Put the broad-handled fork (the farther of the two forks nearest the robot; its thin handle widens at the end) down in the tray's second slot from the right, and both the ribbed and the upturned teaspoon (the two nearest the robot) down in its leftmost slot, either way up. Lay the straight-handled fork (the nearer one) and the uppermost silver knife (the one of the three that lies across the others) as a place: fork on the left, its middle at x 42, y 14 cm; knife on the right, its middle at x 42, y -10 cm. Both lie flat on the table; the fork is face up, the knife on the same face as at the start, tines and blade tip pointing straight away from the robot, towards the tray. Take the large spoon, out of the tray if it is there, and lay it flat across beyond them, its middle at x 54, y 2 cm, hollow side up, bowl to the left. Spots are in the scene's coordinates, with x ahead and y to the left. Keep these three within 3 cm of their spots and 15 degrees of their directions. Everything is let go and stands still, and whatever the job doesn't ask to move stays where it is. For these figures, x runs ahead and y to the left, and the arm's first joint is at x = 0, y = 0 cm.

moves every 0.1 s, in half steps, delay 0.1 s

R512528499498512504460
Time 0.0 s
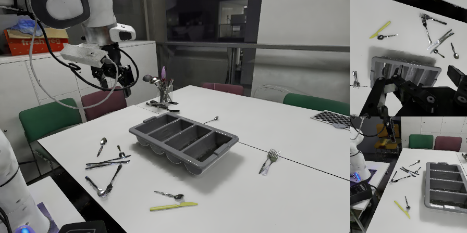C525 R451554408499597524412488546088e352493325

R524556496496524505460
R531572496494530506461
R540584495493536507470
R543588493493540507480
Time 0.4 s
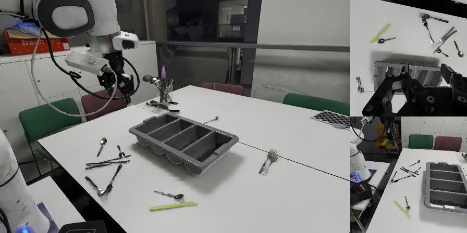C525 R453560408499597522417487555061e353492327

R542582494493538507489
R542584494493540507500
R543584495493540507500
R539580498494538506500
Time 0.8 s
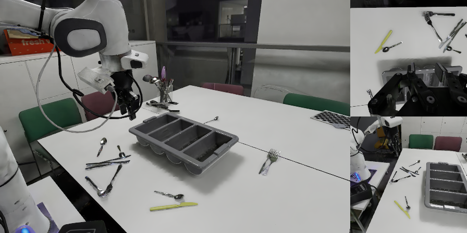C525 R459573407499598519430486570045e358489333

R539582498494540506500
R542586498494542506500
R539580498494540506500
R540584499494540506500
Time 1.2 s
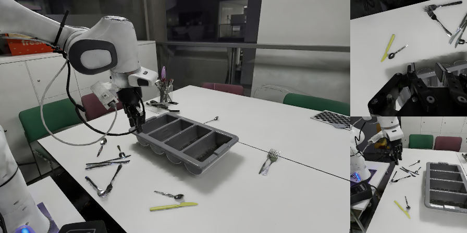C525 R464585406500599516445487582045e364486340

R540586499493540507500
R539582500493538504500
R540584499493540504500
R540588499493542504500
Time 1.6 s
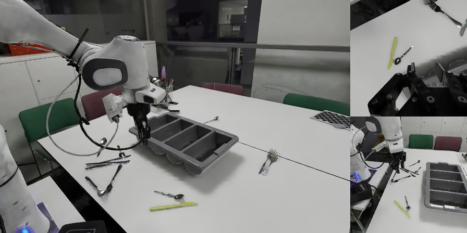C525 R469598405500599513461488592045e372484348

R539582500493540504500
R539586500493540504500
R542588501493540504500
R543582503493538504500
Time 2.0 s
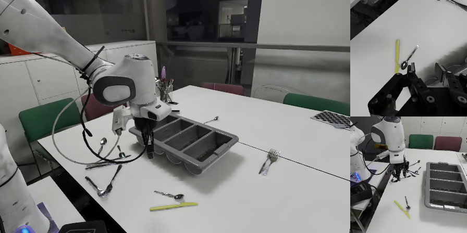C525 R474610405500600509480491598045e382483357

R546584503493540504500
R548586504493542504500
R546584503494540502500
R546588503494540502500
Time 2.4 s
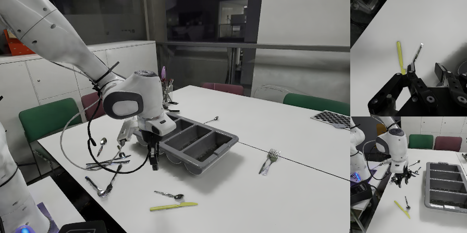C525 R478621404500600507497493600045e391485364

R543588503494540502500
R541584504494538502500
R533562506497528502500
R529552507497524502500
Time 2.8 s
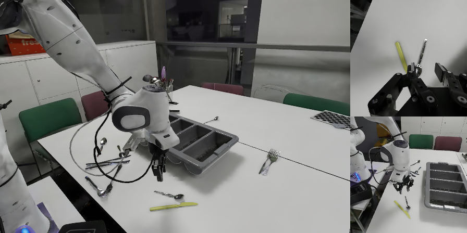C525 R482635403500600503518497598045e402489374

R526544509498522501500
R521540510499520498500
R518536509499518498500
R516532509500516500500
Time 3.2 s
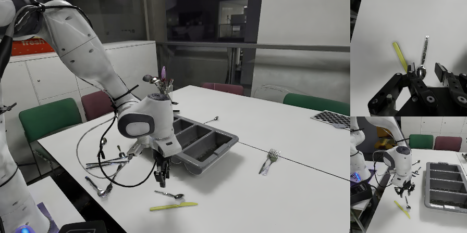C525 R485641403500600501527499596045e408493379

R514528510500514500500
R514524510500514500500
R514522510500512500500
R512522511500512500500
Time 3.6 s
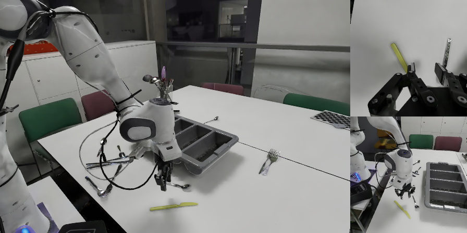C525 R486645402500600500533500595045e411495381

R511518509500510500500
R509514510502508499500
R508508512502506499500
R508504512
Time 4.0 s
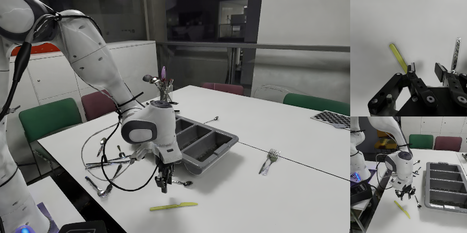C525 R486648402500600499536501593045e413496383

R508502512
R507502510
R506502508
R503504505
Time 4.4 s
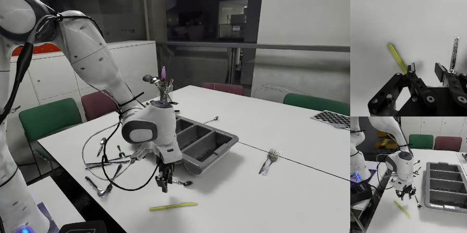C525 R487648403500600500537500593045e413497383

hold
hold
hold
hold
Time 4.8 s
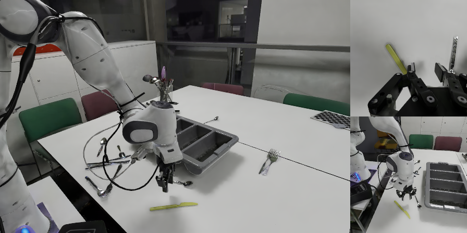C525 R487648404500600500537500593045e413497383

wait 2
R506490515502488492500
R510484532502476482500
R512484547500466476500
R507488553498460472500
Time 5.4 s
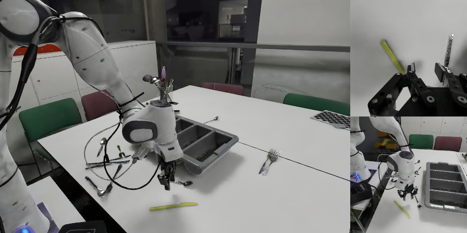C525 R490647407506600501533497594045e413497384

R499492537497468481500
R497498531495470482500
R501500526495470482500
R503502522495472482500
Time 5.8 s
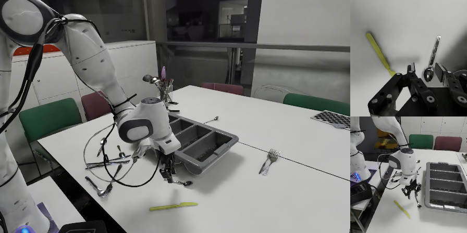C525 R491646415517599503519494598045e412498387

R502502513494476487500
R501504509492478488500
R502504506493480490500
R502506506492480488500
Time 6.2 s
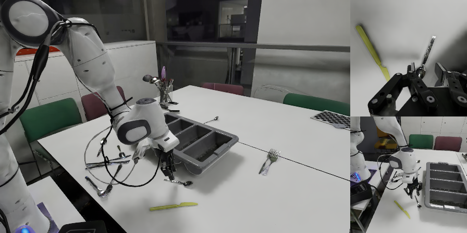C525 R492646419523597504511493599045e412499389

R502508506492480488500
R502508506494480487500
R500508507495482489500
R498506501494484492500
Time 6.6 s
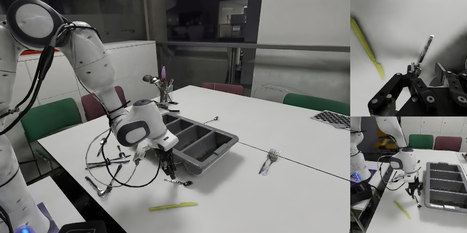C525 R493648422528596504504494600045e412500392

R497502495494488494500
R497498492495490496500
R496496491496492498500
R496496491494492499500
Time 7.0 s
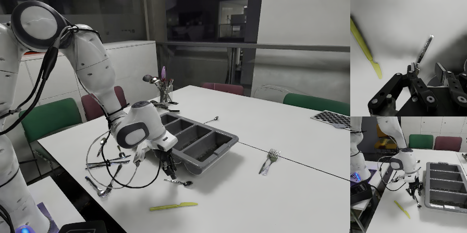C525 R494649423530595505501495600045e412501394

R496496491494492499500
R494496492497494499500
R492498496
R494498499
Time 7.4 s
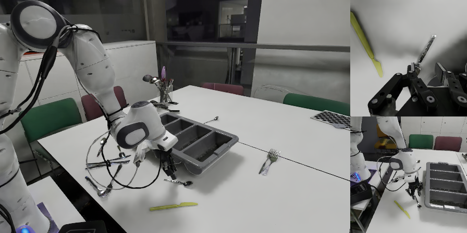C525 R494648422531595504498497600045e412501394

R497496499
R498494501
R498494501
R498494501
R498494501
R498496501
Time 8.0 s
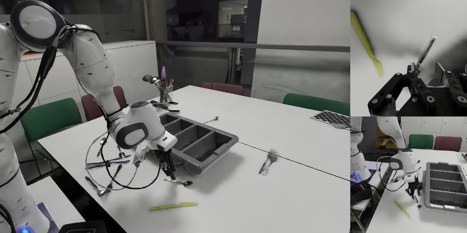C525 R493648421531595504498497600045e412501394

hold
hold
hold
hold
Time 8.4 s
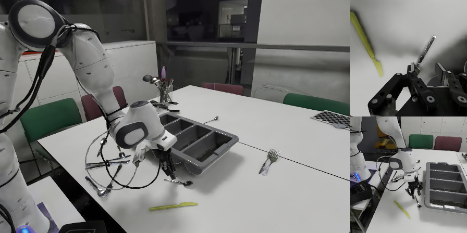C525 R493648422531595504498496600045e411501394

hold
R503506501500500500490
R506512501499500498490
R507518500499502496493
R508524502
R511528502498502494500
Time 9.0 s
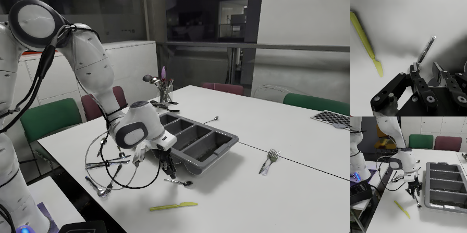C525 R493648421531595504498496600035e411501394

R514534503498502494500
R515534504500504493500
R517536508500504493500
R517534508500504493500
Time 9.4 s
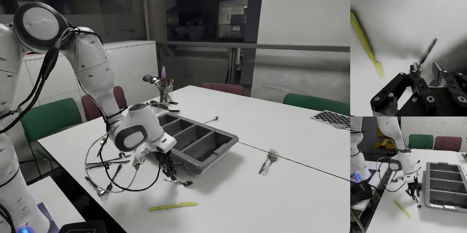C525 R494650421533594504497497600035e413503395

R517534510499506496500
R519534511499506496500
R522534514501506497500
R522534514501504497500
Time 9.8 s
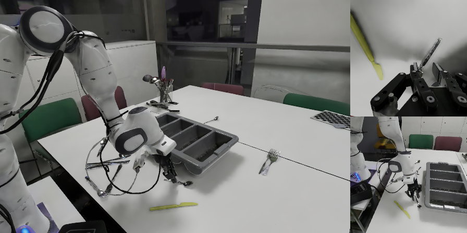C525 R494653420534594504497497600035e414505397

R522536514501504497500
R524536510502506496500
R523532509502506496500
R522530507501506497500
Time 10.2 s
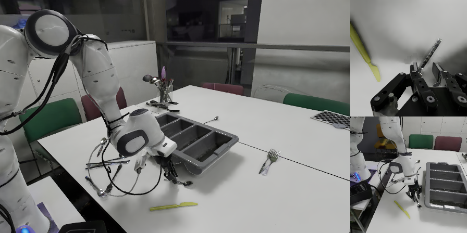C525 R495655421535594503496498600035e415506399

R520528508502506499500
R520528508502506499500
R520528508503506498500
R519528507502506499500
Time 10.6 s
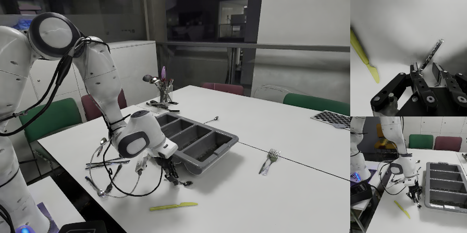C525 R496656421535594503497498600035e416508399

R519528507501506497500
R519528507
R519528507501506497500
R520528508503506498500
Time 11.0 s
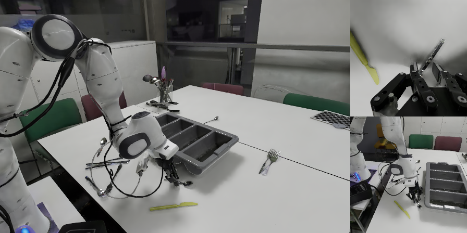C525 R496658421534594503497498600035e418509400

R520528508503506498500
R520530508503506498500
R519530507
R500500500500500500500
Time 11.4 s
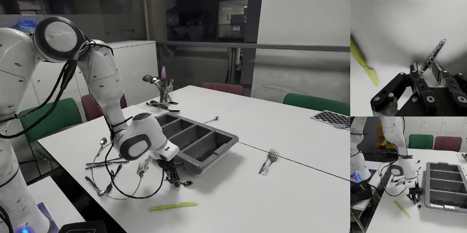C525 R497659421535594503497497600035e419510400

R500500500
hold
hold
R500500500500500500465
R500500500500500500465
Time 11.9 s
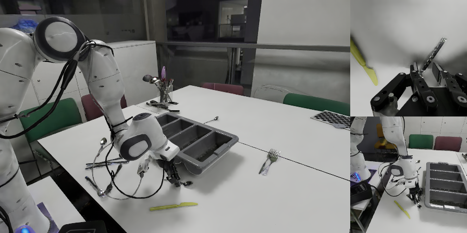C525 R497659421535594504497497600034e419510400

R500500500500500500468
R499502498500500500478
R499502498500500500487
R499502498500500500492
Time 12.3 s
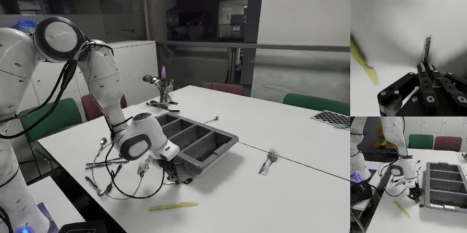C525 R497659422535594504497497600008e419510400

R500502500500500500493
R500502500500500500493
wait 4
R485476486
R471452471500504500493
R460428459
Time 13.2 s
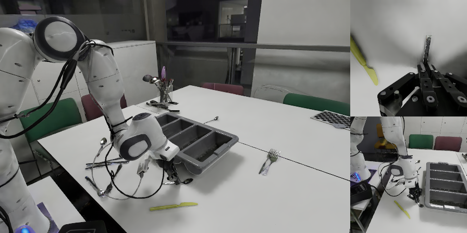C525 R497658421535594504497497600008e418509399

R453410455501504497493
R459426468
R467450484
R478474493
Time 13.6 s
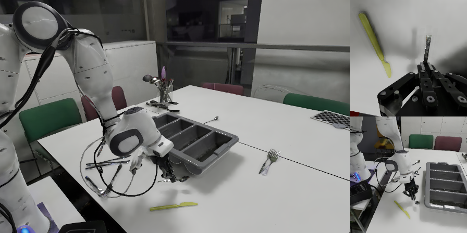C525 R492649415536593503498497600008e412502395

R491488497
R496494498
R500494500
R501494502
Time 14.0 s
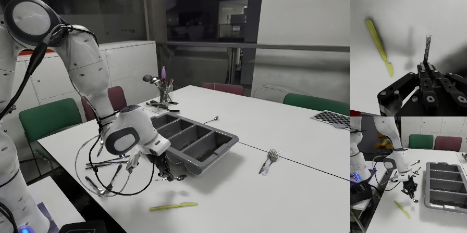C525 R490647414536593504499497600008e409500393

R501494502
R501496502
hold
hold
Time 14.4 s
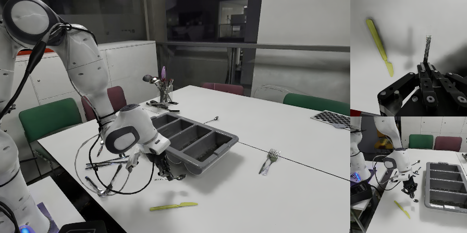C525 R490647414536593503499497600008e408499394

hold
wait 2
R497454507499492503493
R492406513498486504493
R476374540499480506493
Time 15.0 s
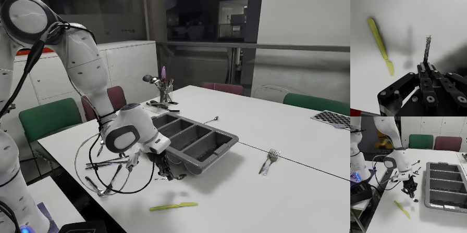C525 R491645414535593502497498600008e406498392

R457362568502476506493
R439396585503476508493
R433434586504482507493
R437464581502486506493
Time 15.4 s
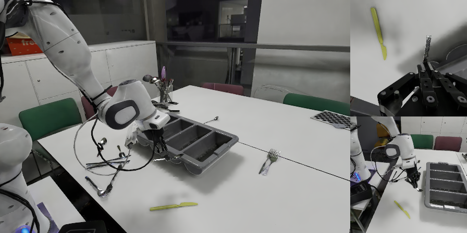C525 R487626424533594506485499599008e394489383

R459482557501492502493
R470490559500492500493
R475492567500490500493
R474492580498488501493
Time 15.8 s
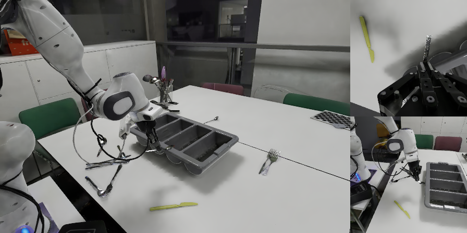C525 R478624434529595509478498598008e391487379

R482492570500492500493
R487494577499490498493
R490498582499488498493
R491500590496486498493
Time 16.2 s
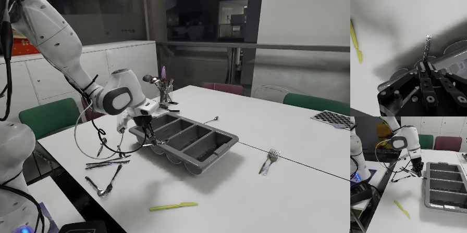C525 R472622445526596511473496596008e389488381

R499504573495490496493
R504508574495490496493
R508510579495488496493
R506510590495486496493
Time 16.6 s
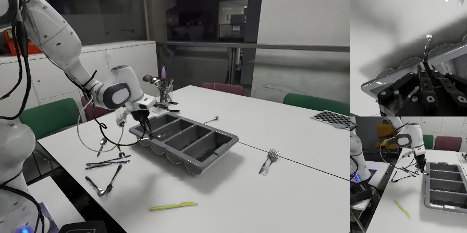C525 R468621455524596513468495595008e388489384

R512512574495490496493
R514514578495490496493
R514518582496488498493
R515518594496488498493
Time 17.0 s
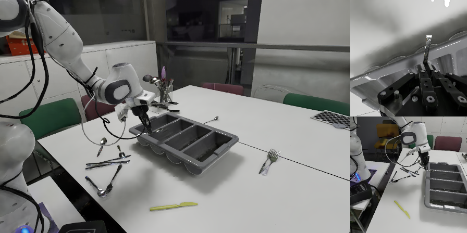C525 R465621468523596515461495592008e387491391

R517518578496490498493
R516520581496490498493
R515524586496488498493
R514524596496488498493
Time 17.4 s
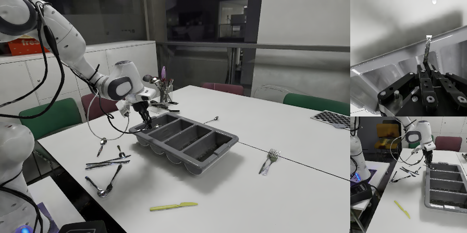C525 R463621479521596516455495589008e387494397

R516524581498490497493
R515530584498490497493
R513534588499488498493
R510534597497488499493
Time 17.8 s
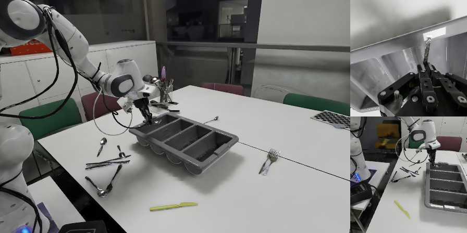C525 R462621491520596517449495586008e387498403

R513532580497490499493
R511542584497490499493
R509552585499490498493
R507558592499490498493
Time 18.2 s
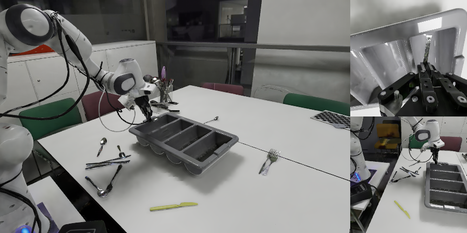C525 R460622502518597518443495582008e388502409

R510582573499494498493
R515600550
R520602530
R525596519
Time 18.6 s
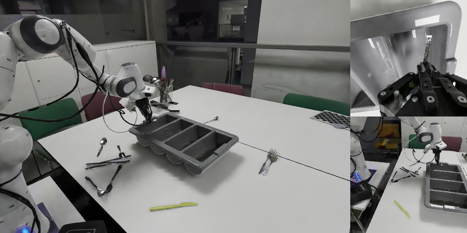C525 R458630511517597518440495580008e389509416

R527584518
R524572518
R521562517
R520550515
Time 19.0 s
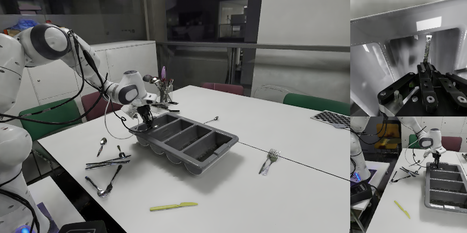C525 R458639511517597517440496580008e391514420

R518546517
R519544514
R519544514
R519546514
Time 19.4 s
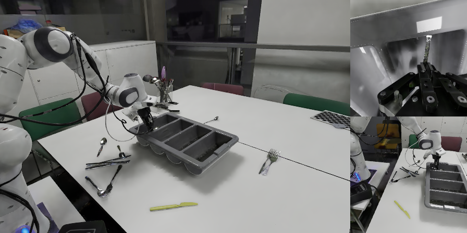C525 R459642511517597517440496580008e391516421

R519548514
R518544512
R518538512
R518534512
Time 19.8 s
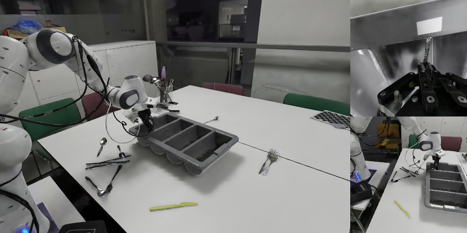C525 R459645511517597517440497580008e392518422

R518530512
R518528512
R516526509
R512518507
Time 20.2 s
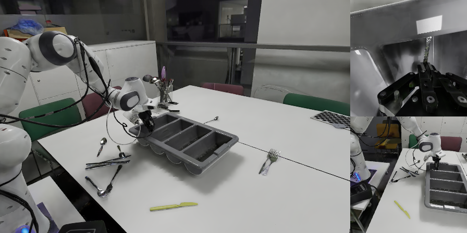C525 R460647512517597518441496580008e393519423

R506510506
R501500504
R497496502
R496494501
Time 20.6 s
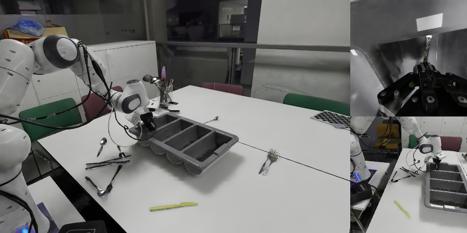C525 R461649513518597519441496580008e394521424

R496496498
R497496495
R497496495
R497496495
R497496495
R497496495
R497496495
R497496495
R497496495
R497498495
R497498495
R497498495
R497500495
R498500497
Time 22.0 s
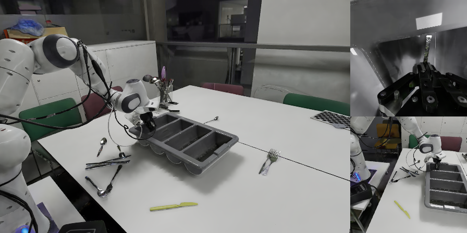C525 R461649513518597519441495580008e394521424

hold
hold
R501500497498500501514
R501500497498500501507
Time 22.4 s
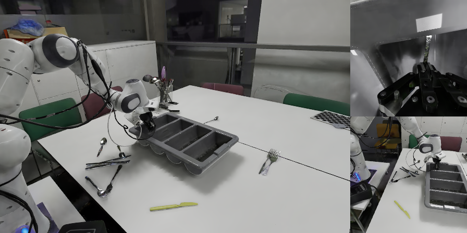C525 R461649513518597519441495580008e394521424

R501500497498500501506
hold
hold
hold
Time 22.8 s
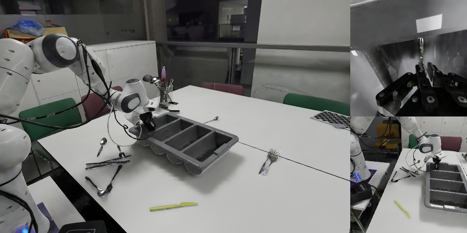C525 R460649513518597518441496580015e394521424

hold
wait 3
R501454502500498500500
R501408502500496500500
R474380493494482499500
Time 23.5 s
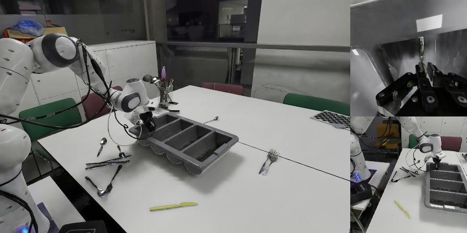C525 R461648513517597518441496580015e394520424

R444370485490468500500
R414404473488464501531
R400440466488464501531
R397470461488466501528
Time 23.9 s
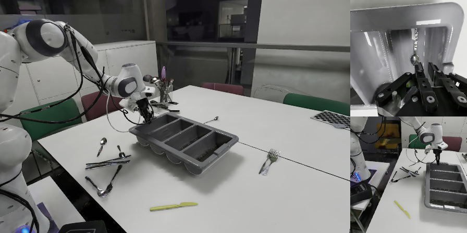C525 R455629513515597516431499572022e390509416

R425490468491474501519
R428496469493474500510
R427496470493472500500
R414494469491468501500
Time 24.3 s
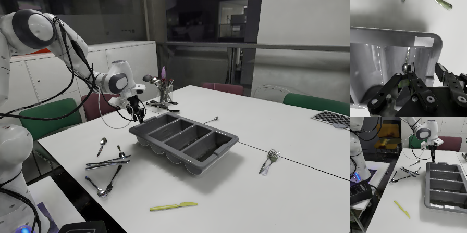C525 R443626509513598513423502563046e386504411

R429492478494476502500
R425490478495474503500
R421492476494472502500
R412494473494468502500
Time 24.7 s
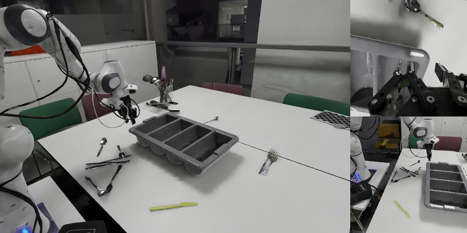C525 R431626505511599510415504552046e383500407

R429496480497476502500
R426498480497474502500
R424500477495472503500
R413502474494468502500
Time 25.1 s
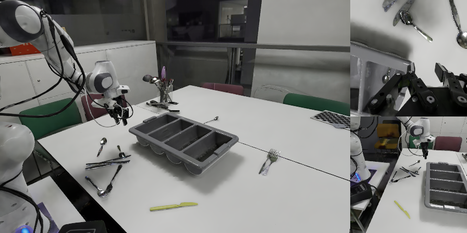C525 R421626502509599508409504542046e381498404

R432500481497476502500
R429506480497474502500
R426512480497472502500
R417520477495468503500
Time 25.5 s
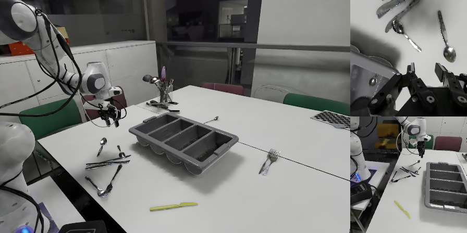C525 R410627499506600506405504530046e379496402

R434514484497476502500
R438526487497474502500
R439536488498472504500
R439546488498470504500
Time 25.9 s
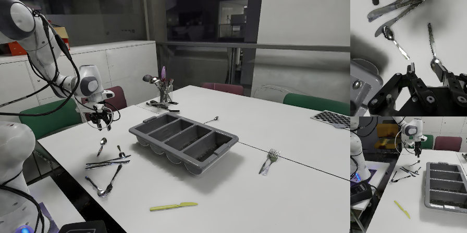C525 R398631495504600502401504516046e377495401

R451540495499476503500
R465548505502478503500
R477552513504480502500
R484556516504482502500
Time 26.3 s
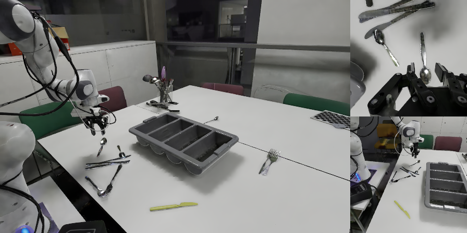C525 R391635491502600499400502504046e376496402

R488554518503486505500
R489548519503488505500
R491540523505490504500
R492534524505492504500
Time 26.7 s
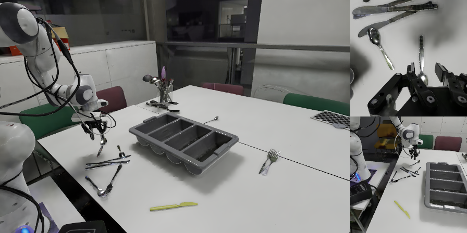C525 R389641490502600497400502496046e376498405

R492532527505492504500
R492532527506494506500
R493532529506494506500
R495528528508496504500
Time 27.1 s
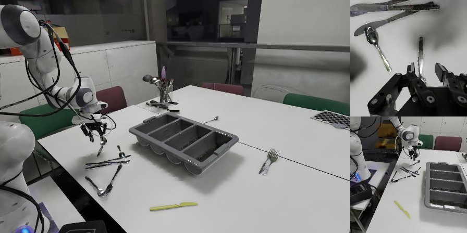C525 R388644489502600497400501493046e376499406

R496524529507498503500
R496518529507498503500
R496516529507498503500
R499514530507498503500
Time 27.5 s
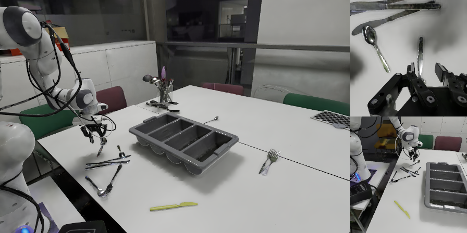C525 R388646489501600497400501492046e376500408

R499514530507500503500
R498514523505500504500
R498512516
R500506510
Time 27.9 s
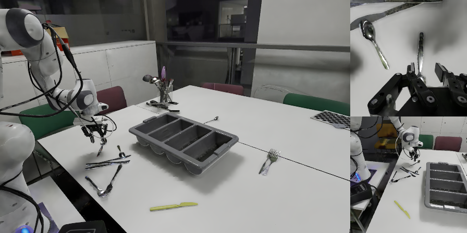C525 R388646491501600499400501491046e376501409

R501500504
hold
R499496498
R498496497
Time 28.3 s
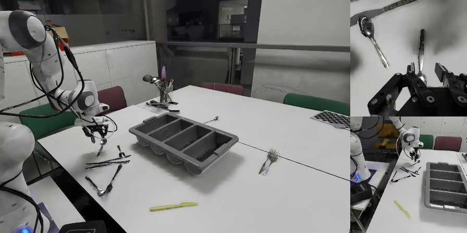C525 R388648493500600500400500491046e377502410

R499496496
R499496496
R499496496
R499496496
R499496496
R499496496
R499496496
R499496496
R499496496
R499496496
R499498496
R499498496
R499500496
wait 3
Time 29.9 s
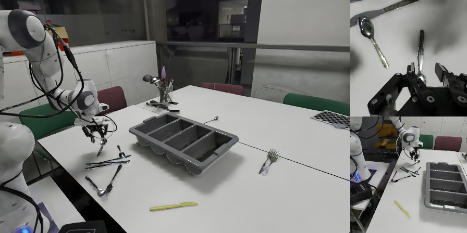C525 R387647493500600500400500491046e377502410

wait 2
R500506500500500500491
R501512502500500500491
R501518502500500500494
R502522503
R503528505
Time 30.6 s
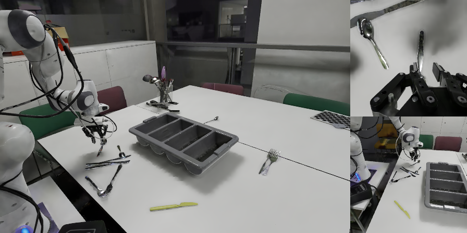C525 R387648492500600499400500491037e377502410

R503532508
R504536509
R503538512
R505538514
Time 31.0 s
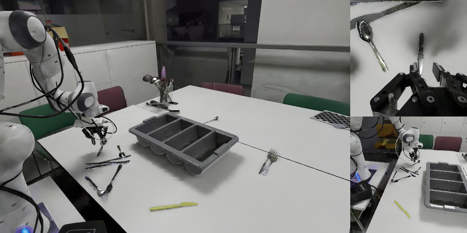C525 R387649491500600499400499492037e377502411

R504538517
R504538517
R503538519
R503538519
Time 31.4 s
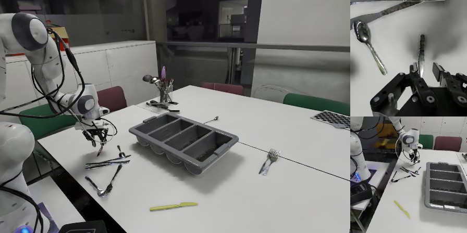C525 R388652490500600498400499492037e377504412

R503538519
R503540522
R503538522
R503534522
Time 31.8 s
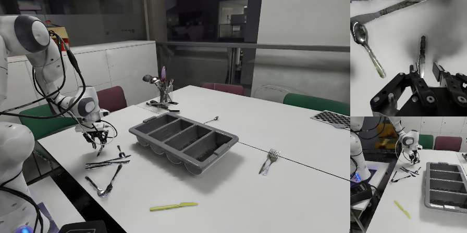C525 R388655490500600498400499492037e377505413

R503532522
R503528522
R503528522
R503528522
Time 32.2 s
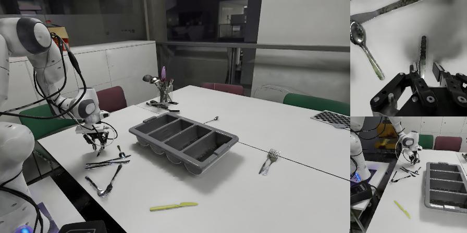C525 R387657490500600498400500492037e377506415

R503528522
R503530522
R503530522
R503530522
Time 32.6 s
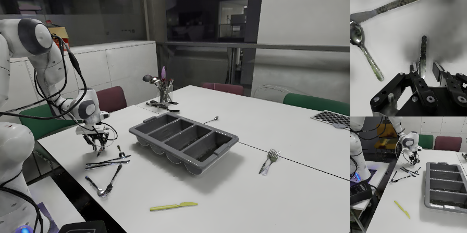C525 R387658490500600498400500492037e377507416

R505530521
R505530521
R505530521
R503530522
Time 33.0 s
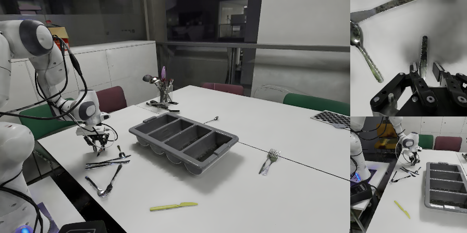C525 R388660490500600498400500492037e377508416

R500500500500500500500
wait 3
R500500500500500500464
R500500500500500500464
R500500500500500500467
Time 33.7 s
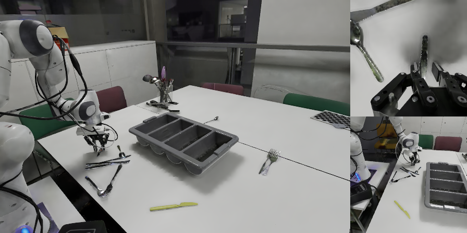C525 R388660491500600499400500492029e377508416

R499502498500500500476
R501502497500500500484
R501502497500500500485
R499502498500500500485
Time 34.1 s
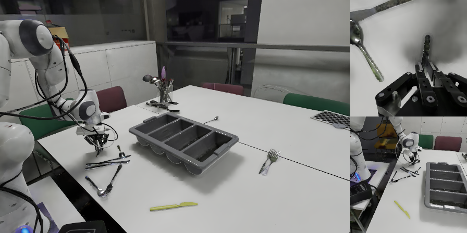C525 R388659491500600499400500492016e377507416

R499502498
R500502500
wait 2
R501478502
R502452506
R502428511502498499490
R503410515
R504426509
R507450503
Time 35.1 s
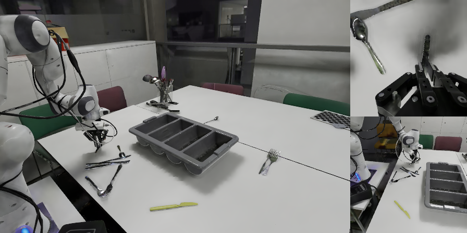C525 R387652492499600500400499492016e377504413

R508474497
R509490496
R509496499
R508494502
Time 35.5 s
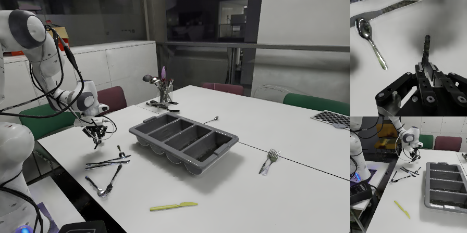C525 R387648492499600500400499491016e377502410

R505494504
R501494504
R497494507
R496496505
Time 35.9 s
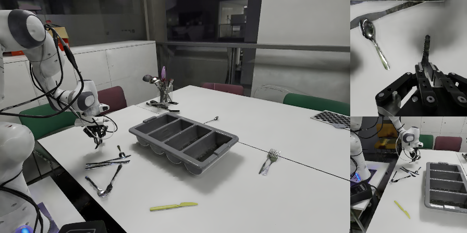C525 R388648492500600499400500490016e377501409

R499498506
R501500504
R502502503
R501502502
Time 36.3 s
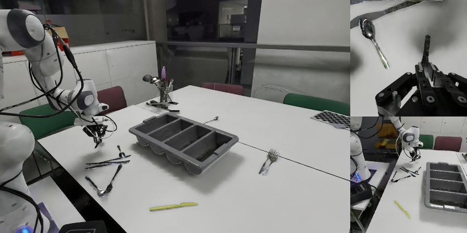C525 R388647492500600500400500490016e377501409

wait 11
R527496489503492498490
R553490474506486494490
R576484463509480492490
R590482451513476491490
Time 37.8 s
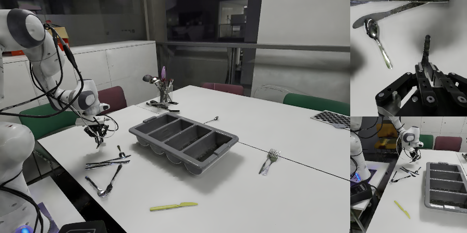C525 R391647491502600499401502488016e377501409

R590478444513474491490
R588478441513472491490
R558478454513478494490
R556480455513478494490
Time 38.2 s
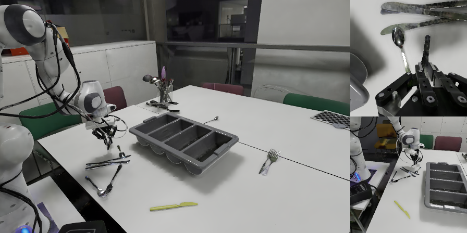C525 R406647485507600504403508477016e381499406

R560482452512476492490
R573482448513474491490
R557484456512480492490
R561484454512478492490
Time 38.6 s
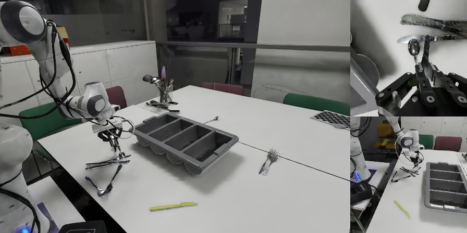C525 R414646481510599507406512469016e383497404

R562482453510476491490
R572482449512474489490
R554482459510480493490
R557484456510478491490
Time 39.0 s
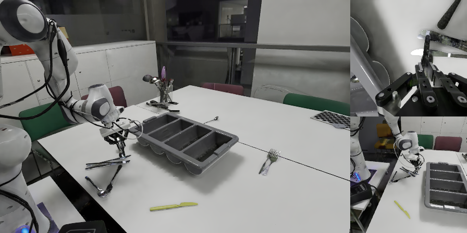C525 R426646475515598512410518460016e387497401

R560482457510476491490
R571484452511474488490
R555484460510480491490
R559486458509480489490
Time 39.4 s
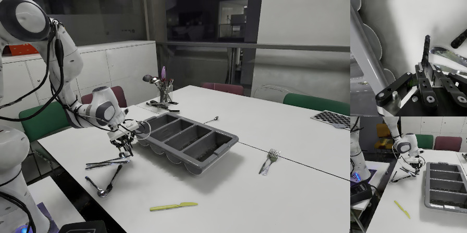C525 R436646469518597516415524452016e391496400

R560488460509476489490
R569490456510474486490
R555492463509480489490
R559498462509480489490
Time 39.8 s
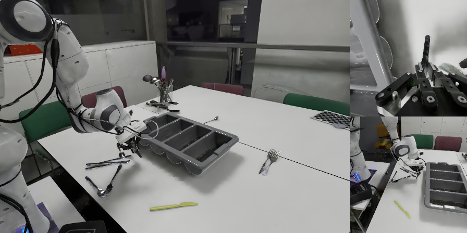C525 R446645464522596520422529445016e395497398

R562504463508478487490
R566506462508476487490
R574514460508476487490
R572518464508478487490
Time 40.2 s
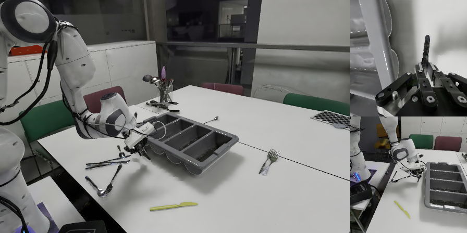C525 R455645459525594523428534440016e399497398

R563518472508482487490
R544526487506486491490
R527532501506490494490
R517534508507492496490
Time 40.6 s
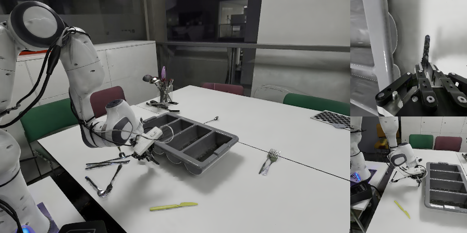C525 R464648452527593526434538435016e406501398

R514530510507494496490
R512520507505494497490
R512514507505494497490
R512510507507496496490
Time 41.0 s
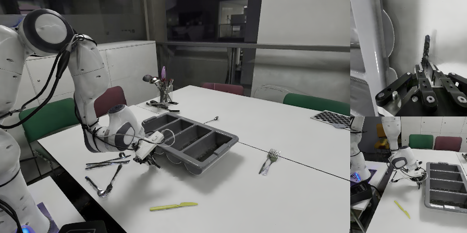C525 R466654452527593526435538434016e409505403

R510510508508496497490
R509514506508496497490
R509516506505496497490
R508510504505496497490
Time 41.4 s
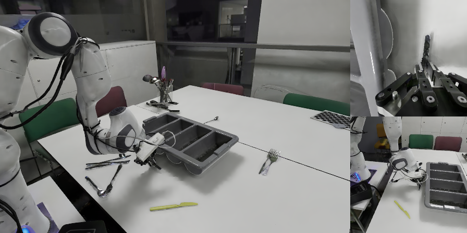C525 R466656453527592527435538434016e410507404

R507504507507498496490
R507498507508498497490
R506496506508498497490e509504499
R505496504505498497490
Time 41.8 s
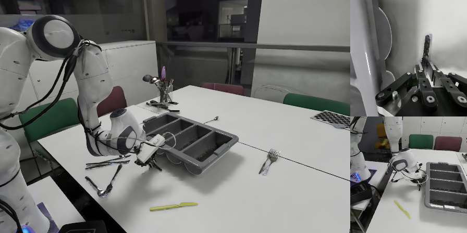C525 R466658453527592527436538434016e411509406

R505496504505498497490
R504496502
hold
hold
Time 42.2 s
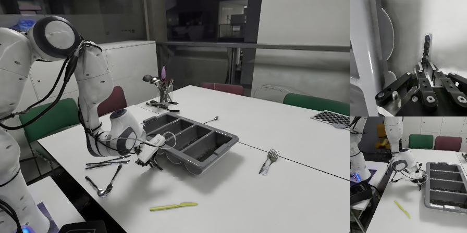C525 R467658454528592528437540434016e411509406

R496498498
R496498498
R496498498
R496498498
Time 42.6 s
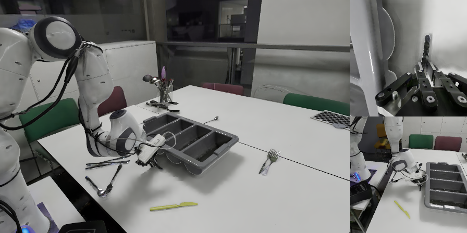C525 R467658454528591529437541434016e411509406

hold
hold
hold
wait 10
R501498497500500500514
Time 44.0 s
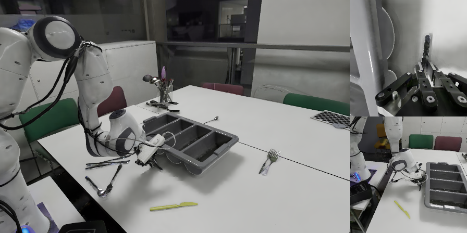C525 R467658454528591529437541434016e411509406

R501498497500500500509
R501498497500500500509
hold
hold
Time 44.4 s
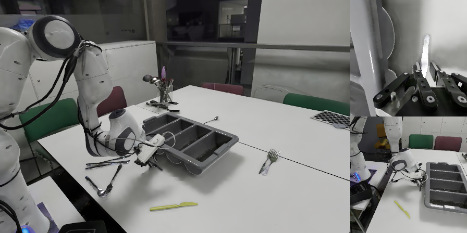C525 R467657453528591529437541434025e411509405

hold
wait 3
R478466486498504504500
R455432473496506508500
R432426488495510513500
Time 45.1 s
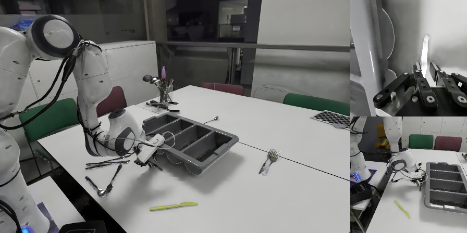C525 R466656453528591529436541434025e410507404

R415430509492514517500
R406444529492518520500
R432466524494514516500
R438480530493516514521
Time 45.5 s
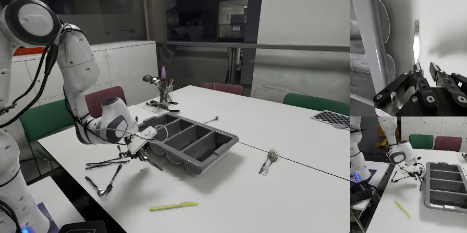C525 R455647455523594525431534436025e403498396

R441492535491518516521
R432498546491520518517
R450498541493516514508
R453498549492518513500
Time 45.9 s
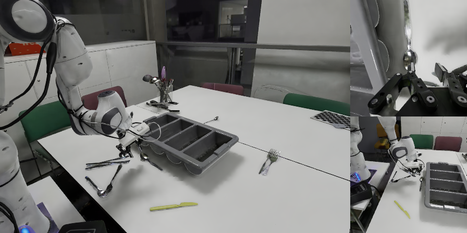C525 R445645460517596521425526439046e400495393

R452500554490520514500
R442500564490522517500
R455500555492518513500
R452504557492518513500
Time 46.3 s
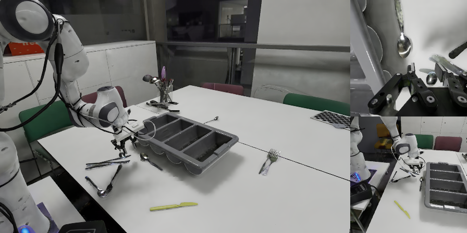C525 R438645465512598517420520443045e398495393

R448508559490520514500
R442510564488520515500
R449514561490516514500
R454520557489516512500
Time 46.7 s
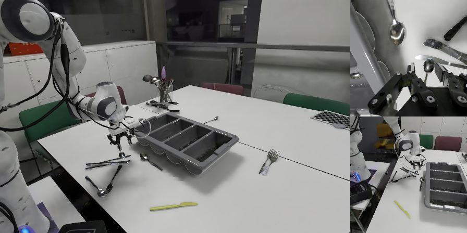C525 R429643473507599512415512448045e396495395

R461524550491514511500
R465526548491514511500
R467526544492514510500
R472524541493512507500
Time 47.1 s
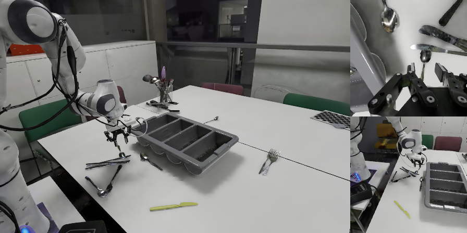C525 R424643478503600509413507451045e396496397

R476524536493512507500
R478522532493510507500
R479522529493510507500
R479520529494510506500
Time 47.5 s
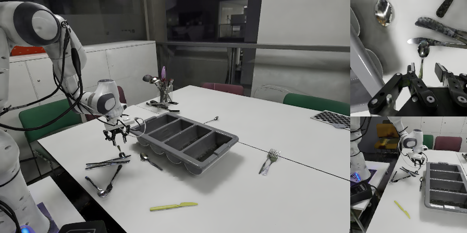C525 R421644481500600507412504453045e396498400

R479520529494510506500
R482518524493510504500
R486518522495508503500
R491518518495508503500
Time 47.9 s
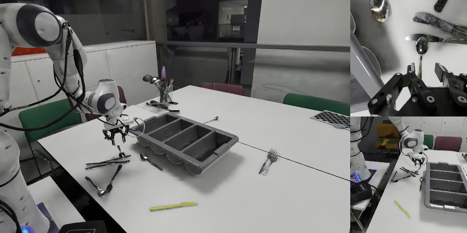C525 R419645483499600506411502455045e396498401

R491518516497506502500
R493516514497506502500
R493516514497506502500
R495514513497506502500
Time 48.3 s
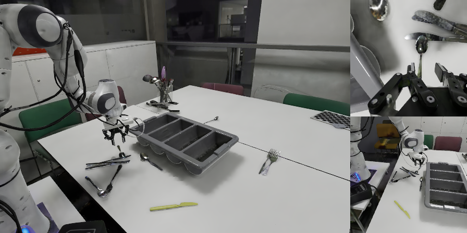C525 R418645484499600506410501456045e397499401

R498512511
R502506506
R503502501
R503498498
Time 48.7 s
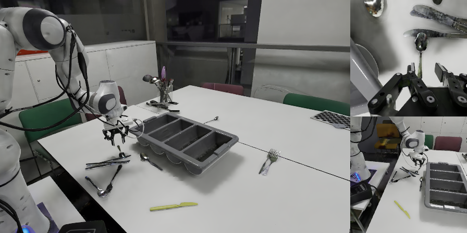C525 R417647485498600505409500458045e397501404

R502496496
R501496497
R501496497
R498496497
R498496497
R499496498
R501496497
R501496497
R501496497
R501496497
R501496497
R499498496
R499498496
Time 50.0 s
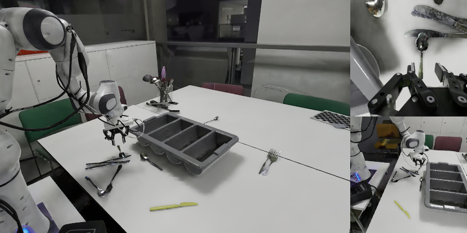C525 R418647486498600505409500458045e397501404

R499500496
R499500496
R501506497500498500481
R500512500500498500481
R501518502500498500485
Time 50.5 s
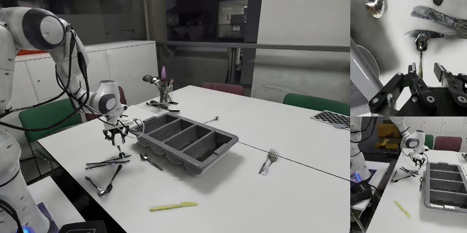C525 R418647485498600505409500458042e397501403

R502522503500498500494
R503526505
R504532509
R503536512
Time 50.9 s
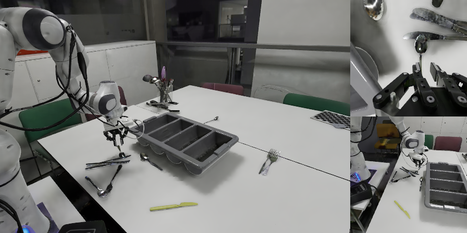C525 R418648484498600504409500458026e397501404

R505538514
R505536518
R506538523504496499500
R507538524504496499500
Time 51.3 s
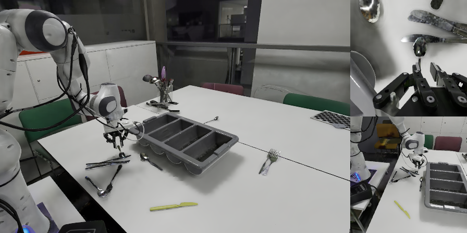C525 R417650483497600503409499458026e398502405

R507540524504496499500
R508540526505496497500
R508540526505494497500
R508540526505494497500
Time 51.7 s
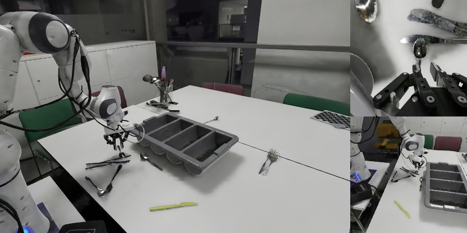C525 R417653483497600502409498458026e398503406

R508540526503496498500
R510536525503496498500
R510534525505496497500
R510532525506496498500
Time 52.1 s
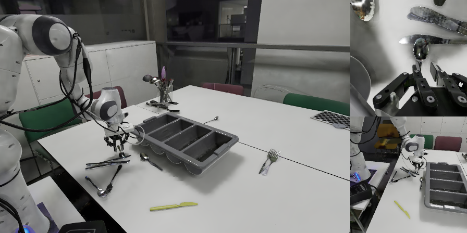C525 R417656483497600502409498458026e399505408

R508530523505496497500
R508530523505496497500
R508530523505496497500
R507530524503496498500
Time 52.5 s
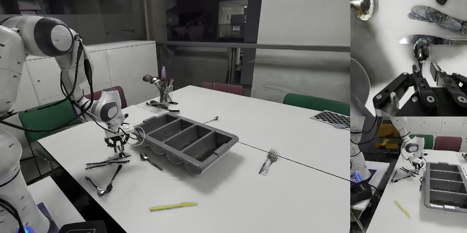C525 R417657483497600503409498458026e399506409

R507530524503496498500
R507530524503496498500
R507530522505496497500
R507530522505496497500
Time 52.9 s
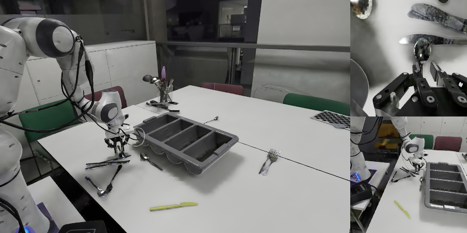C525 R417659484497600502409498458026e399507410

R507530522505496497500
R507530522
R507532522
R507534522
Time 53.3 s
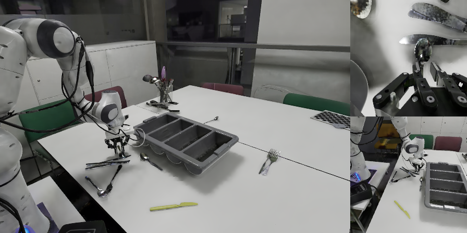C525 R417659484497600503410499457026e399507411

R507536522
R506540520
R500500500500500500500
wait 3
R500500500500500500474
R500500500500500500474
R500500500500500500477
R500500500500500500487
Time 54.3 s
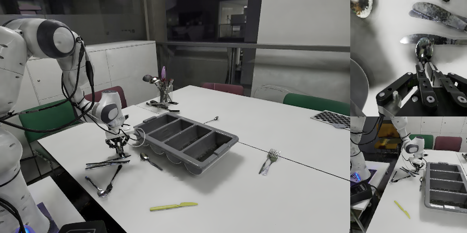C525 R417659484497600503410499457010e399507411

R500502500500500500494
R500502500500500500494
R500502500500500500494
hold
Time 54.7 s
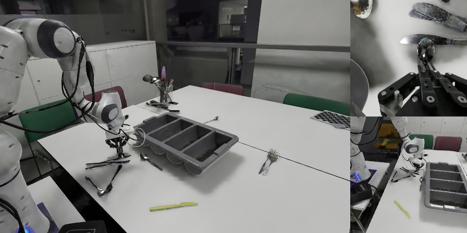C525 R417659484498600503409499458007e400507410

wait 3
R501476504
R502450506502498499494
R504426509
R504410509504498499494
R502430503
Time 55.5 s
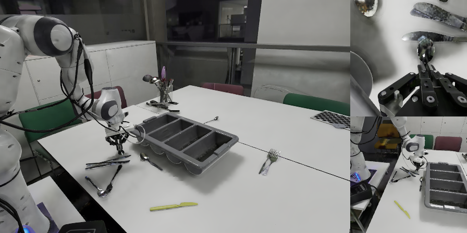C525 R418654485498600503410500457007e399505408

R499456496
R497482492
R494496492
R495500496
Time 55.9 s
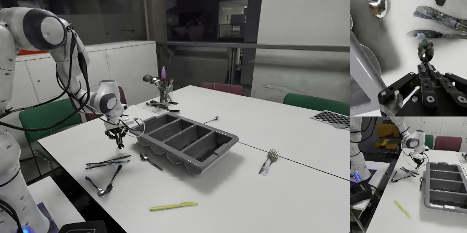C525 R419647486499600505410501457007e397501404

R494498499
R497498502
R498496501
R499496503
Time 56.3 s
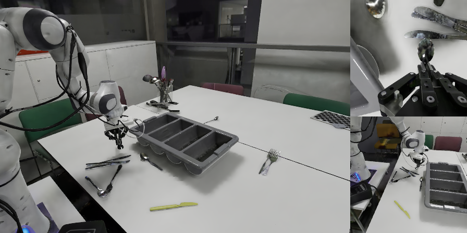C525 R418647485498600504410500457007e397501404

hold
hold
hold
hold
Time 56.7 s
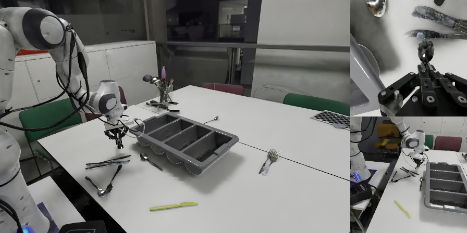C525 R418647485498600505410500457007e397500403

hold
R507456503499512498494
R513410508499524498494
R537378523499534496494
R560364539499540496494
R577394549499538496494
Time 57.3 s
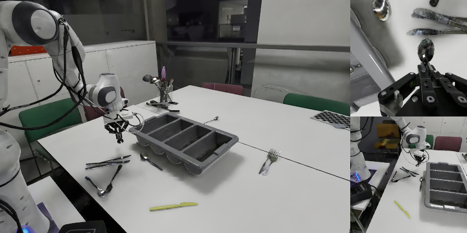C525 R420636487499600505406500465007e395497399

R585432554499536496494
R584466557498534497494
R562492545497526499494
R565508553497524499494
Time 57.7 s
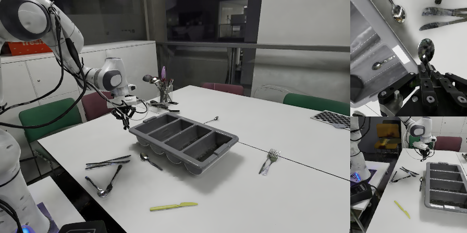C525 R431622493502600507402503481007e393494395

R572518560497526499494
R585522568499528498494
R571522558498524497494
R575528561496524498494
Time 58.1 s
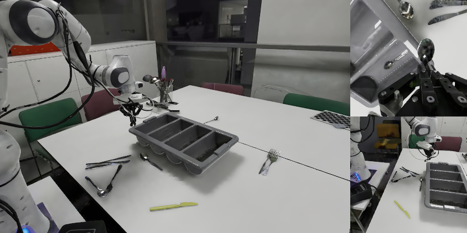C525 R440620498503600507400503492007e397498399

R577532564496526498494
R587536569498528497494
R572534560498522497494
R569552555498522497494
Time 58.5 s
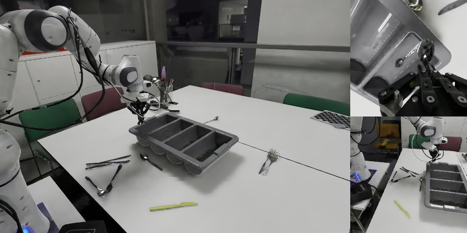C525 R448621504503600507400503501007e400502404

R563568554498522497494
R562576552498522497494
R548594542498518497494
R535602534498512497494
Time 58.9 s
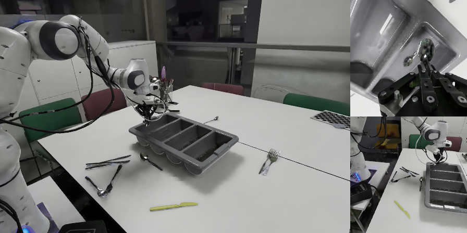C525 R457628509504600507401504511007e405510410

R523596528498508497494
R518586527499506496494
R517574525501506494494
R517562525501504494494
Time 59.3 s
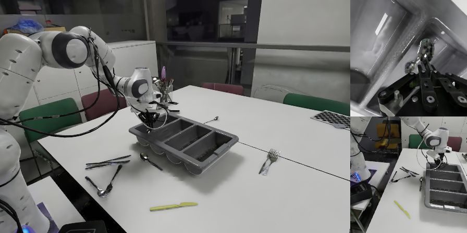C525 R459638510503600505401503513007e408516415

R516556523501504494494
R515544522501504494494
R516540520501504494494
R516538520501504494494
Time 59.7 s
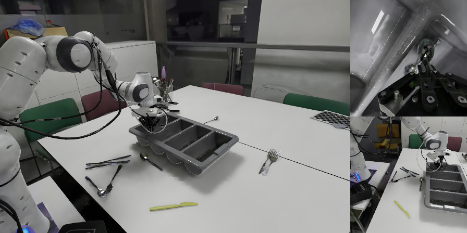C525 R459644511503600505401502513007e409520417

R515540519501504494494
R515542519501504494494
R515544519501504494494
R515540519501504494494
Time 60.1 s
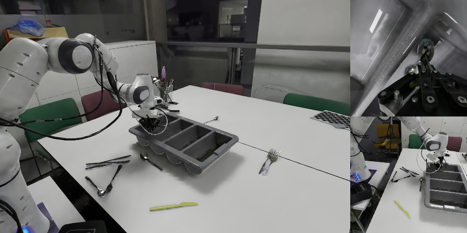C525 R459647511503600505401502513007e409521418

R515534519501504494494
R514528517501504494494
R514524517501504494494
R514522517501504494494
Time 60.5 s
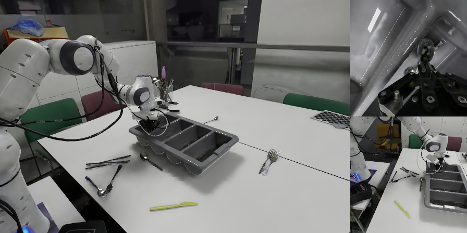C525 R459649511503600505401502514007e410523419

R510522515501504494494
R508518512
R504510507
R504502502
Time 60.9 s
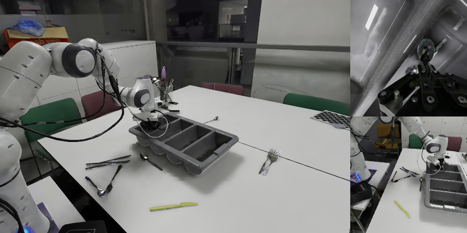C525 R461652513505600506401504515007e409525420

hold
R499496498
R498496497
R498496497
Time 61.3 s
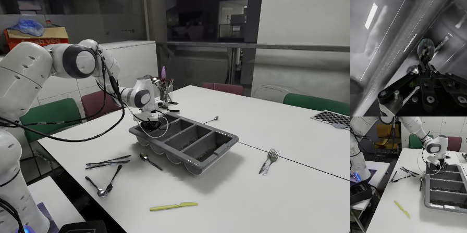C525 R461652514506600506401505516007e409526421

R498498497
R498498497
R498498497
R498498497
R498498497
R498498497
R498498497
R498498497
R498498497
R498498497
R498498497
R498498497
R498498497
R498496494500500500514
R498496494500500500507
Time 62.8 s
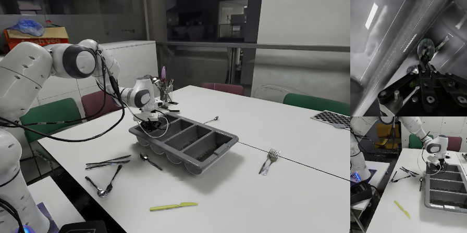C525 R461652514506600506401505515007e409526421

R498496494500500500505
R499496496
R501498497
hold
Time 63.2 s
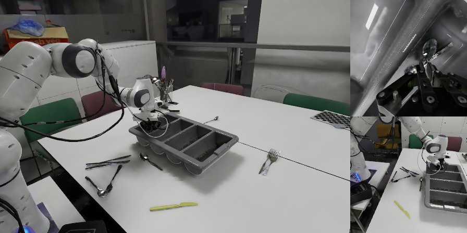C525 R461651513506600506401505515013e409525421

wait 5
R502452499500504500500
R502404499500506500500
R482384481499522503500
R461382456499538506500
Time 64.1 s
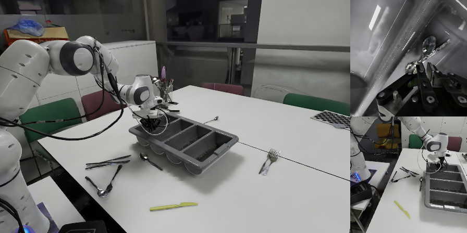C525 R461645514507600507402505518013e408522419

R439414435497544507533
R423446422496544508533
R421472423496540508530
R421484423498540508521
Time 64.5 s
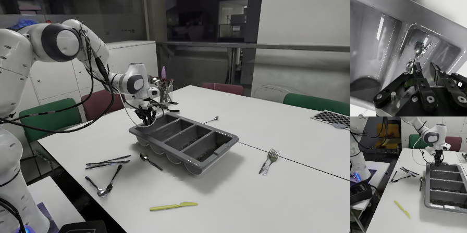C525 R456632509507600506406504535024e403511412

R424488426500542507512
R432490435502538506500
R432490435502540506500
R429490434503542505500
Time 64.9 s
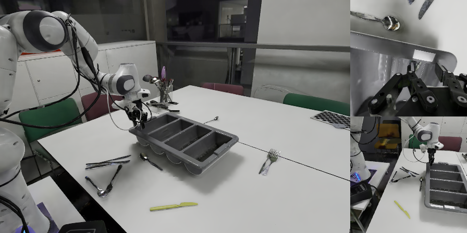C525 R444631497505600503416503555046e397502406

R435490440503538505500
R431490438503540505500
R430490436503542505500
R435490443502540503500
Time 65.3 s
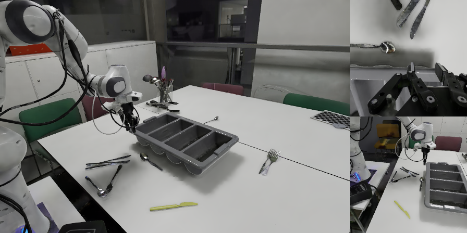C525 R435631487504600502429502570046e392497400

R434494441502540503500
R431496441502542503500
R437498446502538503500
R438502443502538503500
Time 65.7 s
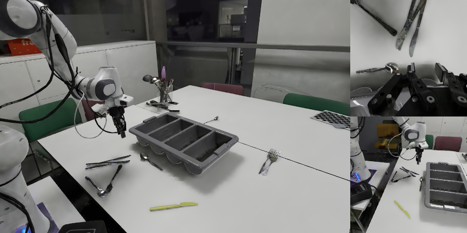C525 R425631478503600500444502583046e387492394

R438506443502540503500
R443506447504538502500
R442516450504540502500
R446522452502540503500
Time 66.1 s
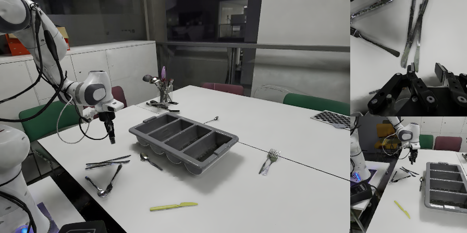C525 R415633469502600500461501592046e384490389

R450526459502538503500
R466518475502528503500
R477520487504524502500
R486522497504522502500
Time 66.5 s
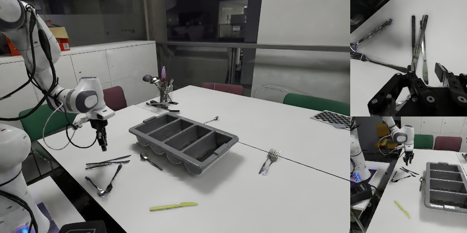C525 R408638461502600499476501597046e383489387

R489524502502522503500
R492526506502518503500
R492528510501516502500
R493530512501514502500
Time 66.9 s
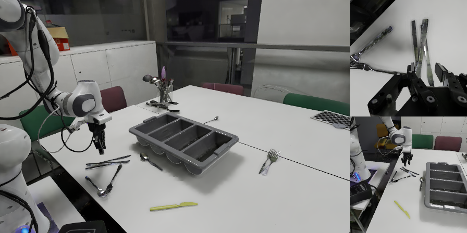C525 R406641459501600500485501599046e382489387

R495530513501514502500
R495528513501512502500
R497528514501512502500
R497522514501510502500
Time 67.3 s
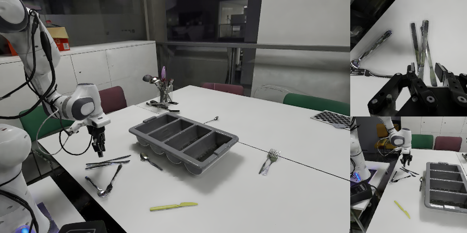C525 R405644458501600500490500600046e382490389

R500518517501508502500
R500512517
R501510519
R499508520
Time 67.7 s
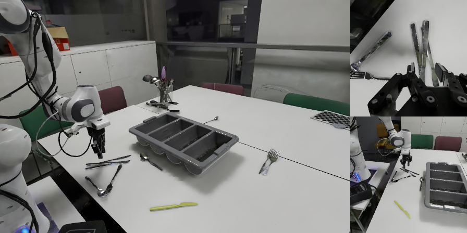C525 R405645457501600499492501600046e383490391

R499508520
R501508519
R503506515
R507506510
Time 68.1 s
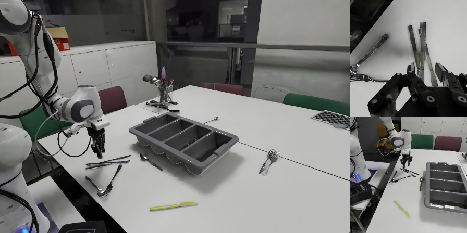C525 R404646458500600500494500600046e382491391

R506502506
R504500502
hold
hold
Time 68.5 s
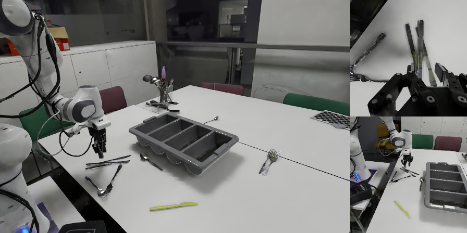C525 R405646460500600500495500600046e383491393

hold
hold
hold
hold
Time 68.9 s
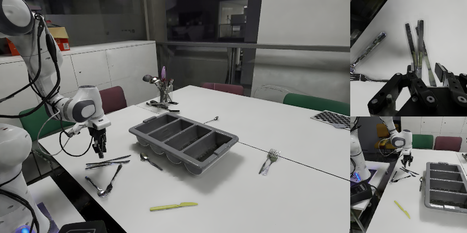C525 R405646460500600500494500600046e383491393

hold
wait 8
R501504497498500501484
R502510499498498501484
R502516499498498501487
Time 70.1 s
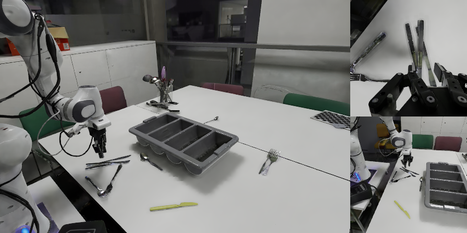C525 R405646460500600500494500600038e383491393

R502522499
R503528501
R504532502
R506534506
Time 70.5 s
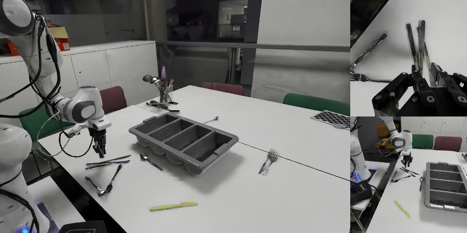C525 R405647459499600500493500600029e383492394

R507536510502498499500
R509534513
R507536514
R505536514
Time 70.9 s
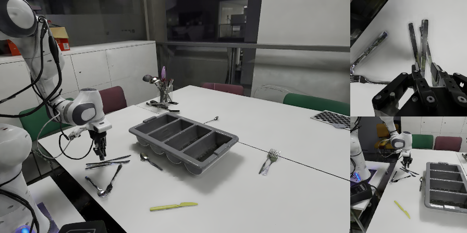C525 R405650458500600499493501600029e383493396

R506536515
R506538515
R506538515
R506538515
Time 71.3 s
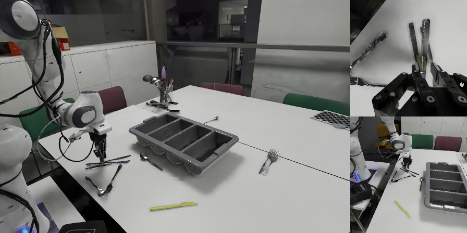C525 R405653458500600499492501600029e383494398

R506534515
R506530515
R506528515
R506526515
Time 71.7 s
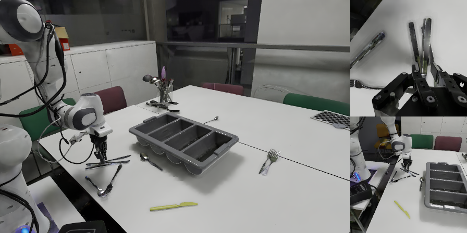C525 R405655458500600499492501600029e384496401

R506526515
R506526515
R506526515
R505528514
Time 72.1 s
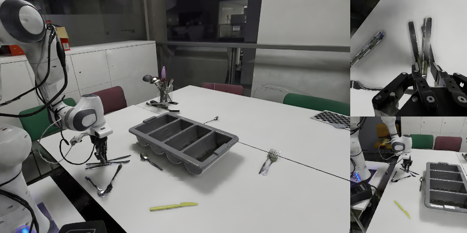C525 R405656458500600499492501600029e384497402

R505528514
R505528514
R505528514
R505528514
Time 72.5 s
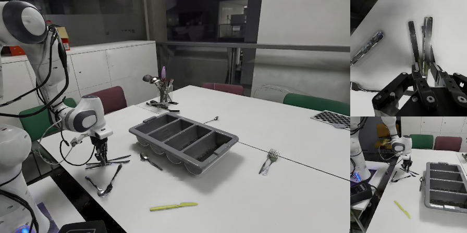C525 R405658458500600499492501600029e384497403

R505528514
R505528514
R505530514
R505532514
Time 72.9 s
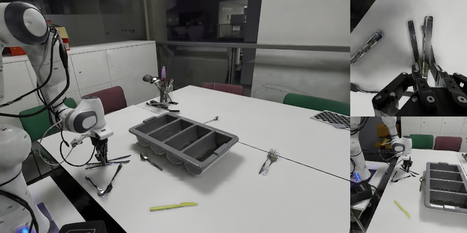C525 R405658459500600499492501600029e385498404

R503534512
R503538512
R500500500
hold
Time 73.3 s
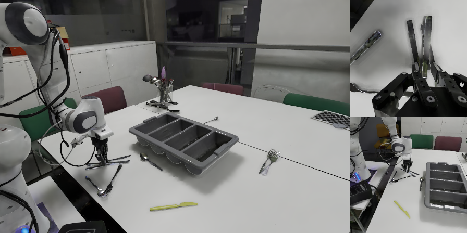C525 R405658459500600500492500600029e385498404

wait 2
R500500500500500500471
R500500500500500500471
R500500500500500500474
R499502498500500500484
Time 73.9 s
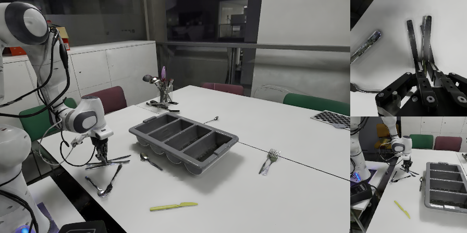C525 R405658459500600500492500600017e385498404

R499502498500500500490
R499502498500500500490
R499502498500500500490
hold
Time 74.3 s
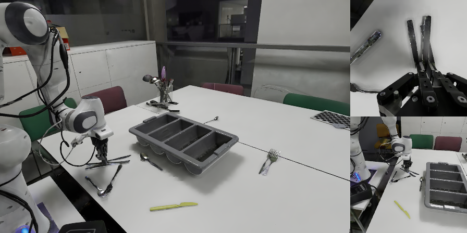C525 R405658459500600500492500600011e385498404

hold
hold
hold
R500452500
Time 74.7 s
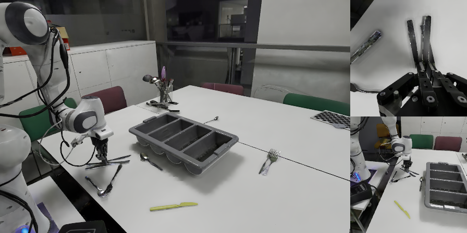C525 R405658459500600500492500600011e385497403

R499404503
R501406504
R499422503
R494454499
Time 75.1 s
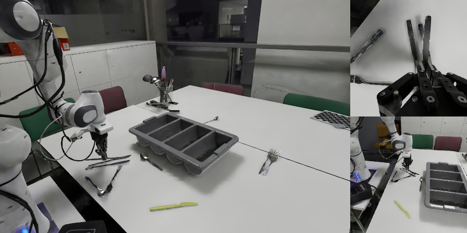C525 R406650460500600500492500600011e384494398

R494480494
R495494496
R497496499
R497496502
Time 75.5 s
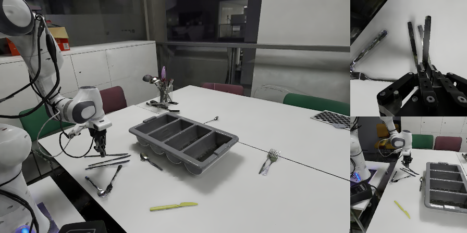C525 R405647459500600501492499600011e383491393

R498494504
R501494504
R502496506
R503496505
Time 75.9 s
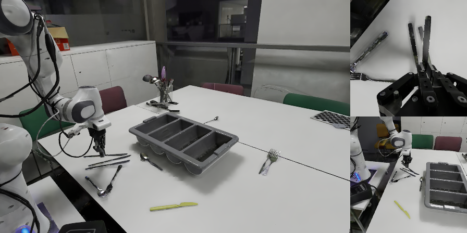C525 R405647459500600500492500600011e382491393

R502498503
hold
hold
hold
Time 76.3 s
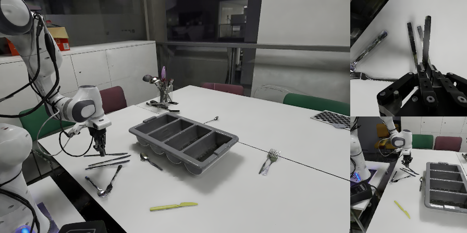C525 R405646459500600500493500600011e382491393

R525496483500490500490
R547492466500482500490
R566486448500474500490
R579486435500472500490
R580486429501470502490
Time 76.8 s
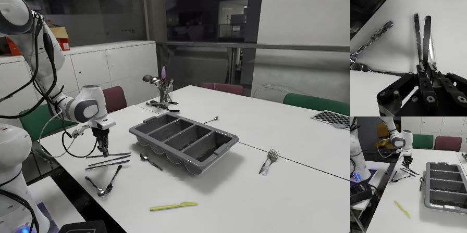C525 R411646456500600500485501599011e384491391

R576488427501468502490
R574492428501466502490
R571494430501466502490
R571496430501466502490
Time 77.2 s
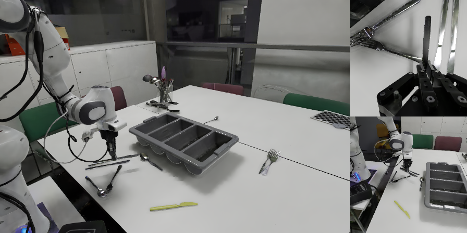C525 R423644448500600499473501596011e387489387

R571498430501468502490
R572498432503468501490
R572498432503468501490
R571500433503468501490
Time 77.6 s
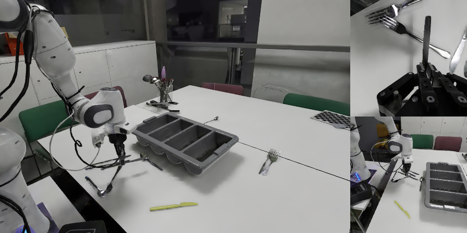C525 R434644438500600499458501591011e390489384

R572502435503468501490
R570504436503468501490
R573508436503468501490
R575512440503468501490
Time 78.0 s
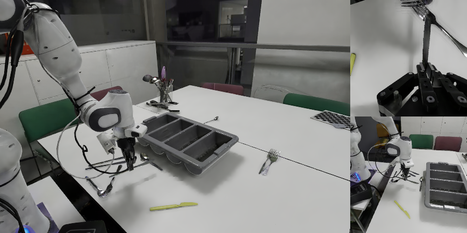C525 R447644427500600499443501582011e394489382

R571516447503472501490
R571530452503474501490
R567540457500476500490
R559542465500480500490
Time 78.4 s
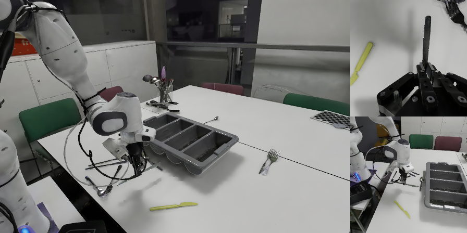C525 R455644419500600500433500574011e397489380

R543552481500486500490
R529556493502492499490
R520558501
R517554503
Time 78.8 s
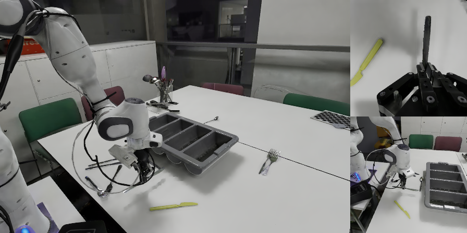C525 R461649414498600499428499569011e402492383

R517544503
R516538502
R516534502
R516534502
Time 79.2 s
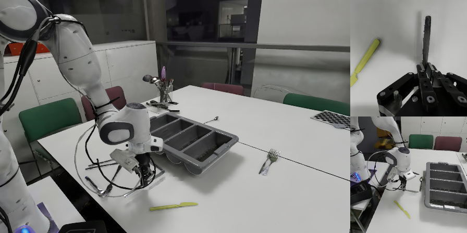C525 R461653414498600498427499569011e406495387

R516536502
R514536500
R514532500
R514526500
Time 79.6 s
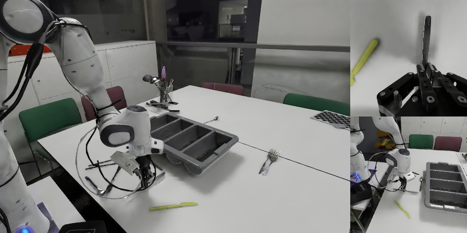C525 R461656414498600499427499569011e408496388

R514522500
R514518500
R513516501
R509514499
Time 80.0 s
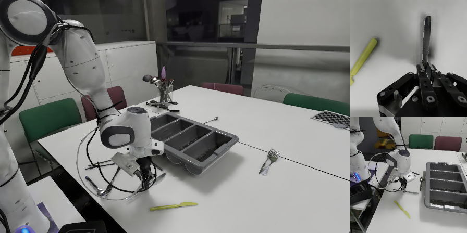C525 R462657415498600499427499569011e409497389

R506512498
R503506501
hold
hold
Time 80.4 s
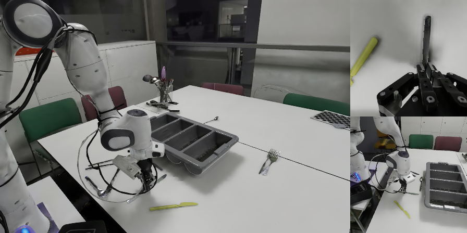C525 R463659414500600500427500568011e411498390

hold
hold
R499496498500500500516
R499494498500500500516
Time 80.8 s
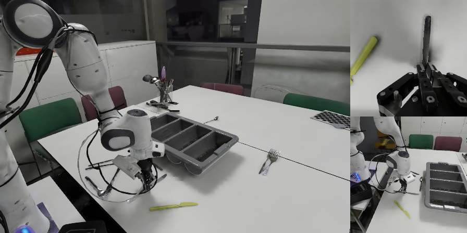C525 R463659414500600500427500568011e411499390

R499494498500500500516
R499494498500500500507
R499494498
R499494498
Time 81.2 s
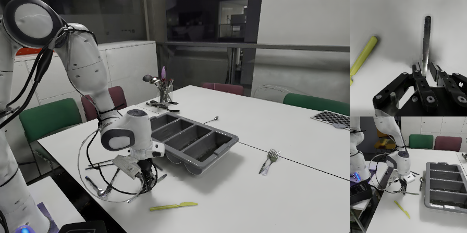C525 R463659415500600500427500568027e411498390

R499494498
R499494498
R499494498
R499494498
R498496497
R495498496
R493500497
R493500497
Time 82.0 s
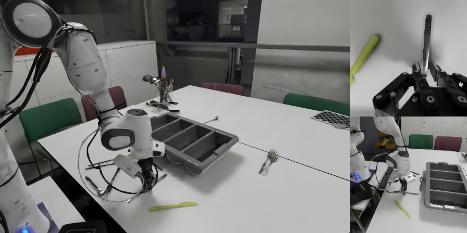C525 R464658415500600500427500568027e411498389

R493500497
R494500499
hold
hold
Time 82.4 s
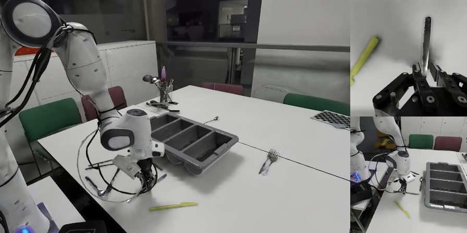C525 R463659414500600500427500568027e410498389

hold
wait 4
R500460500500494500519
R498420501500488500519
R473402513500476500516
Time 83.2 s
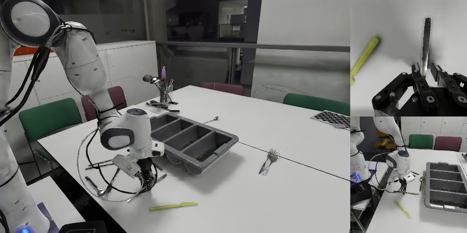C525 R463657414499600499425500567034e409497388

R444398524502466499507
R415424531502462499500
R400450534502462499500
R413472525502470499500
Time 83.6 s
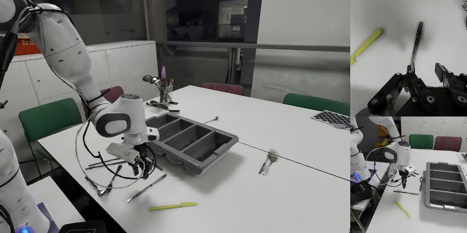C525 R457644418500600499414500552046e398490380

R417486524502472499500
R420494528502470499500
R432496529502472499500
R430498533502468496500
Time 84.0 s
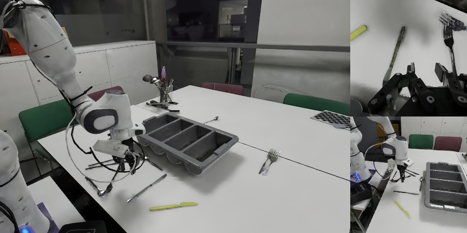C525 R443642421499600499407499537046e392487376

R436498534502468496500
R439498531504470495500
R459498525505478497500
R468500524505482497500
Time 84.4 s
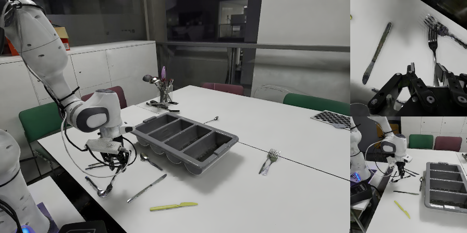C525 R432642425498600497403499523046e388486375

R476502521505484497500
R477504523505484497500
R478506522505486497500
R480506521505488497500
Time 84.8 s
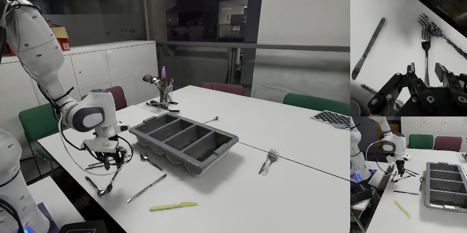C525 R427642426498600497401499515046e387486375

R485504520507488496500
R485504520507490496500
R486504519505490497500
R486504519505492497500
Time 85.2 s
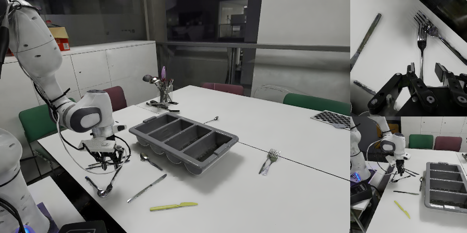C525 R425643427499600498400499510046e386486375

R493504519505494497500
R497502517505496497500
R503502515505498497500
R505502514505498497500
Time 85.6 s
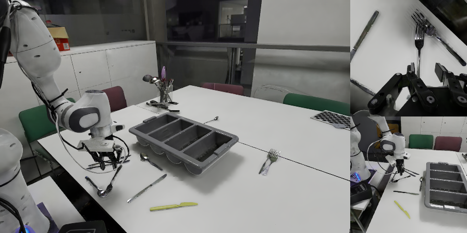C525 R422643428499600497400499507046e386486375

R505502514505498497500
R505502514505498497500
R502504511
R502504506
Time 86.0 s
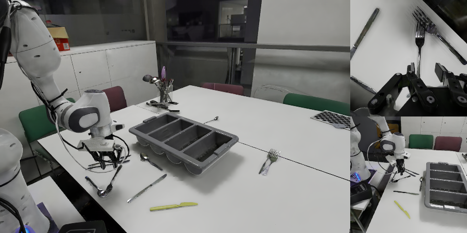C525 R423643429499600499400500506046e386486375

R501504502
R504504499
R504504499
R504504499
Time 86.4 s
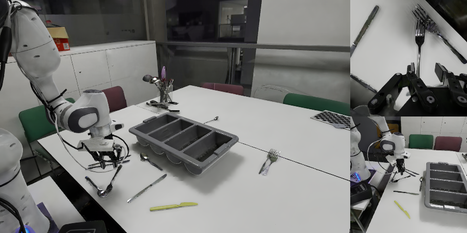C525 R423643430500600500400500505046e386486376

R503504501
hold
hold
hold
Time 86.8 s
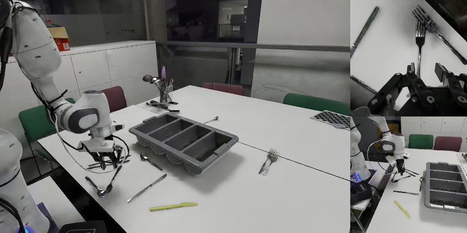C525 R423644429500600500400500506046e386486376

hold
hold
hold
hold
hold
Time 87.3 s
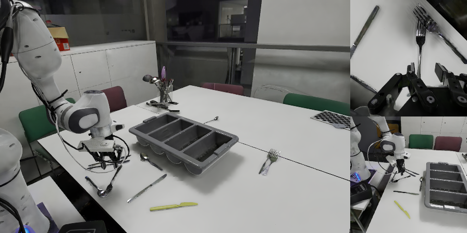C525 R423644430500600500400500506046e386486376

hold
hold
R502522499500502500482
R503542498500502500482
R504554499500502500486
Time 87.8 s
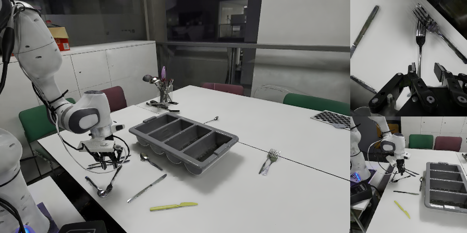C525 R423644430500600500400500506038e387486378

R504558499500502500495
R506546501
R507538503
R507530503
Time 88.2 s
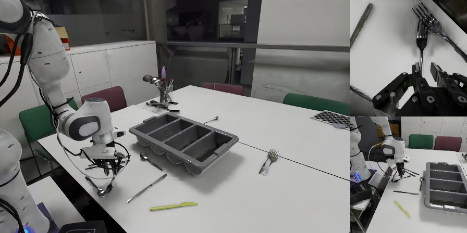C525 R423652429500600500400500508028e391489385

R505524504
R505522504
R504520502
R504520502
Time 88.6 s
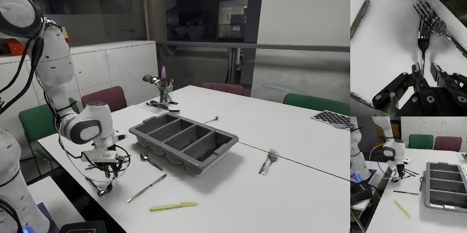C525 R423655430500600500400500508028e393492389

R504518502
R504514502
R504508502
R503504501
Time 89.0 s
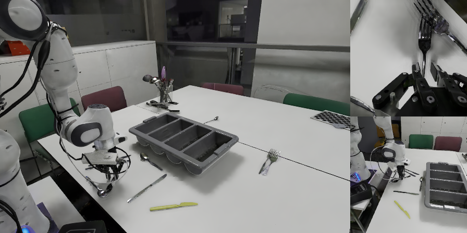C525 R423658430500600500400500508028e395493392

hold
hold
hold
hold
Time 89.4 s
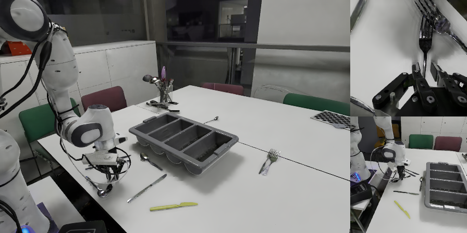C525 R424658430500600500400500508028e396494393

hold
hold
R499498498500500500473
R499498498500500500473
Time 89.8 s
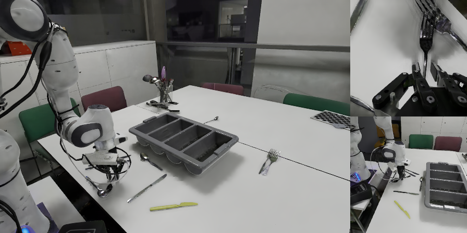C525 R424658430500600500400500508026e396494392

R499450498500500500476
R499402498500500500485
R498404497498500501494
R492418496500500500495
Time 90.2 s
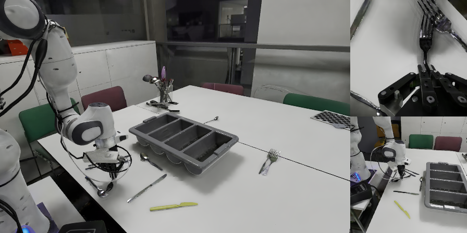C525 R425654431500600500400500507006e394492390

R484448491500502500495
R482472488
R482486488
R486488490
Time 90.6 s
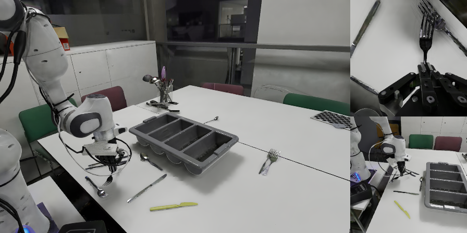C525 R425647431501600502400501507006e389488381

R489488495
R494488499
R497492499
R500496500
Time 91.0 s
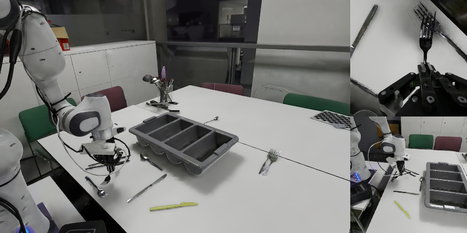C525 R424647430500600500400500508006e388487380

hold
hold
hold
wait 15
R502500503
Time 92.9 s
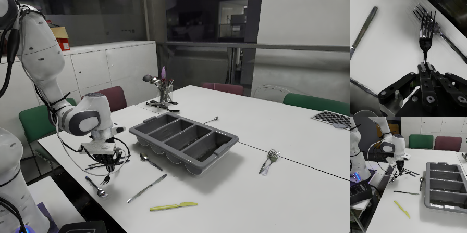C525 R424646429500600500400500508006e388487379

R516456509500508500495
R527414515500516500495
R556390530500522500495
R580376540502526499495
R590396541502526499495
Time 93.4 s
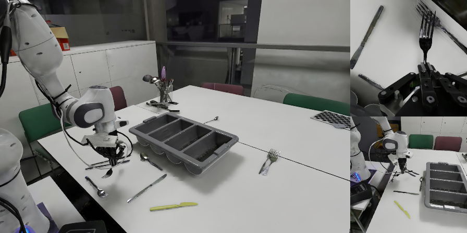C525 R428638433500600499401500514006e386485374

R588424537500524500495
R584450535498522501495
R557474524498516501495
R560486527497516502495
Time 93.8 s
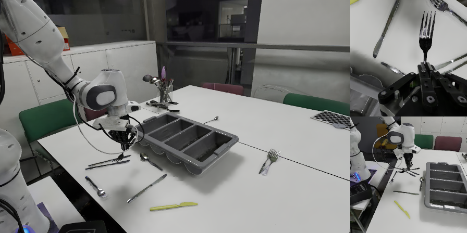C525 R440626439501600501403501524006e385484370

R565494531497516502495
R577494539498520504495
R560496532498516504495
R563498537499516506495
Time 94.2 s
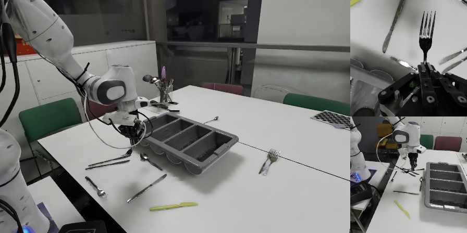C525 R451623444502600500405502532006e389486375

R567500539499518506495
R577498547499520506495
R561500536499516506495
R565504538499516506495
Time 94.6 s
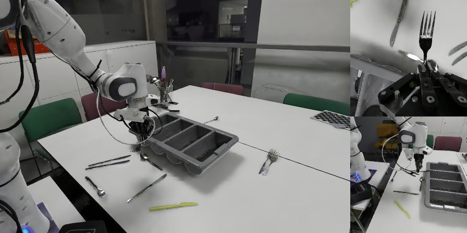C525 R461622449502600500408502538006e393488381

R567504542501518504495
R577504547501520504495
R560504539501516504495
R564506541499516506495
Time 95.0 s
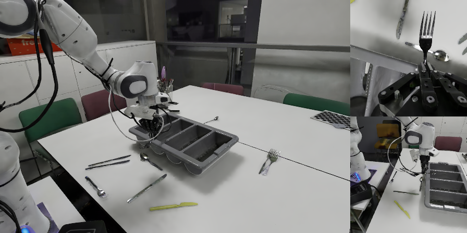C525 R471622455502600500411502545006e398492387

R568506543499518506495
R580504550501520504495
R563504540501516504495
R567508542501516504495
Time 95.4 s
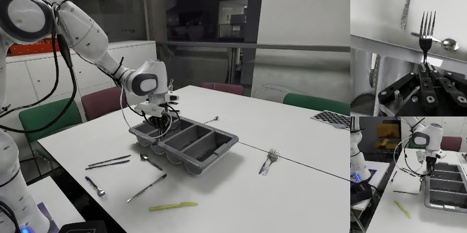C525 R481623460502600499414502551006e403497393

R569510545501518504495
R580510550501520504495
R562508542501516504495
R566512545502516506495
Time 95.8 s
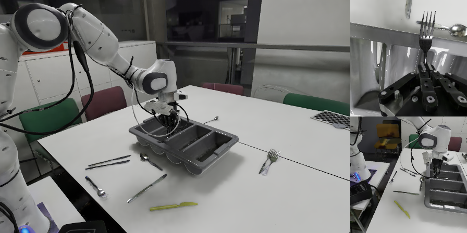C525 R491624465502600499418503557006e409502399

R570516547502518506495
R581518552503520505495
R565514543502516503495
R562530542502514503495
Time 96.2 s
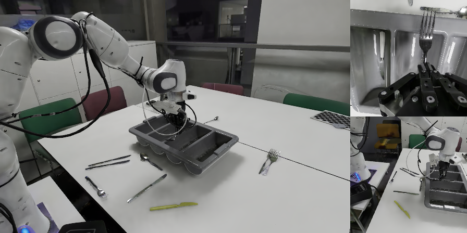C525 R501625470502600499422502563006e414510404

R561542543501514504495
R561546543502514506495
R545564535503510505495
R530574526503508505495
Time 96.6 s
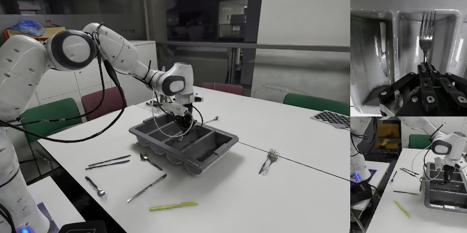C525 R509631474502600498426503567006e420519408

R515570519503506505495
R508560519504504502495
R508548519506504501495
R508538519507504500495
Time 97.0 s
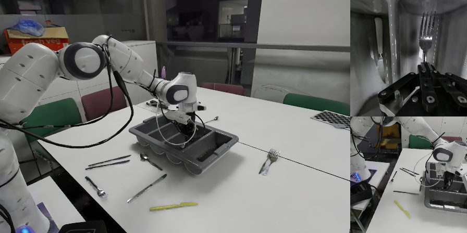C525 R511642475500600496427503568006e424527411

R508530519508504502495
R507520517508504502495
R507516517508504502495
R507514517508504502495
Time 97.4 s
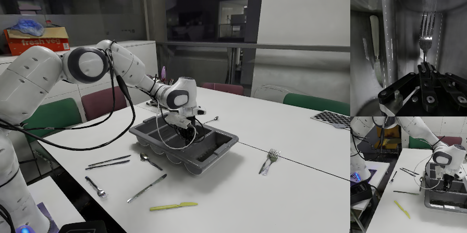C525 R511647475500600496427503568006e424529412

R505516518508504502495
R505518518507502500495
R506520515507502500495
R506516515507502500495
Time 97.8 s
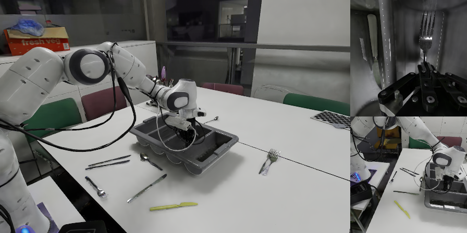C525 R511649475500600496427503568006e425531413

R506510515507504500495
R506504515508504502495
R506500515508504502495
R506498515508504502495
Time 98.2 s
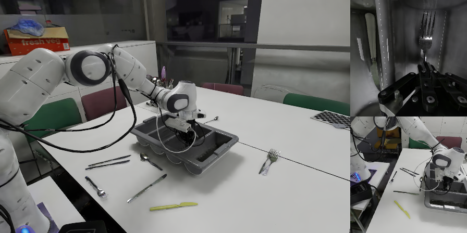C525 R511651475501600496427503568006e425532413

R506498515508502502495
R503500512506502501495
R503502508
R501502504
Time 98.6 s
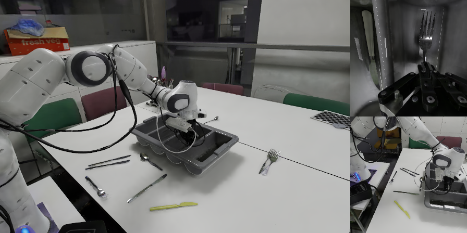C525 R512650476500600499428501569006e426532413

hold
hold
hold
hold
R501498497500498500514
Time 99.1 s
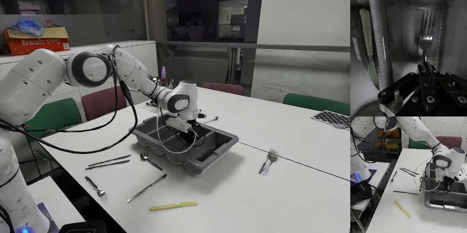C525 R512651477500600500428500570006e426533413

R501498497500498500507
R501498497500498500506
hold
hold
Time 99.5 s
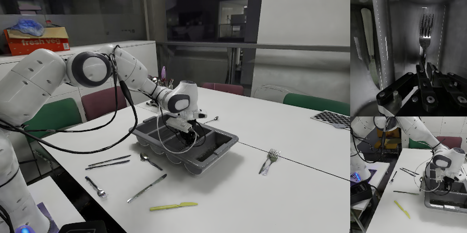C525 R512651477500600500428500569012e426533413

hold
R497452499500504500500
R497404499
R467378484496522501500
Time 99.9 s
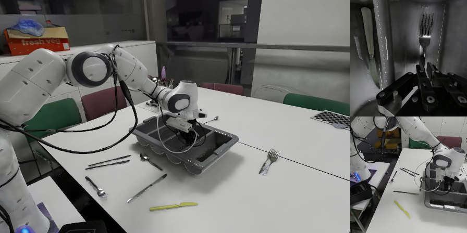C525 R512650477500600500428500569013e426533413

R435366462492538503500
R406396443491544504533
R387430429489544505533
R380458422489542505530
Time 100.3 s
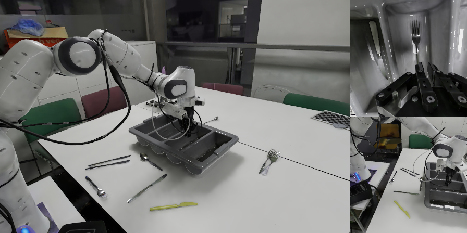C525 R508633477501600501438500579020e420521410

R403478431489532502521
R408484432491532501512
R410484431492534498500
R405482427491538497500
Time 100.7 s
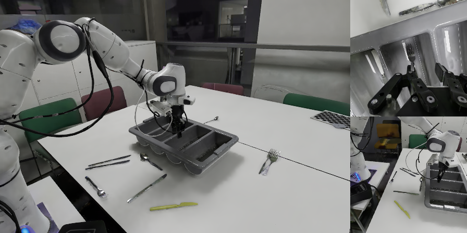C525 R497630472498600498450501586046e413512407

R421482437492530496500
R417480438492530496500
R413482436492532496500
R404482430492536496500
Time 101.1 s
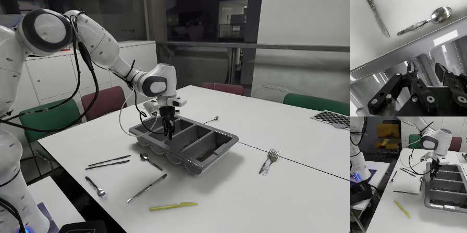C525 R485629465498600495465504594046e406504403

R421484440493528497500
R417484438495528496500
R415486434495532496500
R407488430492536496500
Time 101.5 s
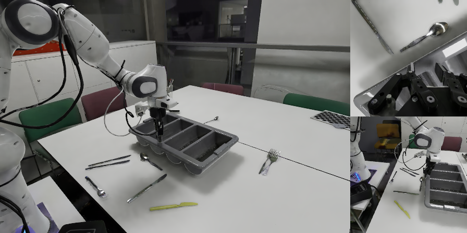C525 R474628460497600493479506598046e400499399

R421488440495528496500
R419488441495528496500
R415488439494530494500
R406490433494534494500
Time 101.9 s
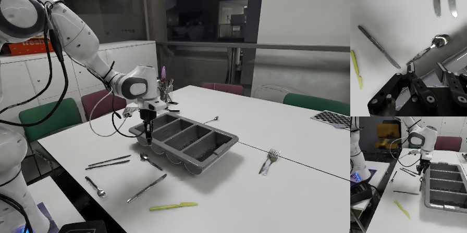C525 R464628454497600491493509599046e395494393

R421490444495528496500
R418490442497528495500
R415492439497532495500
R408494435495534496500
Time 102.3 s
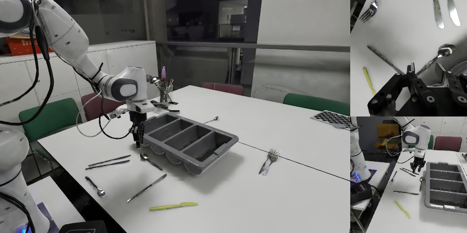C525 R455628449497599489505511599046e392491388

R421494444498528497500
R420494446497528495500
R416496443497530495500
R405498438497534495500
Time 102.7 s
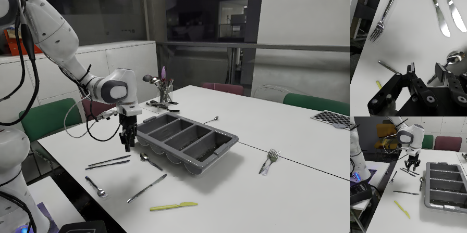C525 R443628442496599487522514597046e389487380

R420498450497526495500
R418500449497528495500
R414504447497530495500
R406508443497534495500
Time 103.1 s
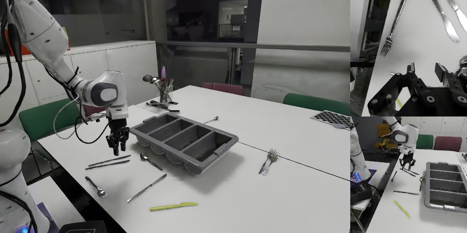C525 R433629436496599484535516592046e386485373

R421506452497526495500
R421512452498526494500
R419518451498530494500
R414524447496532493500
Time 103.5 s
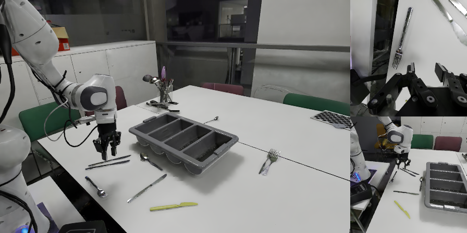C525 R423631431495598483548517586046e384484369

R427520453497526495500
R442524460498522494500
R454528468498522494500
R462530472498520494500
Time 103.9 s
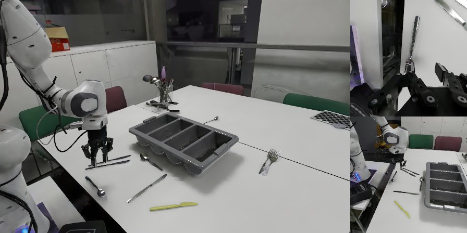C525 R414635426495598482559518579046e383484367

R467530476497516495500
R471530479495514496500
R475528481496512498500
R477526484496512498500
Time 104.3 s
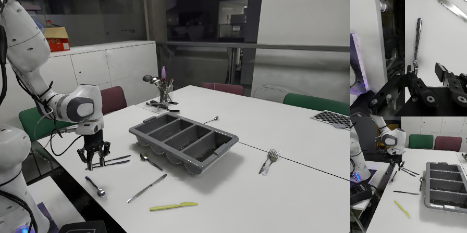C525 R411639424495598482565517574046e383484368

R477526484496512498500
R476526485496512498500
R474524484497510499500
R478520486497508499500
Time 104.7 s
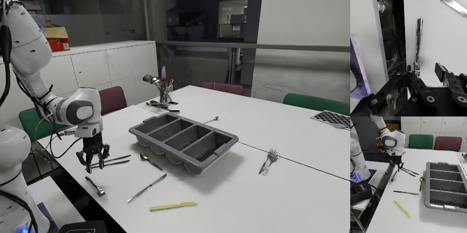C525 R410641423496598481568517571046e383484371

R481514486497506499500
R483510490497506499500
R483508490
R484506491
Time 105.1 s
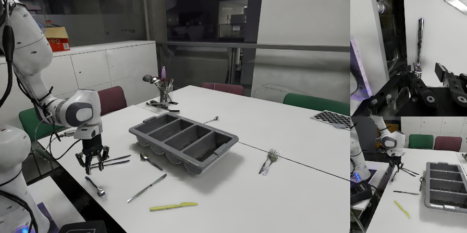C525 R409643423496598481569517570046e383485372

R484506491
R484506491
R490504492
R495502496
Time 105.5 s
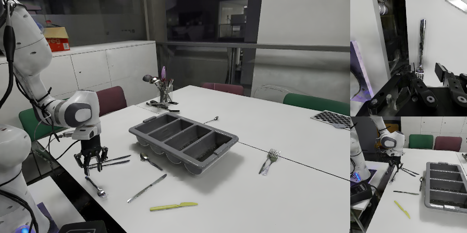C525 R407643422495598480570518569046e383485373

hold
hold
hold
R502522496500500500484
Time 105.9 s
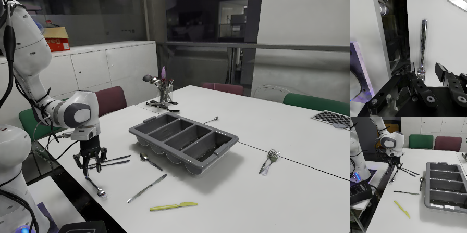C525 R407644421495598480570518569046e383485373

R502540496500502500484
R502552492500500500488
R503556491
R504542492
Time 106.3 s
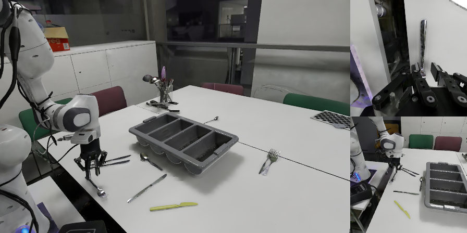C525 R406648421495598481572517567030e384486377

R504536495
R503528498
R503524501
R501524502
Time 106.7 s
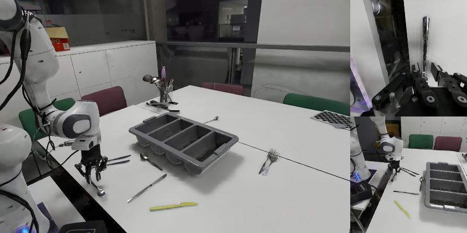C525 R407653419495598480573517567030e385488384

R501522502
R503522501
R504522502
R504516502
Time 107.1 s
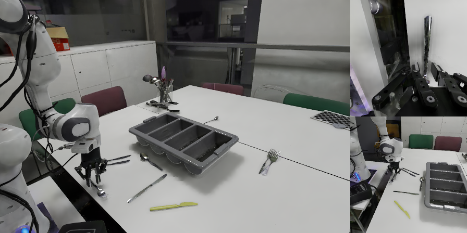C525 R406656419495598480572517567030e385490388

R505512504
R506506506
R507504507
R507502507
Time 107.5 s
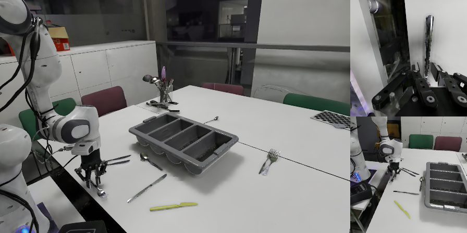C525 R406657418496598480572517567030e385490390

R506502506
R507502503
R506502501
hold
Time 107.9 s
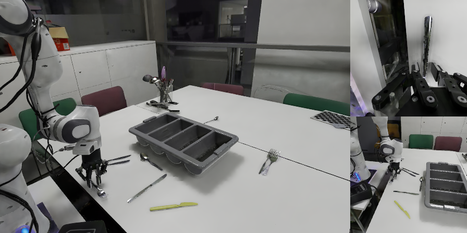C525 R406658419496598480571517568030e385491391

hold
hold
hold
hold
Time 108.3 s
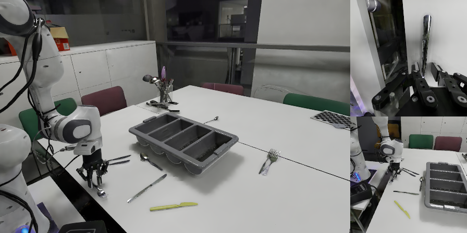C525 R407658419495598480571517569030e386491391

R499498498500502500470
R499498498500502500470
R499450498500502500473
R497402499500502500483
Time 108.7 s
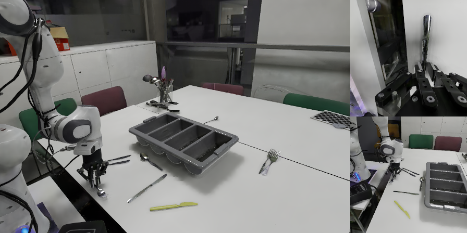C525 R407658419495598480571517569014e386490390

R497404499500502500492
R492420503504502499492
R487450499504502499492
R483476490
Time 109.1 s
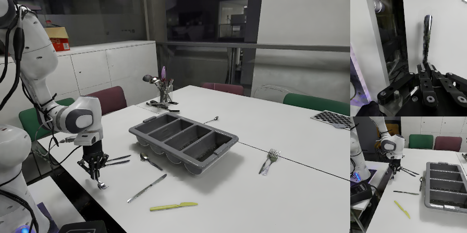C525 R409648421495598480571518568009e384486379

R485488486
R489492488
R491492494
R493492497
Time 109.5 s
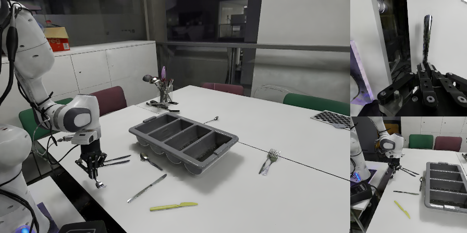C525 R407647419495598480571518568009e384485376

R497494499
R500496500
hold
hold
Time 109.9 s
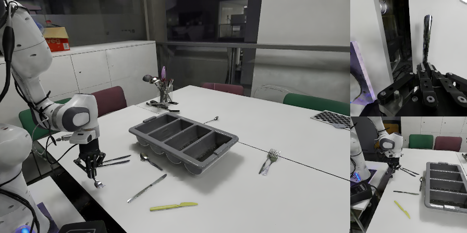C525 R406645419495598480571517568009e384485373

hold
hold
R501502502501458509492
R501502502504416517492
R503502501506386523492
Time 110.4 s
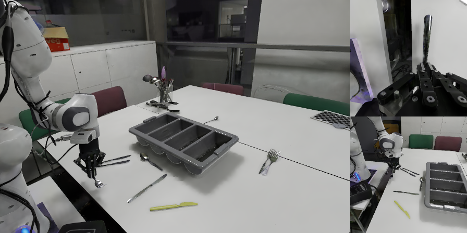C525 R406645419495598480564518575009e384485373

R503502501506372527492
R503502501506364527492
R503502501506362527492
R515496529506392515492
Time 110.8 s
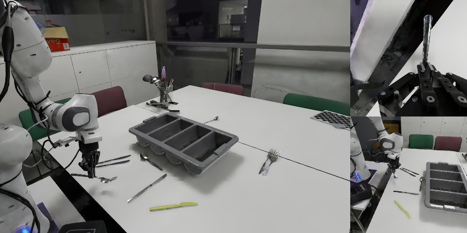C525 R406645419495598481504520598009e384485373

R526490557508422504492
R537486579509444496492
R544490593509454492492
R546498597508460490492
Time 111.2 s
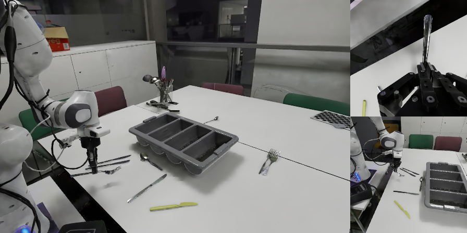C525 R409643426500599484464515592009e384485374

R548508600507462488492
R548518603505462487492
R547526606504460485492
R546530604504462485492
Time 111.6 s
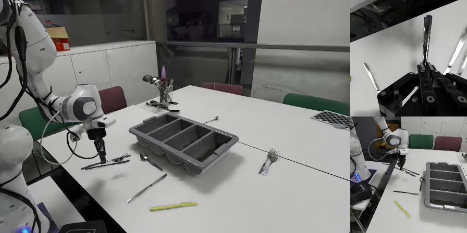C525 R415640438508599489450514585009e384486378

R543542603504462485492
R542548597503466486492
R535550585502470489492
R528560566500478493492
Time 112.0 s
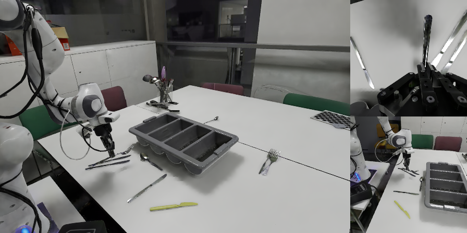C525 R421642449516598493439516578009e384489386

R520564547501484497492
R514564534499490498492
R509560528500492500492
R505548525500494500492
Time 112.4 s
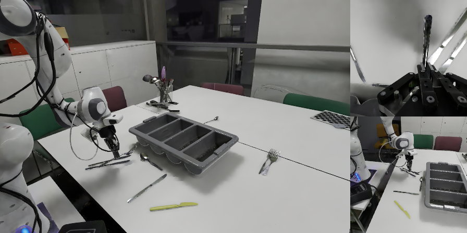C525 R424647455520598493435518574009e384493395

R504544524503494501492
R501540523503494501492
R501540519
R501542519
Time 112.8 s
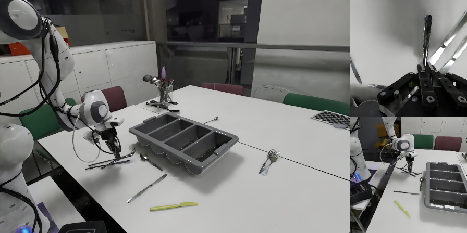C525 R425651456520598493434519573009e384495400

R500542517
R500540517
R500534517
R500528517
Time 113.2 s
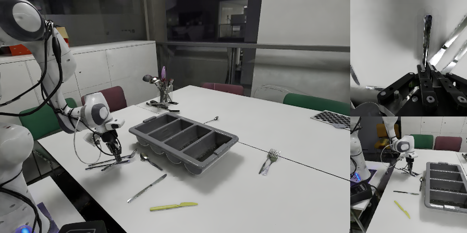C525 R425654457520598493434519572009e385497403

R500524517
R498524516
R499522513
R500518507
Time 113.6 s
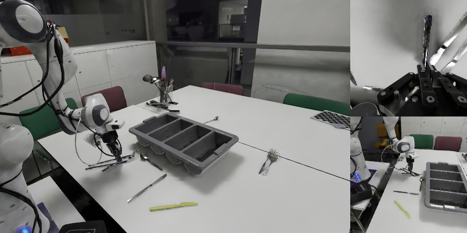C525 R425655458521598494433518572009e385498404

R501510504
hold
R503496501
R501494497
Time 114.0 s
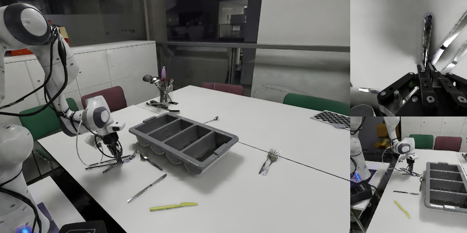C525 R425658459520598495432518572009e385500407

R499496496
R498496497
R496496498
R496496498
R498496497
R498496497
R498496497
R498496497
R498496497
R498496497
R498496497
R498496497
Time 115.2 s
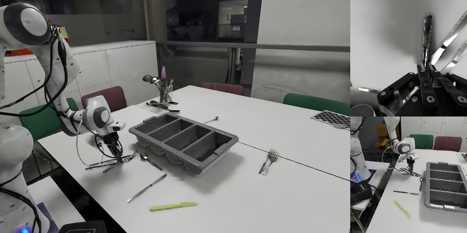C525 R425658459520598495432518571009e385500407

hold
hold
hold
hold
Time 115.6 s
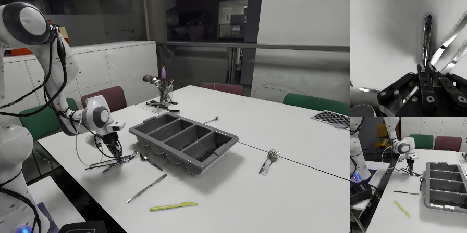C525 R424657459520598495432517572009e385499406

R503500501500500500516
R503500501500500500516
R503500501500500500515
R503502501498500501506
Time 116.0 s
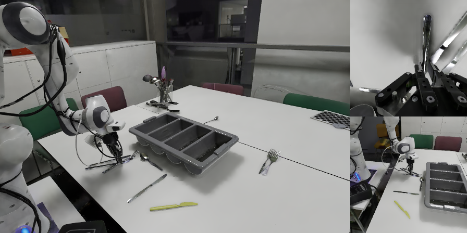C525 R424657459520598495432517572022e385499406

R502502499
hold
hold
hold
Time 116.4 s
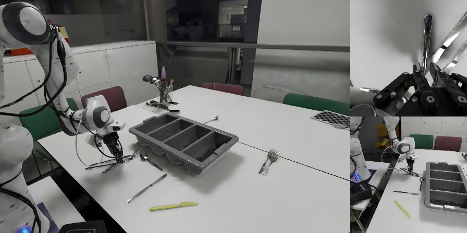C525 R425657459519598495432517572025e385499406

hold
hold
hold
R487460499
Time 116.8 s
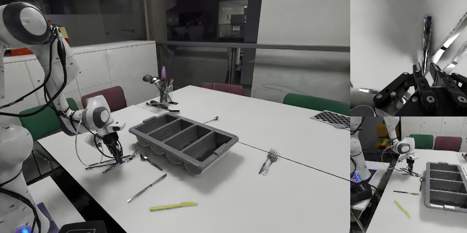C525 R424657458519598495432517572025e386499406

R475422495501500502500
R461386492504500509540
R448364484507498517540
R445356472507498522540
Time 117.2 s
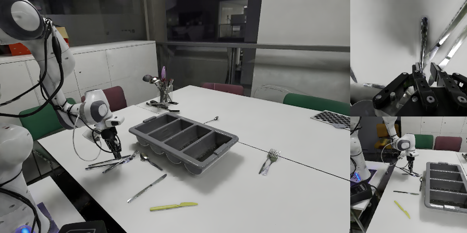C525 R422648459517598494432516572032e385495398

R450356461508496523540
R459358453508496523540
R464362447508498523534
R474406457508498516525
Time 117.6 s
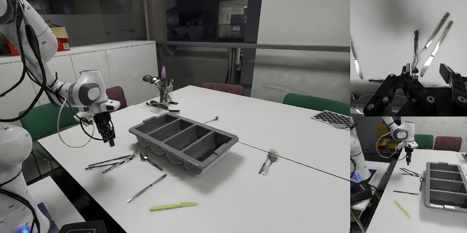C525 R416630457507600496430508571063e382486379

R483446471507500510516
R488484479505500504508
R495506486
R499512491
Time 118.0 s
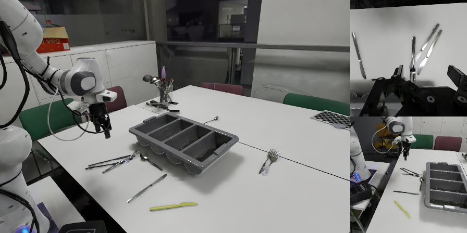C525 R413617453500600500429500570088e380483362

R502510496
R503506501
R505504504
R503504505
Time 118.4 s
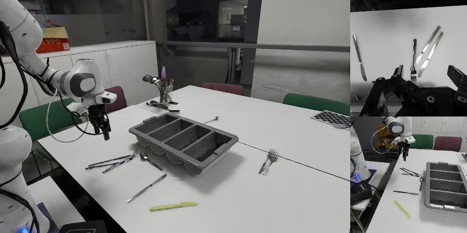C525 R413618451500600499429500571088e380483362

R502502506
R501502504
R498502504
hold
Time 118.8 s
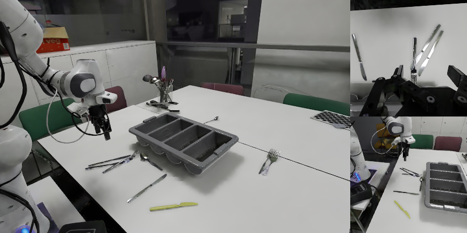C525 R413618452500600500430500571088e381483362

hold
hold
hold
hold
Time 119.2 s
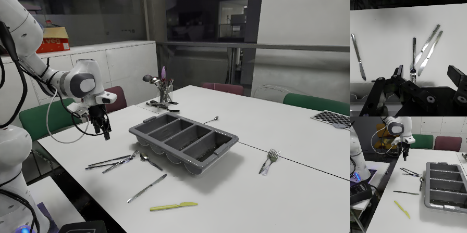C525 R413618452500600500429500571088e381483362

hold
hold
hold
hold
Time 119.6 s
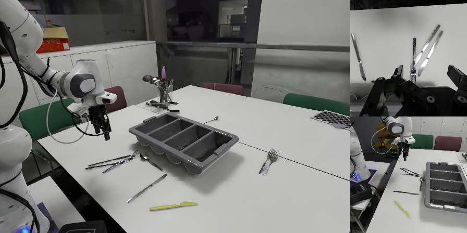C525 R413618452500600500429500571088e381483362

hold
hold
hold
hold
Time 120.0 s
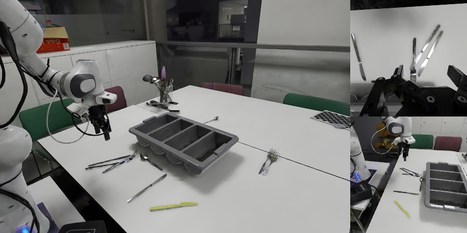C525 R413618452500600500429500571088e381483362

hold
hold
hold
hold
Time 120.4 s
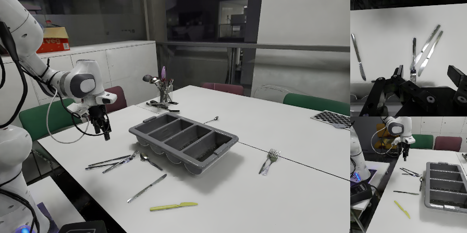C525 R413618452500600500429500571088e381483362

done
